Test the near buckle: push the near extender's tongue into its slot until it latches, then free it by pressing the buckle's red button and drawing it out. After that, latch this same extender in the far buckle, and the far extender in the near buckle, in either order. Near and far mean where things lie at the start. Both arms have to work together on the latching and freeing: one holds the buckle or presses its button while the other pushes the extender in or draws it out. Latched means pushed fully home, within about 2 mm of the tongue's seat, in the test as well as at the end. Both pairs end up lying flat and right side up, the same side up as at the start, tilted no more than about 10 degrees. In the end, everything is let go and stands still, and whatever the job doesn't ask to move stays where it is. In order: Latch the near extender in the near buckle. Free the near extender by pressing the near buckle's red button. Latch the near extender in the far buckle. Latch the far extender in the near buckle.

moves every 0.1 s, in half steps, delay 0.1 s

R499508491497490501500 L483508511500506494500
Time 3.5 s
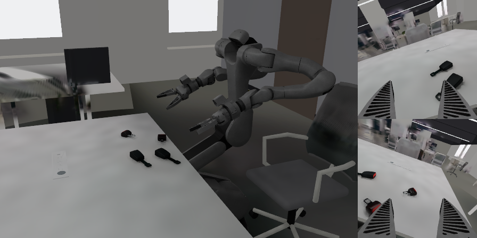C520 R473657755414539466453470583119e631616792 L516655634414538467477529593119e664592634

R500518481493482502500 L465518519501512485500
R499522472492474504493 L447520530500520481493
R498524470490470505493 L437518533499524478493
R497518473492476505500 L447508523497518484500
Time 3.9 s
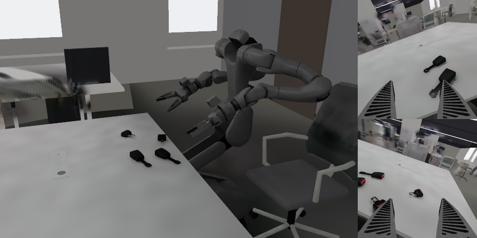C520 R474660752419537455444473579115e629620794 L511660638416547474487529595115e659596629

R497518473494474504495 L443502518494518487496
R498524470492470504495 L439516523498520482495
R496518475494476504500 L447506511497516486500
R497520473496474501494 L443500505495518485495e389466437
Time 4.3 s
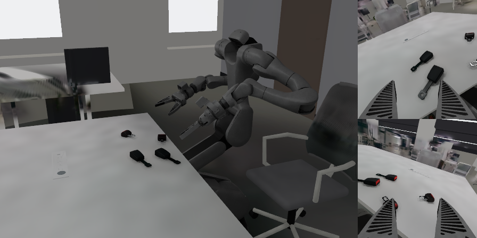C520 R474666746429532437429476567107e619629802 L501666646422561488507528596107e639604616

R498526465497466497494 L440518519497524478495e364434430
R495518479500476500500 L451500495491514488500
R493516478505476498494 L451492489491514490495
R498526470507468492494 L456518516499522478495e394476470
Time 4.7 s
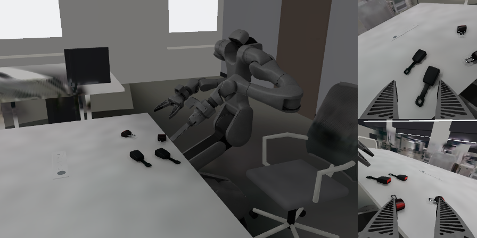C520 R474671741443532424418479552099e607637809 L493672651430572498523525594101e618597606

R494530470513466488492 L439502497497524480492e387506476
R493528472516466486495 L438500507498528476495e378524484
R494526475518468485493 L442500509498530476492e376514489
R494526475519470483495 L445498506498530476494e381490493
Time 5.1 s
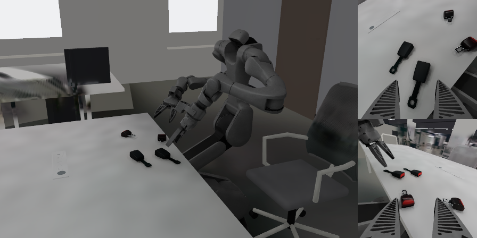C520 R475677735466544417406484530089e588642819 L489681655447584509543518588091e599596602

R493512485512482490500 L456480497499514491500
R491508488511486493495e426488535 L465482496500512494495
R502516484512482490495e416480538 L488514504500516483495
R495518490516482491500 L484506503499514485500e438456501
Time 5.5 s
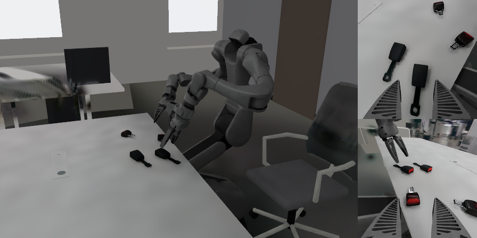C520 R475681731483553417402490514082e571642825 L485683656460590516557510581083e583593602

R494508494510490495500 L475486493499508496500
R494504494506492496495 L475486498501506498494
R501508492506490494495e450478520 L487502502500508494494
R496506494506492494500e447474523 L490504505500508494500e467466503
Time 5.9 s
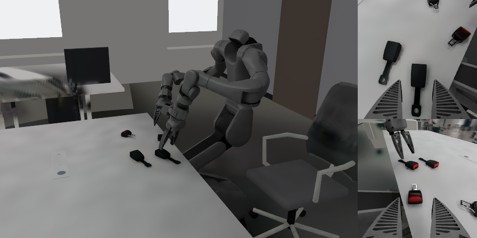C520 R475683728493559420400495505077e559640828 L483685656469593519564506577077e575588602

R492508499508492496500 L488500504500506494500e469462504
R493508495508492496500 L477488498501506496500
R496504494506492496500 L480494501501508496500
R495502496504494495500e459476513 L488498504499506496500
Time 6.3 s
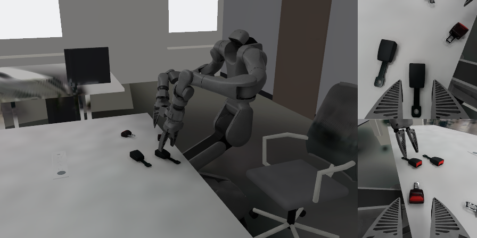C520 R475685727500563422400498499076e550636831 L482687657476595521568502574075e569583603

R496500499e474478514 L490496503
R492502504 L496498501e494482500
Le498484499
L489490496
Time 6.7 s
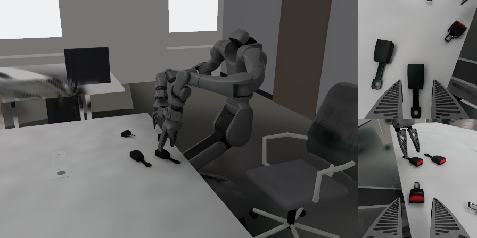C520 R474686727502564423400500497076e546634832 L482688658478595521569500572075e566581604

L494494498
L502504501
L502502501
hold
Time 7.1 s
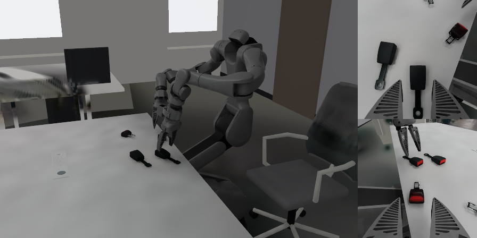C520 R474686727502564423400500497076e546634832 L481687657477595521569501572075e566580604

hold
hold
hold
R501514485 L499514504
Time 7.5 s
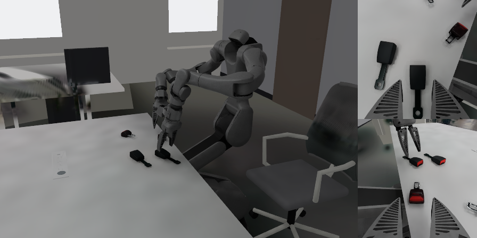C520 R474686727502564423400500497076e546634832 L481687657477595521569501572075e566580604

R505528470 L498530506
R499532468 L497540508
R496532471 L495540507
R494526475 L496534505e488498504
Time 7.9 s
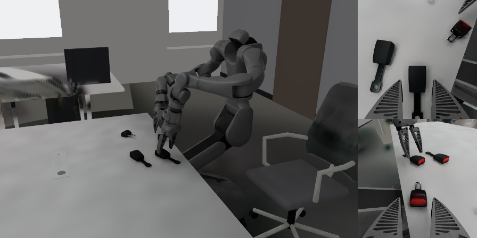C520 R476692721503564423400501497076e545636830 L480692658477595521569501572075e564582604

R493520478e493506491 L496530505e488492504
R494514487e493502495 L485508501
R494508494 L491504501
R498504495501500503492 L497504501502500501492
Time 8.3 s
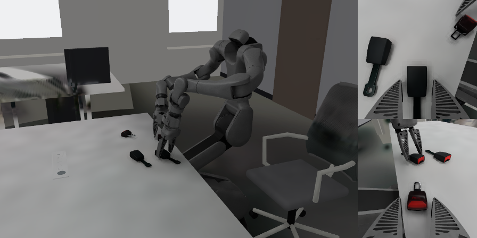C520 R475696718502564423400500497076e544638828 L480697659477595521569501572075e562582605

R499502497501500503492 L499504502500500500492
R500502500500500500491 L501504498500500500491e496484501
R501502503500500500495 L503504499500500500495e496482501
R502500501500500500488 L489488496499500502488
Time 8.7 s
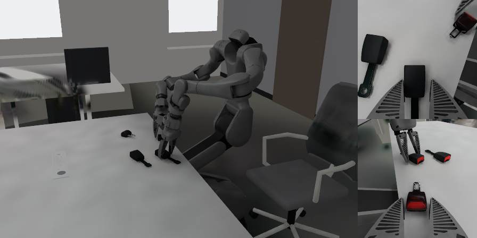C520 R475696717502564423400499497064e544638828 L481698660478595521569500572064e562581605

R502500501500500500490 L495492496499500502490
R502500501500500500485 L503502497498500499485
R501500503500500500490 L503502497500500500490
R499498502500500500493 L503500499500500500493
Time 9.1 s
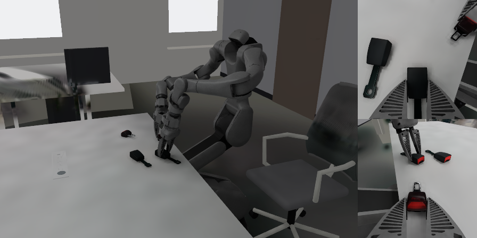C520 R475696717502564423400499497050e544638828 L479697659477595521569501572048e562580605

R500496500500500500493 L503500499500500500493e493478502
R501482496500500500490 L503478499500506500490e493466502
R502470490500502500490 L499456497500510500490
R510468467500506500488 L491456490499522502489
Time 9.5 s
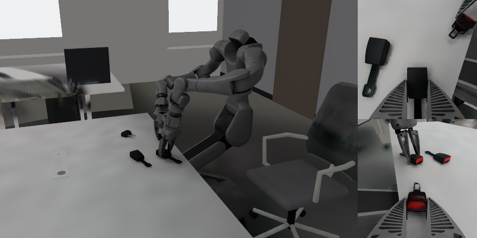C520 R475694716502564423400499497049e544638827 L480695659478595522571500570048e561576605

R515470448500510500490 L496474488498534499490
R520482433501512498490 L490480492502536501490
R519492428500512500490 L485484495501536503490
R510494448497508501490 L491490497501524503490
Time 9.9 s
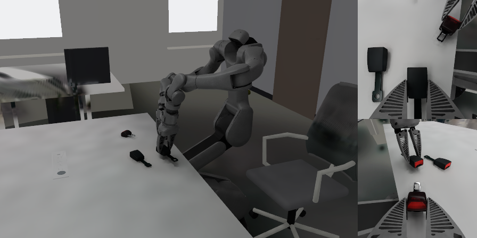C520 R478690708497565424400500503049e544640825 L480691657483595525583500555048e561571606

R508496448498508499490 L492490497501524503490
R512502438500512500490 L495496492502532501490
R508494450499508502490 L493496495502526501490
R505498451499506502490 L493494495499526502490
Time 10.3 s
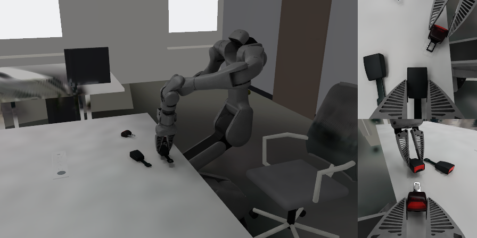C520 R481691695491565424401500511049e546646817 L479690655489595529594500535048e559570607

R502506448500508500490 L496496494500532500490
R502500460 L495496496502524501490
R494504468 L495498496502524501490
R492512469 L500498494500530500490
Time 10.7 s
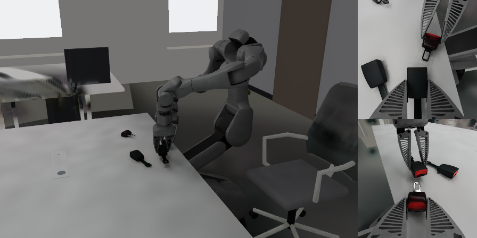C520 R483692687489565424401500514049e546649811 L478690654494595531598501517048e556569608

R492510476 L499498496500526500490
R491502488 L498504495500528500490
R495498496 L497512490500536500490
R496498499 L501512496500524500490
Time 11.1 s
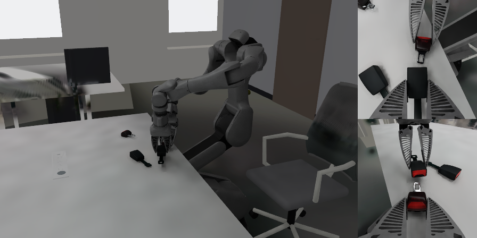C520 R482694684489565424401500515049e545650808 L477690652500595531600501497048e552570610

L504512501500510500490
L504512499
L503514499501506498490e485488512
L503512499e483484513
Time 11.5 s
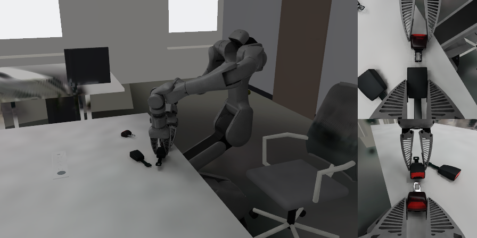C520 R482694683489564424401500515049e544650808 L478693652503595530599500489048e549571612

L491498501501504503490
L493500502
L497506501501504503490
L500504500
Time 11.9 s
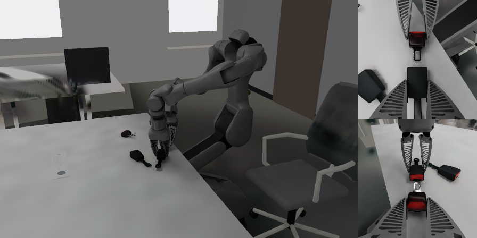C520 R481694683488564424401500515049e544650808 L477694652504595531599501487048e547570614

L503502499e494490506
Le494488506
L493492502
L495494502
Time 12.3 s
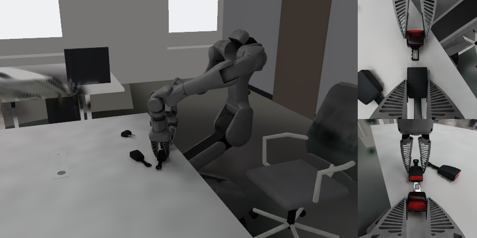C520 R481694683488564424401500515049e544650808 L478696652504595530599501486048e546570615

hold
hold
hold
hold
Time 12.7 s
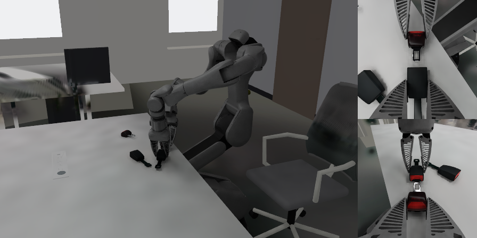C520 R481694683488564424401500515049e544650808 L477695652503595531599501486048e546569615

hold
hold
R499502485
R499502472502500501490 L500502500
R494500470 L500504500
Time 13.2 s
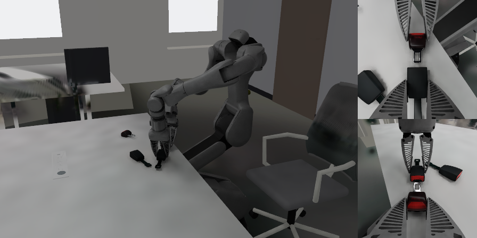C520 R482694681489565425401500514049e544650806 L477695652503595531599501486048e546569615

R491498473 L501504498
R491500473 L503504499e490490509
R492500474 L502504501e490488509
R493498483 L492494499
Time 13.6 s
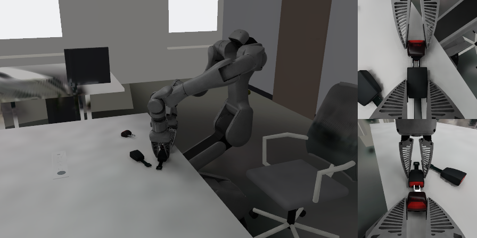C520 R481695676489565425401500515049e541652802 L478696652504595531599501486048e545569615

R494496487 L496498501
R496498488
R498500487
R498498489
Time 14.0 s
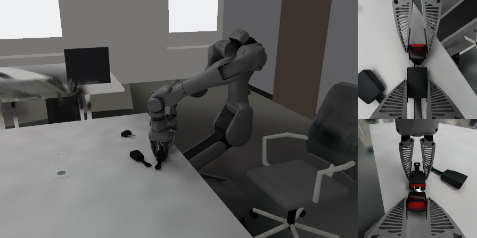C520 R480695673488565425401499515049e540652799 L477696652503595531599501486048e545568616

R497498490 Le490490509
R497498490 Le490488509
R496498492 L494494498
R498498495
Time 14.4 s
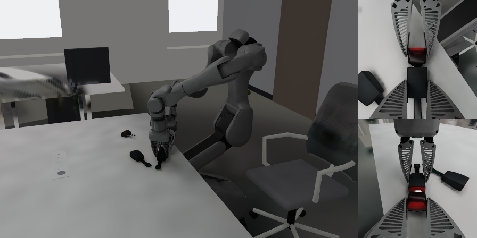C520 R480695671488565425401499515049e539652797 L477696652504595531599501485048e544567617

R498498493
R498498495
R499498497
hold
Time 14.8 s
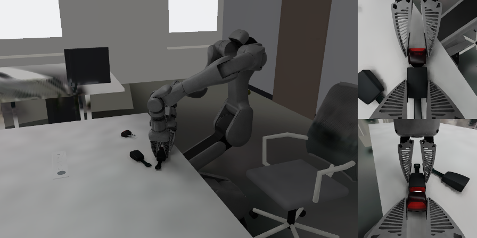C520 R480695671488565425401499515049e539652796 L477696652503595531599501486048e544566617

hold
hold
L500500500501500498520
L500500500501500498520
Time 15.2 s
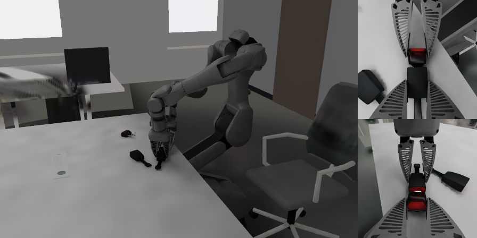C520 R480695671488565425401499515049e539652796 L477696652503595531599501486051e544566617

L503502499500500500514
L503502499
hold
hold
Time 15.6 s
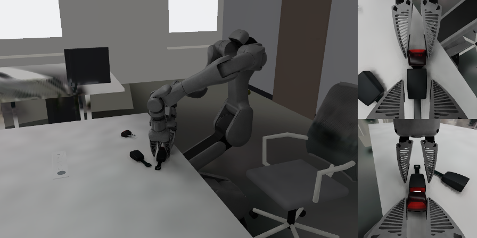C520 R480695671488565425401499515049e539652796 L477696652504595531599501486066e544566617

hold
R500500500 L501474492
R500502500 L498448487
R499502502500498500490 L495436496499488508500
R499504502 L494440511501476515500
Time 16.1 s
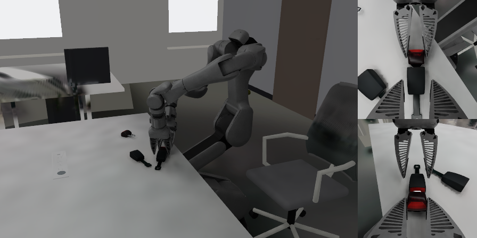C520 R480695671488565425401499515049e539652796 L477692651504595531599501485066e545564616

R501504504500496500490 L498458518504470518493
R501504504 L498474523503468520493
R501504504 L504484525501468520491
R501504503 L504484525501468520495
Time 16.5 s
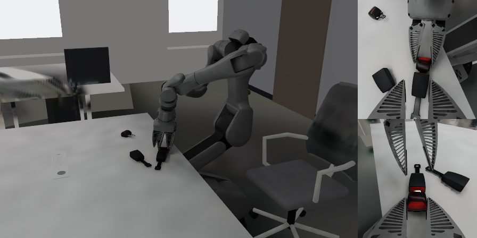C520 R480695671489565425401499513049e539652797 L476683655483594531599515507058e560558608

R503504503498498499490 L506486525503466520493
R502506505 L506488524503466520495
R502508507 L509490522501468520493
R502506505501498498490 L510494520501468520500
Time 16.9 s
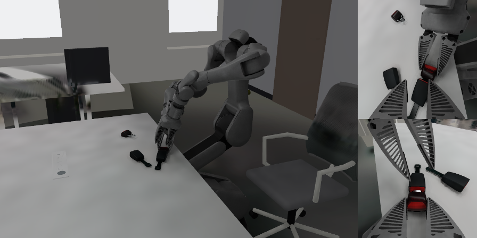C520 R479696671489564424401498512049e539652798 L476680661462589526590530531048e571559603

R503504503 L515500518504468518494
R503504503 L515502516502470518500
R501504503 L517506512502470518495
R501502503 L519510511502470518500e504544495
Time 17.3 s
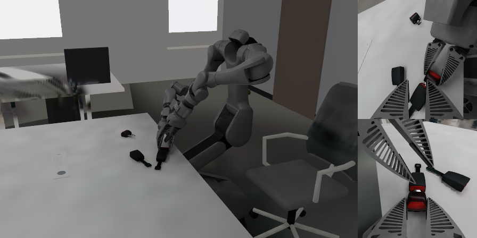C520 R480696672490564424401498512049e539652799 L476679664444581516575542551041e575564601

R501502503 L523512508502468518495
L527520508503470516500
L524518509505470517495
L522516510506470519500
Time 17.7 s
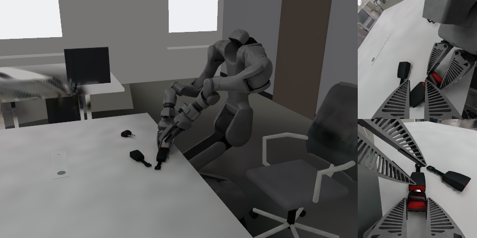C520 R480696672491564424401499511049e539651799 L478680663430571501554552566034e574574601

L524522509505470517495
L528526506509476516500
L526526511504482508500
L536536507500488494500e596652522
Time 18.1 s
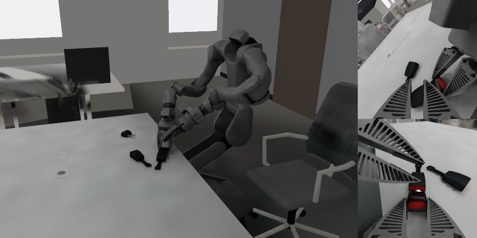C520 R480696672491564424401499511049e539651799 L478678663420559491532556576029e575589602

L545544504499482496500e626714562
L556554499503474499500e644732590
L560554486503468503500e645714599
L565560474505470498500e629666589
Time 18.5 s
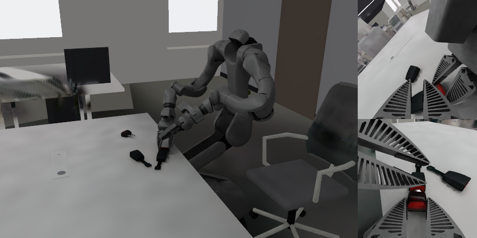C520 R480696672491564424401499511049e539651799 L476677666417555489528558577029e583608606

L566562471506470496495e609624580
L558560491505476498495e577586570
L535538508506484502500
L519518507504486506500
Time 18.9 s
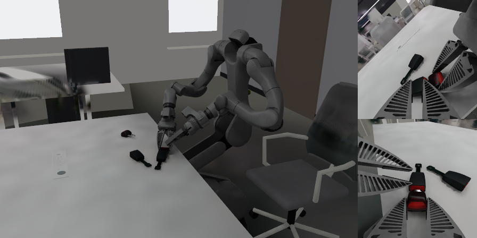C520 R480696672491564424401499511049e539651799 L484684662419552474511557581024e602633621

L508506503502490507500e529536542
L505508508e518522526
L505508508
hold
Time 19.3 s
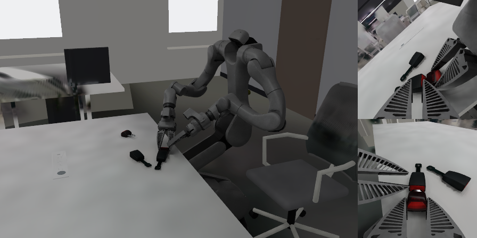C520 R480696672491564424401499511049e539651799 L486685662418549470504557582024e606638626

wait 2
L486512497
L474524495
L476514496e499512515
L479508494e506516519
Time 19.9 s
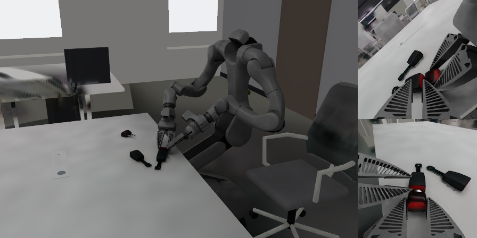C520 R480696672491564424401499511049e539651799 L483688661419550470504557582024e605639627

L485518499
L488516498
L489506496
L492506499e510510514
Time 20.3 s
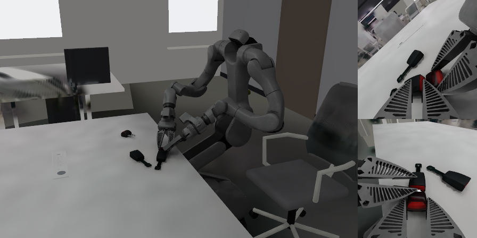C520 R480696672491564424401499511049e539651799 L480691660419550470504557582024e605640629

L495506502e513512517
L503510503
L502508501
L503508499
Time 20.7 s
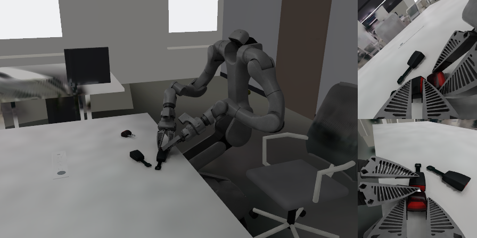C520 R480696672491564424401499511049e538651799 L479691660418549469503557582024e607642631

L501508496
L502508494e511502506
L501506492e511502506
L503508491
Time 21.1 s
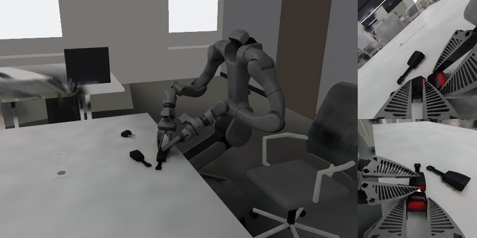C520 R480696672491564424401499511049e538651799 L478691659418549470504556582024e608642631

L502506488
L503504486
L501502492
hold
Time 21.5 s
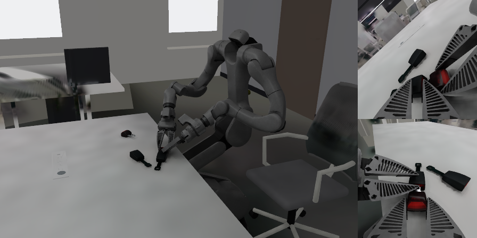C520 R480696672491564424401499511049e538651799 L479692657418549470504557582024e609641630

hold
hold
R504500508
R505498517
R506498519
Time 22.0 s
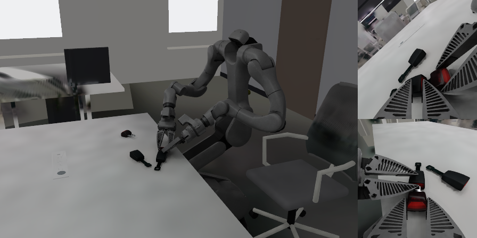C520 R479696673490565424401499512049e539651800 L479692657419550470504557582024e609641630

R508498518
R512492526 L508490507501504498500
R513488534 L519478513501506498500
R515486535 L527474514500506500500
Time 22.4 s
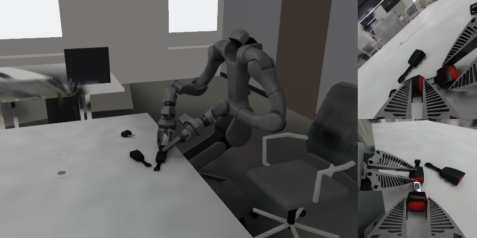C520 R480695679490565425401499512049e540650804 L479690658418550471505556582024e610640629

R516484533 L529478515500508500500
R506474524498496499490 L531476513501508498500
R497464514 L531470513501510498500
R472466520500492500490 L507472505503518499516
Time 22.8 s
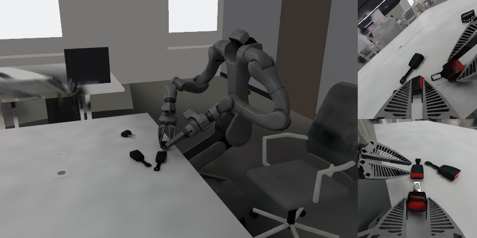C520 R481693685491565425401500512049e542649809 L484685660417550475509556582024e613637627

R452470532499486502490 L481474495507526498516
R450476527501490504490 L477478494504520499509
R450484527501490504490 L469488491504520499521
R448488532499488502490 L451490489510524497520
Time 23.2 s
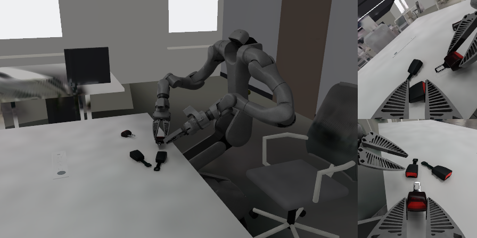C520 R473689692496566425400500505049e533644812 L481680660415551491522552583043e615623615

R448492532499488502490 L452488481507522498511
R446490532499488502490 L454492481506520494513
R443492535499486502490 L453500483507520488512
R446490532501488503490 L452490479504516489506
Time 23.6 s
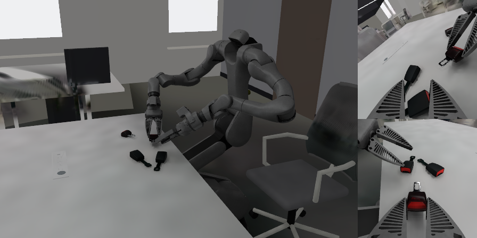C520 R463688699503567426400501497049e525639814 L472680659417556508538544581065e612611608

R444492531501488504490 L454490479503516486506
R441494534501488504490 L455496484502518482506
R449494529501490504490 L458492476499512485500
R461500520499492502490 L452490474500510483500
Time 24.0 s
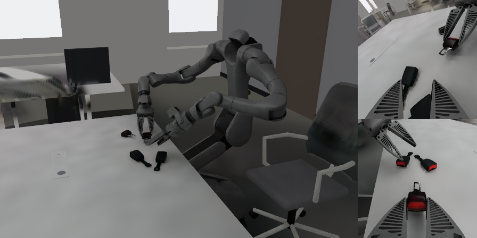C520 R452689707508568427401500489049e518635812 L465681657427565521553535577073e601606605

R469512516499492502490e469476497 L452500479501514475500
R478518509499492502490e474476501 L444490473499516472500
R471510511498496506490 L441484475499514472500
R483502500 L452476479498506487500
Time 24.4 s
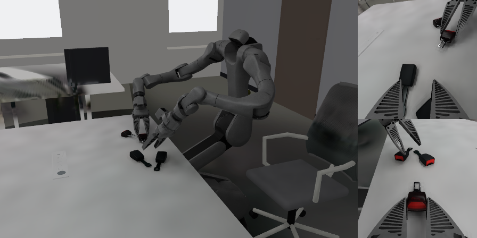C520 R448693711512568428401501485049e513632811 L461686655443577529567523571073e586604604

R498498495 L457478484499506491500
R503496492e490486509 L474502491500510483500
R503496492e489482513 L465492490500510483500
R492490497 L469484493498504493500
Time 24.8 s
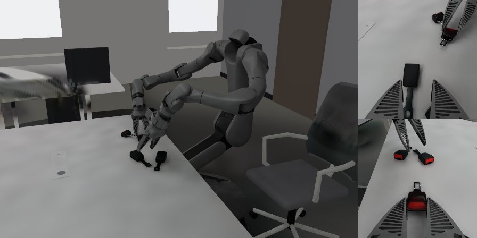C520 R446694712512568428401501485049e512631811 L455687652459585533575511566073e570599606

R496490494 L472486494499504496500
R502496494 L484500496499506491500
R505500498 L481496495499504491500
Re491484512 L482494498500504494500
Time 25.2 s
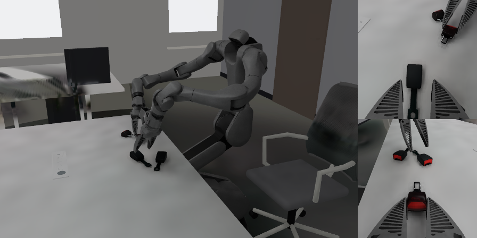C520 R445693711511568427401499484049e511629812 L452686651466588534577506563073e561596609

Re491482514 L484496496499504496500
R490494503 L486498497500504494500
L486498497498504493500
L486496497
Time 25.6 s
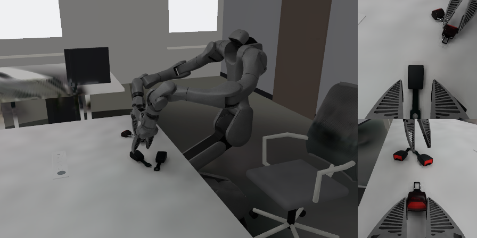C520 R445693711511568427401499484049e510628813 L450687651471589535579501561073e555594611

L489494500
Le493486502
Le494486500
L494494494
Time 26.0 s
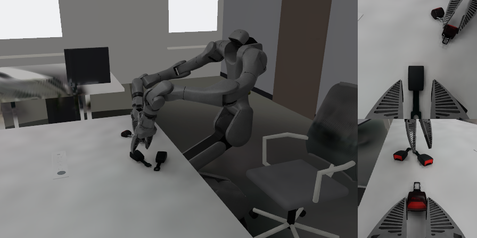C520 R446693711511568427401499484049e510628814 L449687651474590535580500560073e552592612

L497496497
hold
hold
hold
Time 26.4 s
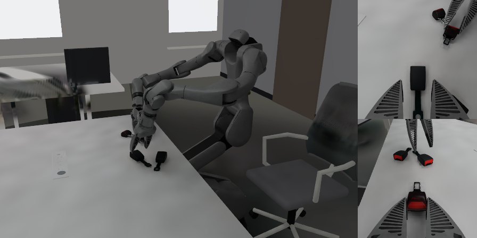C520 R446693711511568427401499484049e510627814 L448686651473590535580501560073e552591612

hold
hold
hold
L498516506
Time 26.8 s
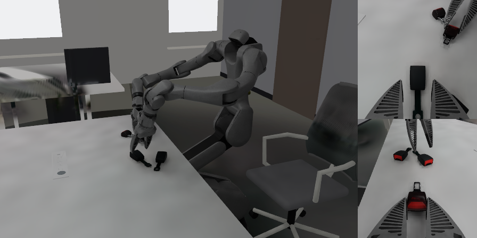C520 R446693711511568427401499484049e510627814 L448686650473590534580501560073e552591612

L495532509
L497542514
L495542513
L496536511
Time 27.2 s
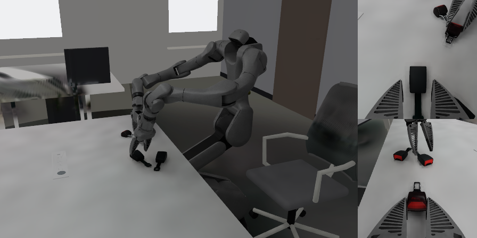C520 R446693711511568427401499484049e510627814 L447690652472590534580501561073e551593613

Re493486508 L497530509
Re493484508 L498522506
R490492505 L499516502e492496505
L500512500501500498494e492494504
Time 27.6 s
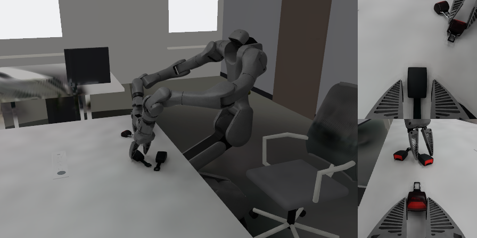C520 R446693711511568427401499484049e509626815 L447696654473590535580501560073e549595615

R504504499 L494498498500500500494
R504504501 L497496501500500500491
R502504501 L499498502500502500495
L499498502500502500488
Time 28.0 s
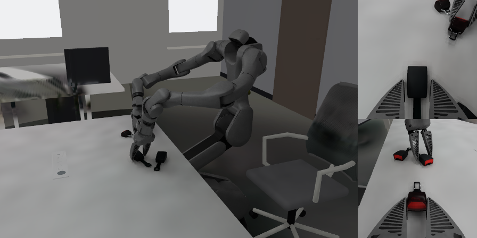C520 R446693711511568427401499484049e509626815 L446697654473590535580500561063e548594616

Re494488506 L500498500500500500490
Re494488506 L501498498500500500485
R490494503 L501498498500500500490
L501498498500500500493
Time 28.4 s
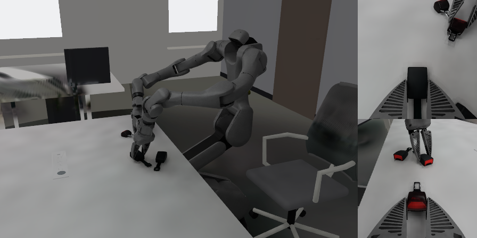C520 R446693711511568427401499484049e509624816 L446697654473590535580500560048e548594616

L501496498500500500493
R505502491 L501476503500504500490
R505502481 L502456507500508500490
R508502471 L507462522500520500489
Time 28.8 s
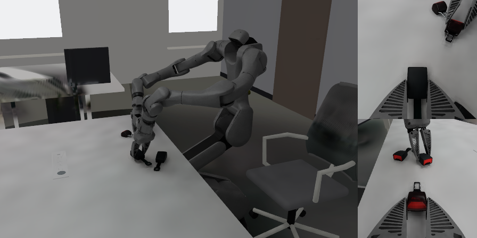C520 R445693711511568427401499484049e509624816 L447695654474590536581500559048e548593615

R508504467 L515474535499532502490
R507506469498500499490 L514484543499538502490
R508506473 L512490543499538502490e470472517
R505506485 L504494529501524503490e478472513
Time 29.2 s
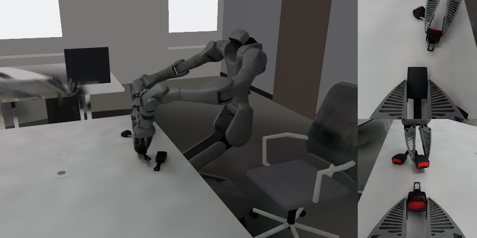C520 R446692704511567426401498484049e508626813 L451691661483590540592500539048e546589617

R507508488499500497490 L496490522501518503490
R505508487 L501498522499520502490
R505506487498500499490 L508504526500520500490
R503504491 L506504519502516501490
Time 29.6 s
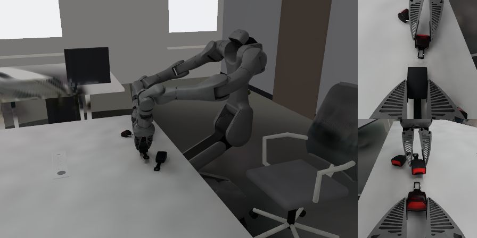C520 R447693701511566425401499484049e508627811 L452691666489590542597500525041e541586620

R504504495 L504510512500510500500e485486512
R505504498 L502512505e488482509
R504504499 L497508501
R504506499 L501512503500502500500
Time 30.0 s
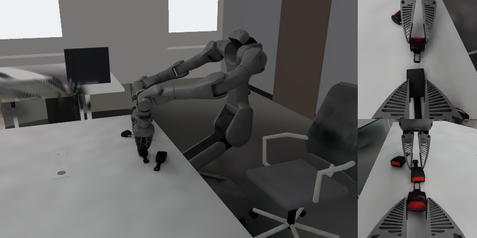C520 R447693700511565425401499484049e508627811 L452692668491590543598501519035e539584622

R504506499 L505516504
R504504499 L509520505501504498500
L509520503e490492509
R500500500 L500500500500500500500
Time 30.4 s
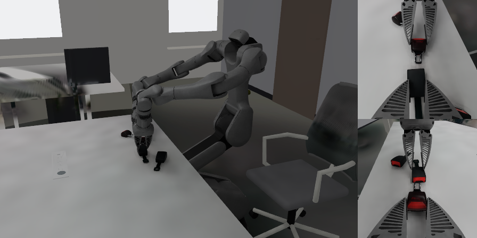C520 R447693700511565425401499484049e508627811 L452692669491590544598501518036e539584622

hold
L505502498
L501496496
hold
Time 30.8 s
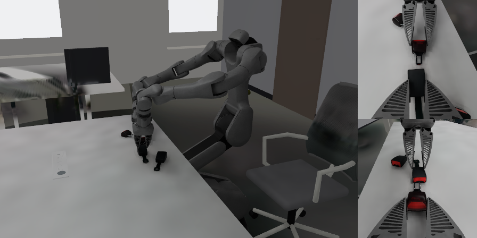C520 R447693700511565425401499484049e508627811 L451690669490589544598502518036e539584622

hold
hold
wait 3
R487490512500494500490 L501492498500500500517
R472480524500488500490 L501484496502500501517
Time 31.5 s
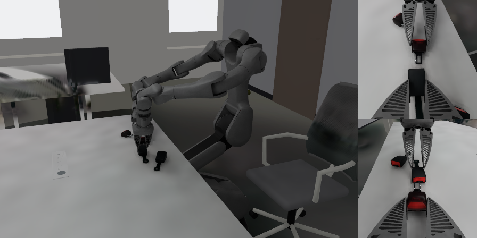C520 R447693701512565425401499483049e507627810 L451690668490590543598502518039e539583622

R470480517499490502490 L501486496502500501510
R482494504 L501478496500500500525e501474496
R491508501499496502490 L501470498500498500523e501466496
R495512502 L492462493501498503512
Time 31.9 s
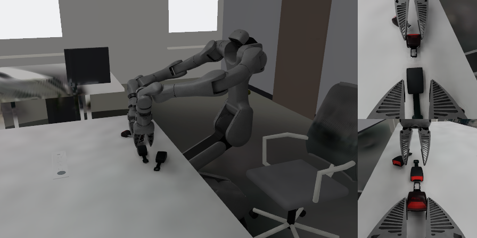C520 R443691703516565426402500479049e504625807 L453688668492590544598500518063e539581621

R495510502e489490494 L496470494
R497506501500496500490e490488498 L500484500
R487494502 L501498503500496500500
R492492497 L502506501e500486500
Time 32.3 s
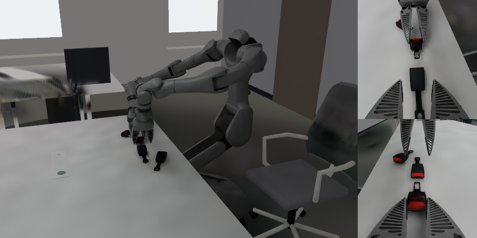C520 R443694704518565426403500477049e502625805 L452683666490590543598502520074e540577620

L501508498503494499500e497486503
L492500497
Re497490509 L494504500499496502500
Re496488511 L497508501
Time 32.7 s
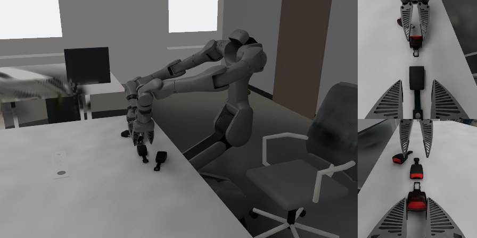C520 R442693704517565426403499476049e502624805 L452684665490590543597500523074e540576620

R487492502 L502508501502496501500
L502506501
L503504503e497494503
L501502504e494492504
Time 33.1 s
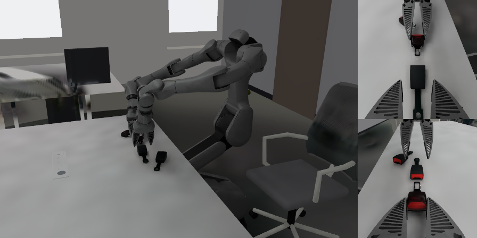C520 R442693704518565426403499476049e501623805 L452686665488590542597501525074e540576619

L494494504
L498498506
hold
hold
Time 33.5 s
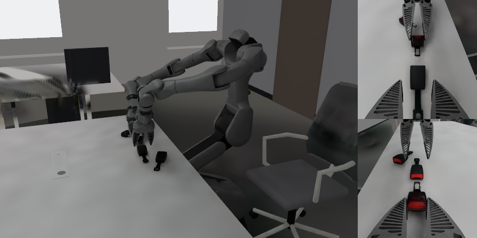C520 R442693704518565426403499476049e501623805 L452686665488590543597501525074e540575620

hold
hold
hold
R501502496 L499516504
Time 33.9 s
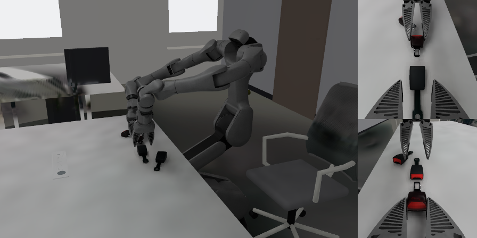C520 R442693704518565426403499476049e501623805 L452686665488589543597501525074e540575620

R503504492 L497532509
R504504489 L499542515
R504504489 L502540513
R505504493 L502528507
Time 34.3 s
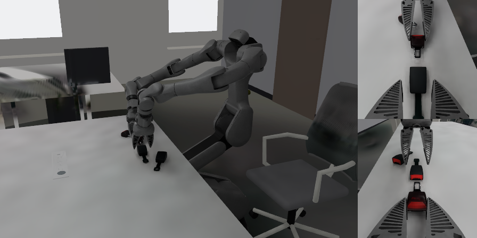C520 R442693703517565426403499476049e501623805 L451690667487589543597501525074e539577621

R503504492 L501524504
R503506492e497492503 L501524504
R504506495e496490505 L503520503
R494496494 L502516501e490500511
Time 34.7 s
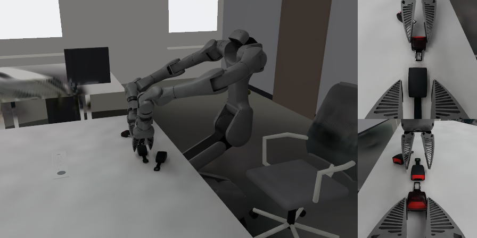C520 R444695701518565426403500476049e501623805 L451694669488589543597501525074e537580623

R498498493 L500514500e490498511
R503502491 L493500502498500499493
R503502491 L497500501498500499493
R503502492 L502502501500500500491
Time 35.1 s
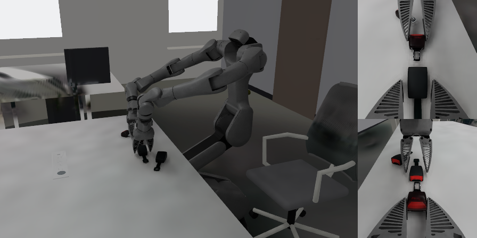C520 R443694700517565426403499476049e500622804 L451697669488590543597501525071e536580624

R503502497 L503502499501500498495
L501502496501498498488
L502500501500500500490
R501504503 L502500501500500500485
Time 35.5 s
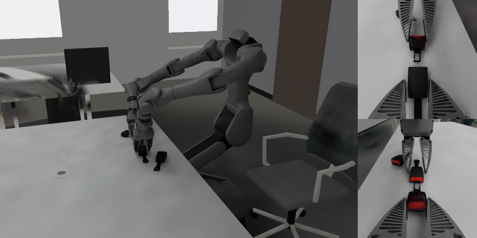C520 R443694699518565426403499476049e500622804 L451696669488590543597501525057e536580624

R501504503 L499500497498498499490
Re495490507 L499498496498498499494
Re495490507 L499498497500500500494
R490490498 L499494497500500500492
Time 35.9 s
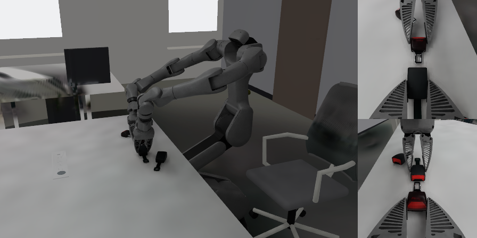C520 R444696700518565426403500476049e500622804 L451696669488590543597501526048e536579624

L500492500
L501492503
L500494500
hold
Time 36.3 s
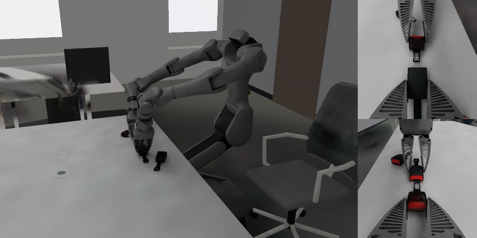C520 R443695699518565426403499476049e500621805 L451696669488590543597501526048e536579624

hold
hold
hold
hold
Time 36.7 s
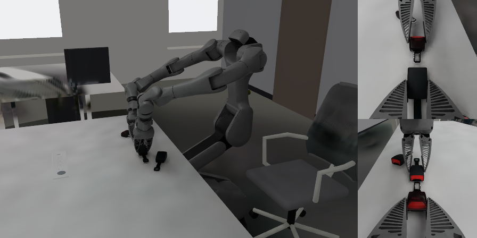C520 R443695699518565426403499476049e499621804 L451696669488590542597501525048e536579624

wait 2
R505500487
R508502473
R512502468
R510502472
R509502474
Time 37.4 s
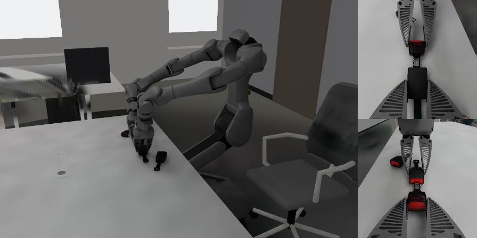C520 R444695696517565426403499476049e499621803 L451695669488590542597501525048e536579624

R511502476
R508502484
R505502487
R505502487
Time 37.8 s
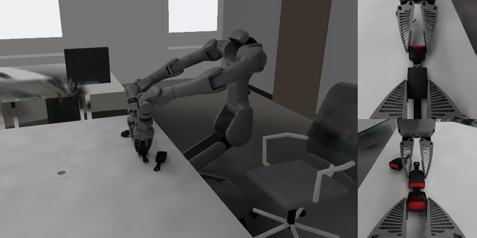C520 R445695691518565426403499476049e499622801 L451695669488590542597501526048e536579624

R505502485
R505502487
R504502489
R504502489
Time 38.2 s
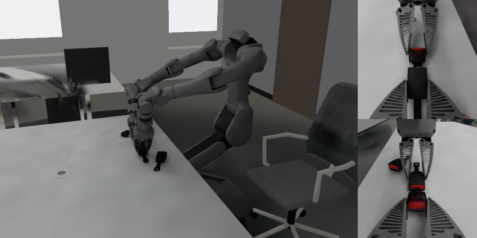C520 R446695689518565426403499476049e498622800 L451695668488590542597501526048e536579624

R506502489
R505502491
R504502495
R503502497
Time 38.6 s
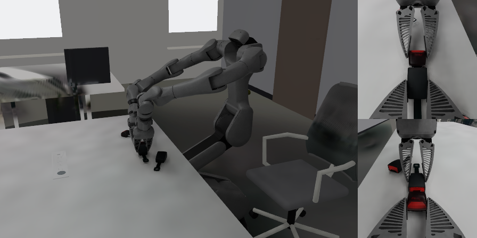C520 R446695687518565426403499476049e498622800 L451695669488590542597501526048e536579624

hold
hold
hold
hold
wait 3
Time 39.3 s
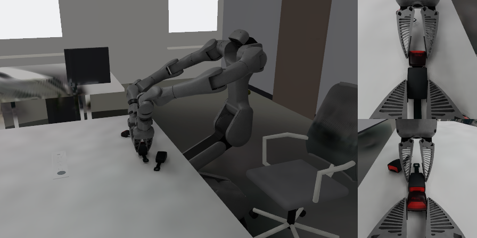C520 R446695687517565426403499476049e498622800 L451695669488590542597501526048e536579624

R501502498498500499507 L500502500500500500507
R501504498 L500504500
R502504501498500499509 L502506501500500500509
R502506501 L501508503
R502504501500500500519 L501506503500500500520
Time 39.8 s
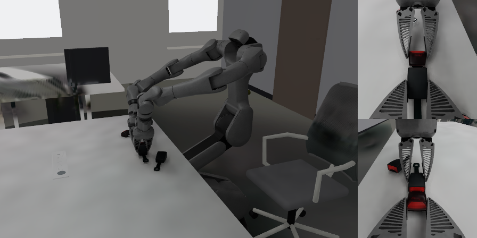C520 R446695687517565426403499476049e498622799 L451696668488590542597501526048e536579624

R502502501500500500519 L502504501500500500520
R501504503500500500511 L503504499500500500511
R499504504 L501504498
R501504504 L501506496
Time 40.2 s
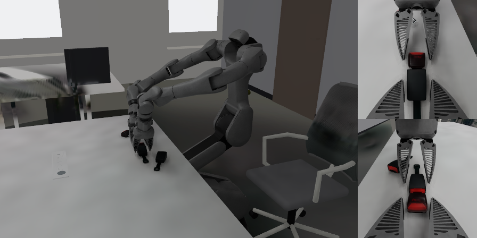C520 R446695686518565426403499476066e498622799 L451696669488590543597501525066e536579624

R501502503 L501504496
L499502497
R498474506 L499486497
R498448510 L499472497
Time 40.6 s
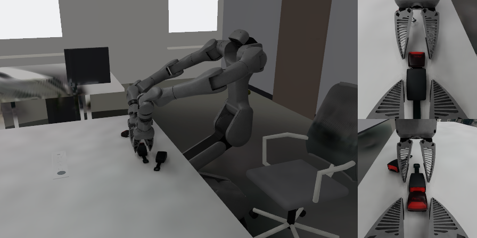C520 R447695687518565426403499476066e498622800 L451696669488590543597501525066e536579624

R486444533502498501500 L502460490
R476454555505494504500 L504458484
R472460560506494506500 L502460482
R467466552512488513500 L514460473498506499500
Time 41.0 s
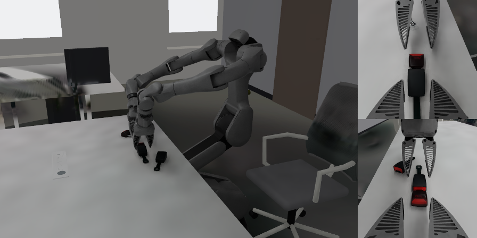C520 R446687694520567428404499473066e497618804 L452689667488590543597501525066e538575622

R465472545519480518500 L527460465496512499500
R465474538523476519506 L533468461494516500506
R464472534521476518506 L537472462491518501506
R465472532521476518505 L539478463491520501505e517466487
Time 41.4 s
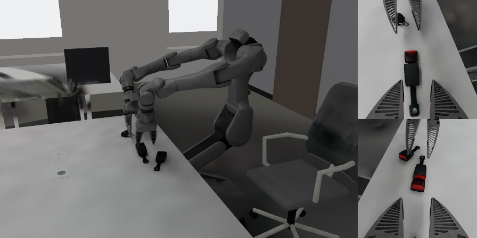C520 R440684705521578441409494459070e493611802 L457683661493591541599501517070e541571619

R466478535523476519500 L539482463493520502500e514468490
R467480533521474518500e472448473 L534486465493520502500
R467484533521474518500e475448476 L536494466494520500500
R455476531520476522500 L540508466492520499500
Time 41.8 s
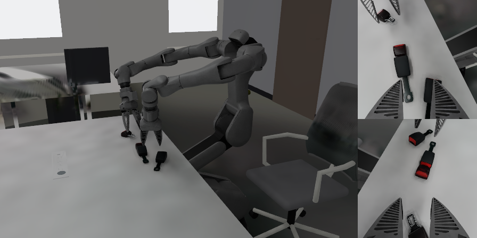C520 R436684713521588458417493444072e488605796 L464681655497593538600501504073e544566616

R463486533522476521500 L541518464492520499500
R468498535523474519500 L543520464494520500500
R467500533521476518500 L540522466494520500500e508488496
R477494515511486510500 L527514478496512501500e499482502
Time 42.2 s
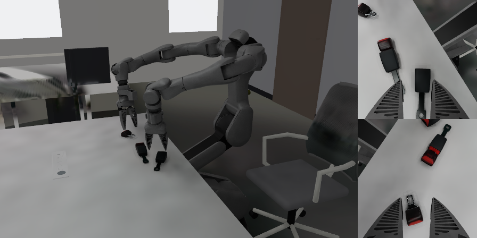C520 R429684721514596476430493429072e485598792 L472684649502594533599501490073e547566614

R482496515511486510500 L498492495
R479502524515484512500e493468491 L493490502
R480502520513484511500e490464492 L498496499
R476484502505492510500
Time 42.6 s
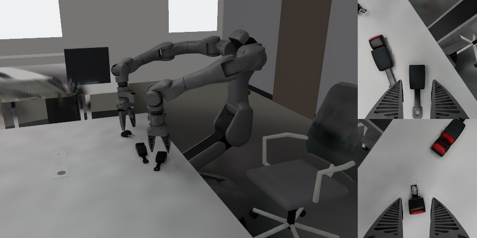C520 R425687727508599489440496420072e483594789 L476686646504595531599501485073e547564615

R485488501504494508500 Le489484513
R486498510508492507500 Le486480514
R485500512508492507500e495474492 L487490500
R489498507505494504500e494468494
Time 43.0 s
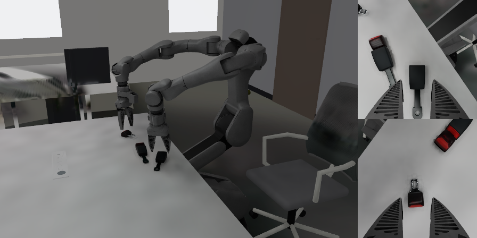C520 R423687729504600495445498417072e483591788 L476686646504595531599501484073e546562616

R484486498502494505500 L505504498
R485488499504494506500 L505504498
R490496505504496506500 Le489484513
R490498505504496506500 Le486484514
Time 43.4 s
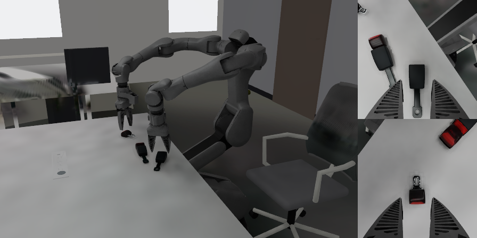C520 R421687731501600498448499415072e482587787 L477687646504595531599501485073e546562616

R490496505e497474497 L492492499
R493494502e497474497
R488482491 L503502499
R494490494
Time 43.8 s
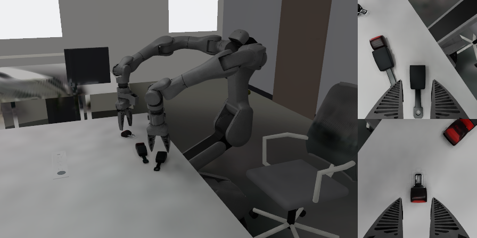C520 R420687732500600500449500414072e481585787 L476686646504595531599501484073e545560617

R497496497
R497496497
R499496497
hold
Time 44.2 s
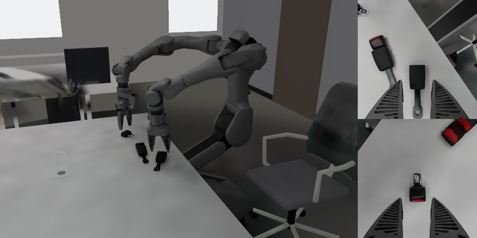C520 R420687732499600500449500414072e481584787 L476686646504595531599501484073e544560618

hold
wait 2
R500516500500498500500 L501516504
R500532500 L501532509501498498500
R503544503 L505542510
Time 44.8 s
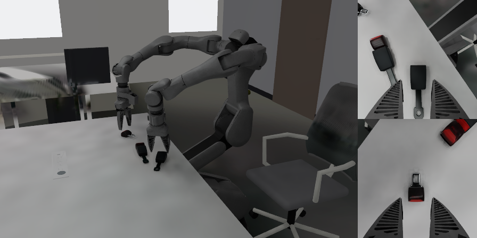C520 R419688731499600499450499414072e481585787 L475687646503595531599502485073e544560618

R503544503 L507544511
R503538503 L507538509
R505534504 L507532505
R505524504e500498489 L504524499
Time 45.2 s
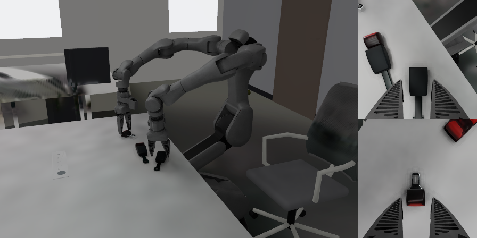C520 R419694731499600499450499414072e482588785 L476694649504595532599501486073e542564619

R503518503e499492491 L504516499
R495498492499496502495 L504510499498500499495
R498498495500496500495 L504508499498500499495
R500500500500498500492 L503506497498500499491e493494508
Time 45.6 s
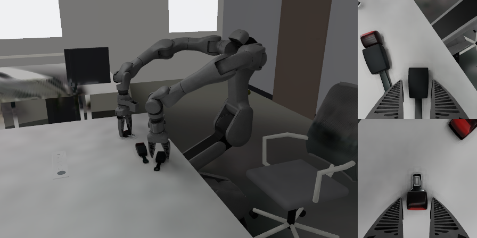C520 R420698731499600499450499413069e482588784 L476696649504595532599501486070e541565620

R502502501500500500495 L502506494498500499494e493492508
R503502503500500500488 L496496501499502502488
R499500504500500500490 L500498500500500500491
R497498503500500500485e498488495 L503500499500500500485
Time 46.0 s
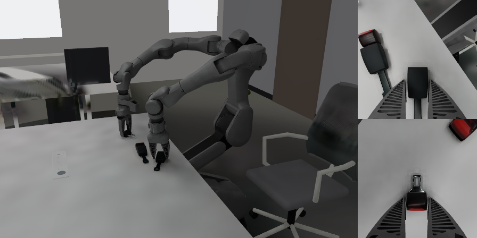C520 R420698731499600499451499413055e482588784 L476697649504595531599501485054e540565621

R500498500500500500489e498484495 L501498498500500500489
R499492496500498500492 L503498499500500500493
R500492494500500500492 L503498499500500500494
R509478493500504500489 L504488501500500500491
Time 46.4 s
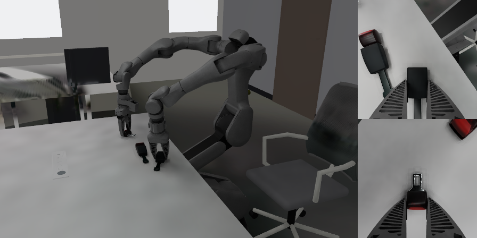C520 R420697732499600500451499413050e481586783 L476697649504595531599501485048e540564620

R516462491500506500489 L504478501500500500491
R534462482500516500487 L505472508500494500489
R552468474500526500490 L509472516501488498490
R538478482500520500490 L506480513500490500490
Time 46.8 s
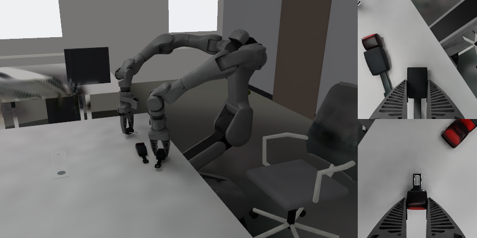C520 R425692728500600500444500417050e481580786 L477692650503595531599501487048e542561619

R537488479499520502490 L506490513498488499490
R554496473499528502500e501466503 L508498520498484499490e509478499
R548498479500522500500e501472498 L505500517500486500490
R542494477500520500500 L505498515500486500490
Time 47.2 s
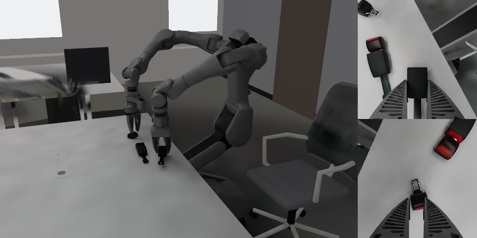C520 R435690724500600500431499428035e481574788 L478691654501595531600500496048e545557618

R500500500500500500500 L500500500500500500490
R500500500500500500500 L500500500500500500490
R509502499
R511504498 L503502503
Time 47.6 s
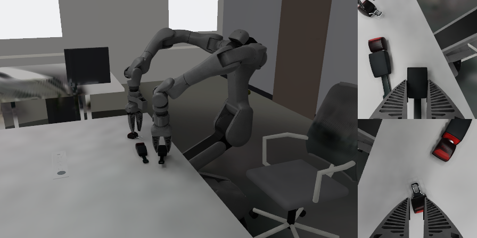C520 R437690723499600500427499431035e481572788 L478691655500595531600501499048e545556618

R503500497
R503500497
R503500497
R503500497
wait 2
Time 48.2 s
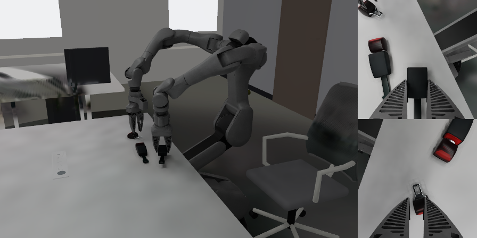C520 R438690723500600500427500432035e481572788 L478691655499595531600501499048e545556618

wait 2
R500488500500500500523
R500478500500500500523
R489458502497490497530
R478444507493480491521
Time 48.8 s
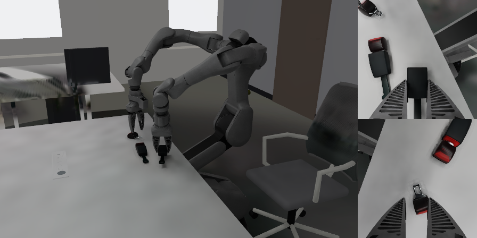C520 R438689722500600500427500432055e481571788 L478691655499595531600501500048e545556618

R467458509489472490510
R466482511489470490500
R483500511495482492500
R492514510498488493500
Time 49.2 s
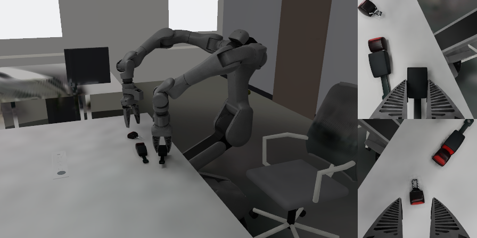C520 R433680723507599493439499421074e481573790 L478691655499595531600501500048e545556618

R494520506499488496500e497516478
R495522509499488496500e497512478
R495514502497490497500
R495512502499492497500
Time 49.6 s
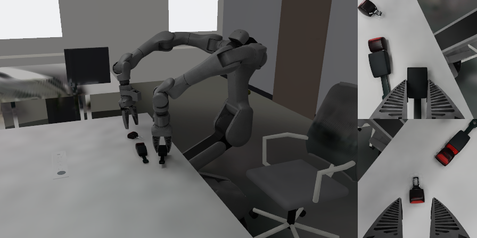C520 R431683724511599492446499416074e481577786 L478691655499595531600501500048e545556618

R498514506499494496500
R499512502499494496500
R501514504499492497500e500514483
R501512503499492497500e499508485
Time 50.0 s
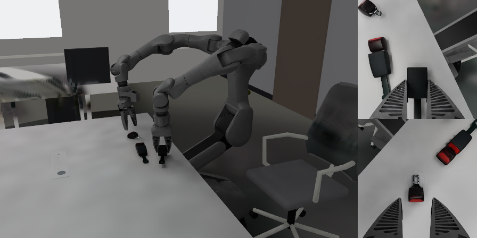C520 R429685725513599491448499414074e481581783 L478691655499595531600501500048e545556618

R499504502
hold
R504504506
R502504505
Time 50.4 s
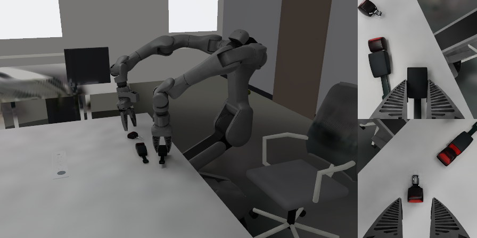C520 R429686724514598490451499413074e481582781 L478691655499595531600501500048e545556618

R502504505
R502502505
R503502503
hold
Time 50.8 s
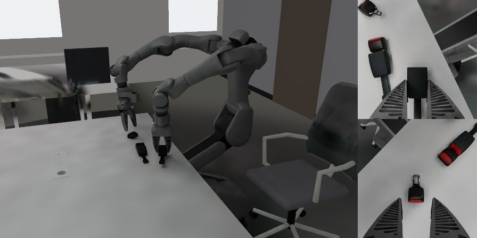C520 R429686725515598491451499413074e481582781 L478691655499595531600501500048e545556618

hold
hold
R501514503
R503530503
R504540501
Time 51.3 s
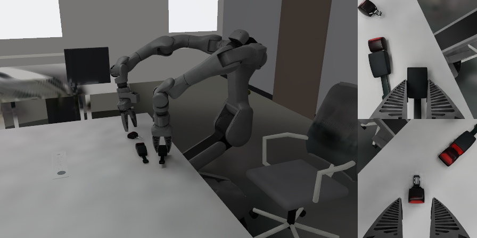C520 R430687725515598491451499413074e481582781 L478691655499595531600501500048e545556618

R505542498
R505536498
R505530498
R503520499
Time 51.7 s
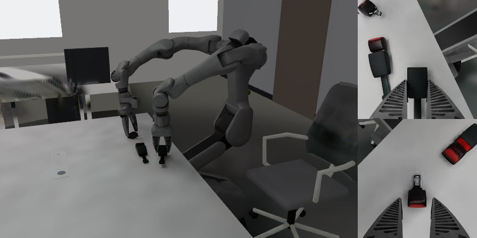C520 R430694725515598491451499413074e481587780 L478691655499595531600501500048e545556618

R501514498
R500508500500500500493
R501506498500500500493e499492496
R501504498500500500491e499488497
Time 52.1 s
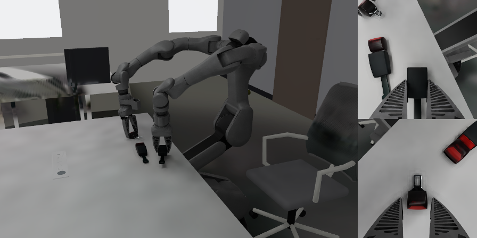C520 R431697726516598491451500413069e481588779 L478691655499595531600501500048e545556618

R493492489499498504495
R495492492499500502488
R495494496499500502490
R496498499499500502485
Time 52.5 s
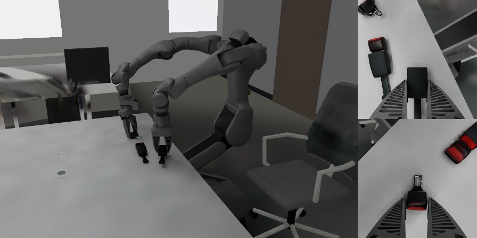C520 R431697725515598491451500413054e481587779 L478691655499595531600501500048e545556618

R498498499500500500490
R497496503500502500493
R503498499500500500493
R503496499500500500488
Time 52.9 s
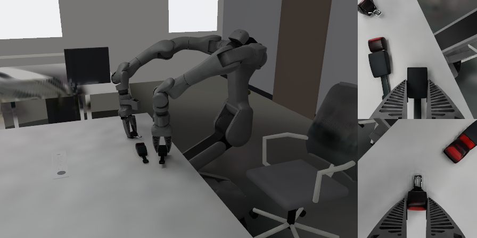C520 R431697725515598491451500413049e481586779 L478691655499595531600501500048e545556618

R498492499500500500488
R500486500500502500488
R503478497
R509470493500506500490
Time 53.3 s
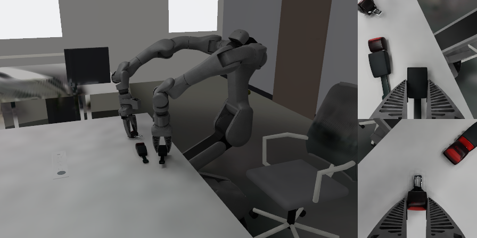C520 R431695725515598491451500413049e481584780 L478691655499595531600501500048e545556618

R512466490499512502490
R506476494499508502490e498454510
R499486497
R496494494
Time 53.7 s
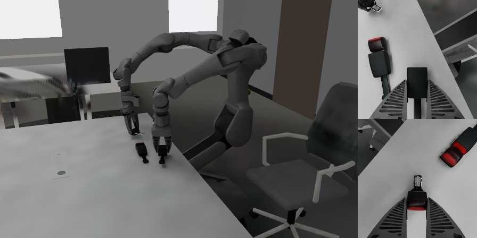C520 R433691724515599491446500416049e481577782 L478691655499595531600501500048e545556618

R498496495
hold
hold
hold
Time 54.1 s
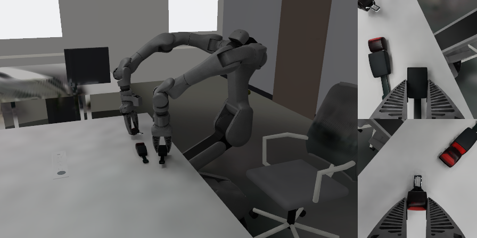C520 R433691724514599491446500416049e481576782 L478691655499595531600501500048e545556618

hold
hold
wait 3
R513498492500510500490 L500502500
R528496487500518500490 L500504500
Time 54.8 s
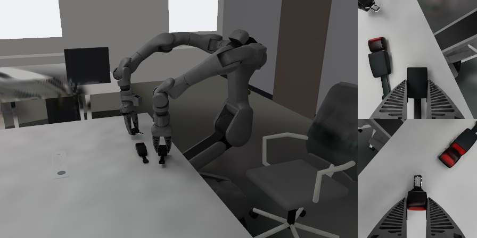C520 R434690723514598490446499416049e481575782 L478691655499595531600501500048e545556618

R542494479502528501490 L500508500
R551494471502534501490 L502510501
R555496471502536501490 L502510501
R556498475502536501490 L503510499
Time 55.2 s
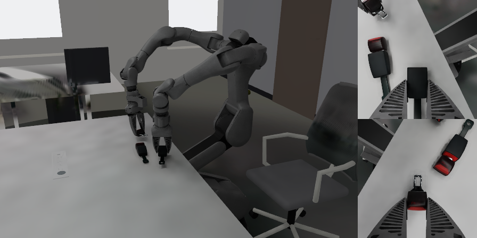C520 R443690717512598487430500429049e481566785 L478692656499595531600501500048e545557618

R556498475502536501490 L501510498
R557496472500534500490 L500508500
R558496470500534500490e502494505 L500508500
R558498470502536501490e499504502 L502508501
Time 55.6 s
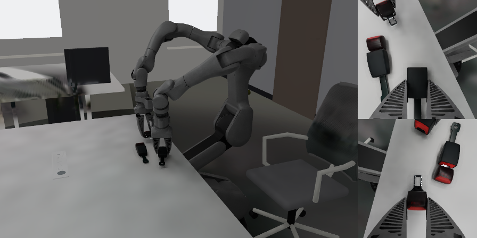C520 R455690710509598484414499449049e482560785 L478693655499595531600501500048e545557618

R559504477503536499490 L502506501
R562508480503534499490 L502506501
R562506476503534499490 L502508501
R564506476503534499490 L502508501
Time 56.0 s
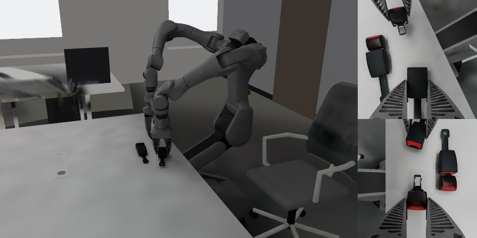C520 R466689703504598481403499474049e482561784 L478694655499595531600501500048e544558618

R558518480503530499490 L500506500
R552528485503526499490 L500504500
R538532490503516499490
R527534497503506499490e496542492
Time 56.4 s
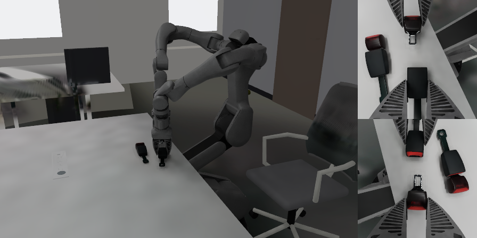C520 R476692698500598481400499496049e481565781 L478694655499595531600501500048e544558618

R515524499e496534499
R511520506
R503512503
R502510501
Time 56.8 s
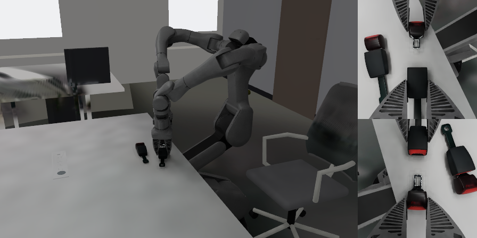C520 R478696697500598482400500498049e481570780 L479694655499595531600501500048e544558618

R502508501500500500517
R502504501500500500517
R504502501500500500512
R504502501
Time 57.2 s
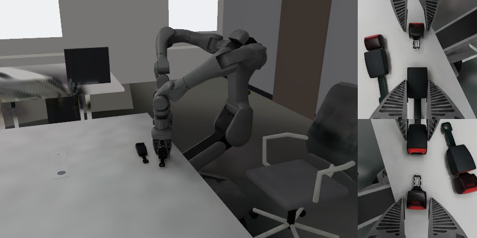C520 R478696697500598482400499498062e481570780 L479695655499595531600501500048e544558618

R506502500
R504502499
hold
R501494498489500500500
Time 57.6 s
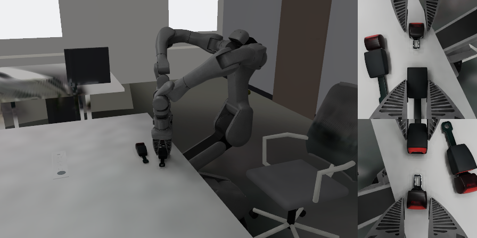C520 R478697697500598482400499498063e481571781 L478695655499595531600501500048e544558618

R501488498479502499500
R496492501475504499500
R494494500474504501500
R498500499475504499500
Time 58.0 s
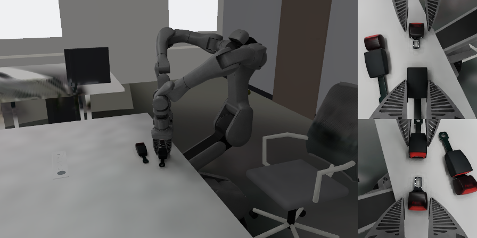C520 R479695697500595468400499499063e482573793 L478695655499595531600501500048e544558618

R499506502475504499500
R501508503485502499500
R503508503
R502506501501500498496
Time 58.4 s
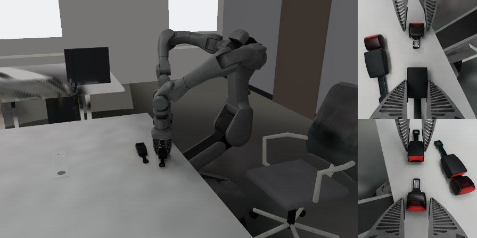C520 R478696696499590456400499501063e485576804 L478695655499595531600501500048e544558618

R501506503
R501502503500500500491e502508505
R501500503500500500493e502508505
R501502504500500500486
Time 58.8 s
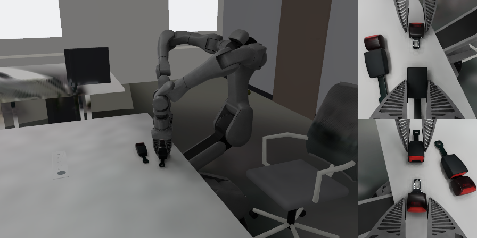C520 R478696696499590456400499501054e485577805 L478695655499595531600501500048e544558618

R499502504500500500489
R499500502502500501493
R501498503502498501494
R501492492500500500491
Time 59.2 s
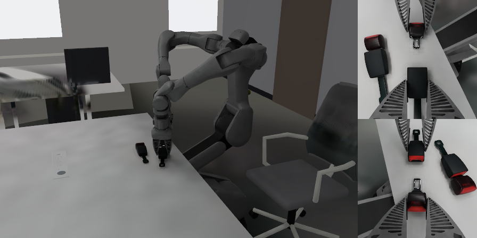C520 R478696696499590456400499501049e486578805 L478695655499595531600501500048e544558618

R500484483500500500491
R497486473500500500489
R493490472
R494494476
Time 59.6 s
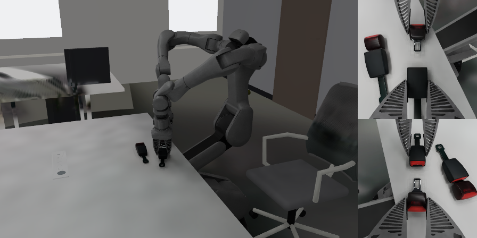C520 R479694692500590456400500501048e485577802 L478695655499595531600501500048e544558618

R499500485
R498502487
R498502489
R499502491
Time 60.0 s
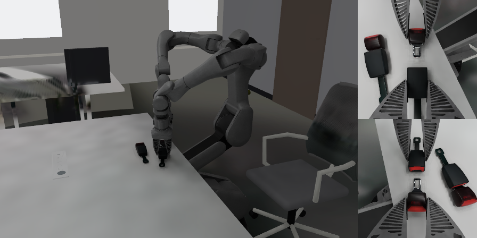C520 R479693689500590456400500500048e483577799 L478695655499595531600501500048e544558618

R499504491
R499504491
R499502491
R498500493
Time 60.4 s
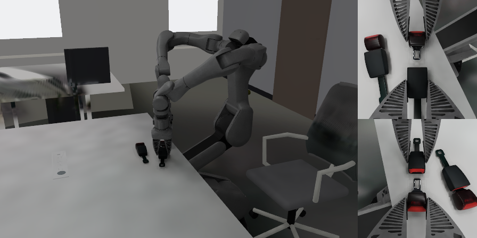C520 R479694687500590456400500500048e483577797 L478695655499595531600501500048e544558618

R497500497
R498502499
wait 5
R501496492504500501490 L500502500
R504490484506500500490
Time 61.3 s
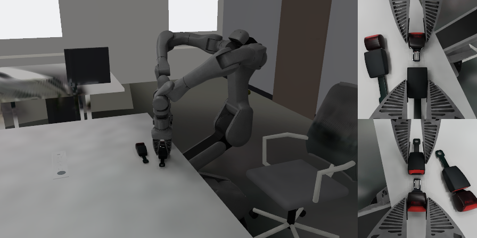C520 R479694686499590456400500501048e482577795 L478695655499595531600501500048e544558618

R502494484 L500504500
R495498485 L500504500
R497502480 L500504500
R501504475 L500504500
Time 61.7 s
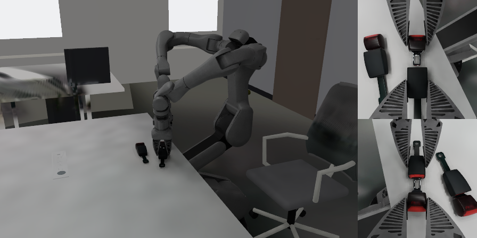C520 R479693683499591458400500501048e481577790 L479695655499595531600501500048e544559618

R502506475 L500504500
R502504477
R501504485
R500502487
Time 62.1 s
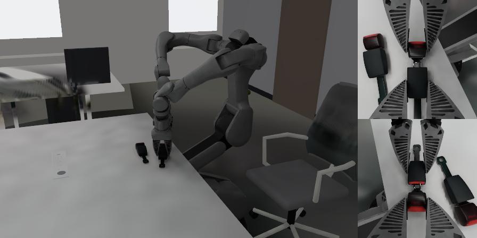C520 R479694678499591458400500501048e481578786 L478696655499595531600501500048e544559619

R501502485
R501500485
R502500490
R502500490
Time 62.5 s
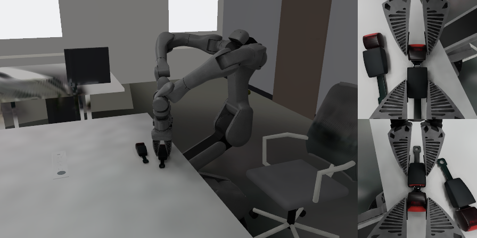C520 R479694676499591459400500501048e481578783 L478696655499595531600501500048e544559619

R500500489
R501500492
R500500494
R501500492
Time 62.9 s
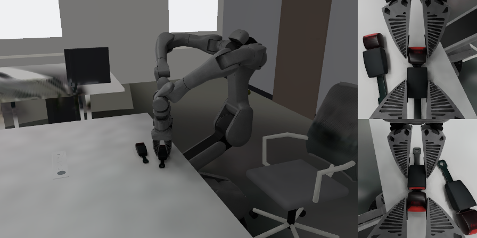C520 R479694674499591459400499501048e481579782 L478696655499595531600501500048e544559619

R502500494
hold
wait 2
R501500498500500500507 L500502500498500499508
R501502498
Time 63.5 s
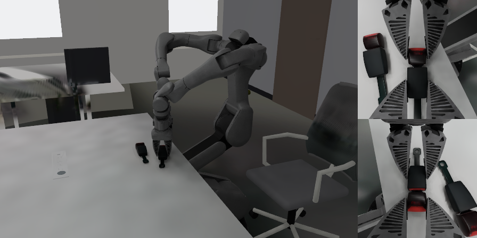C520 R479694673499591459400499501048e481579781 L478696655499595531600501500048e544559619

R501502498500500500509 L501504498498500499509
hold
R499502497500500500519 L501504498500500500519
R499500497500500500519 L501502498500500500519
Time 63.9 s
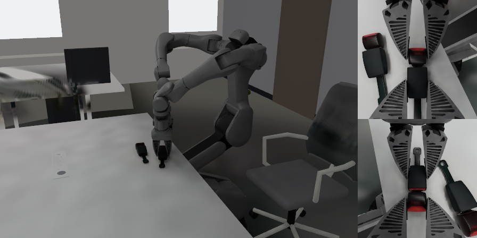C520 R479695673499591459400499501053e481579781 L478696655500595531600501500052e543559619

R500500500500500500511 L501502498500500500511
hold
hold
hold
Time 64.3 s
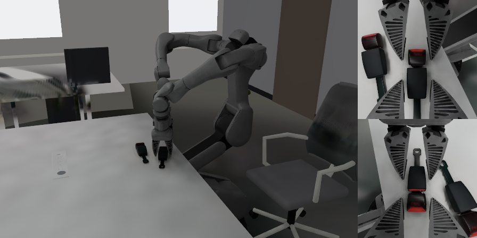C520 R479695673499591459400499501066e481578781 L479696656500595531600500499066e544559619

hold
R501474503 L499474497
R500448506 L499448496
R492426529 L498426476
R492418550 L497416454
R492416559e511464570 L496416446
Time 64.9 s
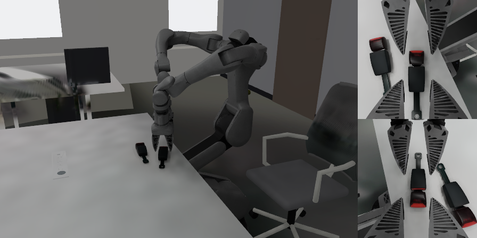C520 R480685677500591459400500501066e481573785 L479686653500595531600500499066e547554617

R492420559e515472569 L495422443
R491458542 L496454463
R493484514 L497484484e512498491
R497496503 L501498496
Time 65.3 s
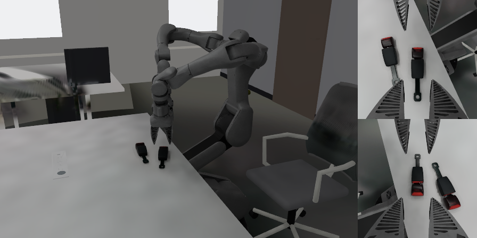C520 R479673685500591459400500501066e483568795 L478674645499595531600501500066e552549615

R497498503 L505502498
R497498503 L504504495
R497498503 L503502497
L503502497
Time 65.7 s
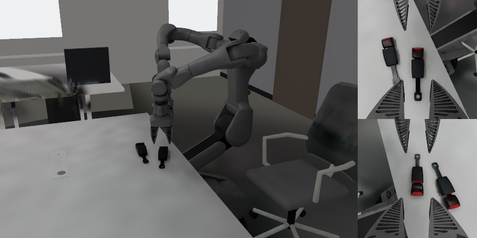C520 R479673685499591459400500501066e483568796 L478674645499595531600501500066e553550615

hold
hold
hold
hold
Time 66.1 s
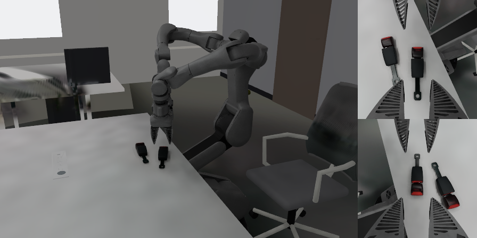C520 R479673685499591459400500501066e483568796 L478674644499595531600501500066e553550615

hold
hold
hold
hold
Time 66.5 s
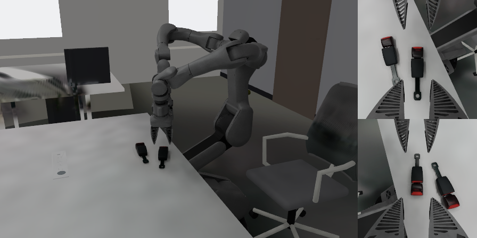C520 R479673685499591459400500501066e483568796 L478674644500595531600501500066e553550615

hold
hold
hold
hold
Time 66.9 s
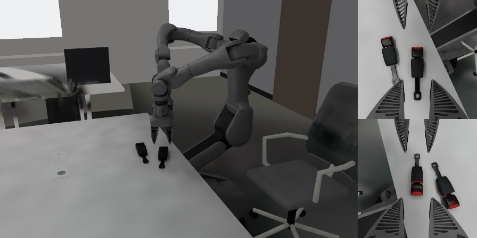C520 R479673685499591459400500501066e483568796 L478674644500595531600501500066e553550615

done
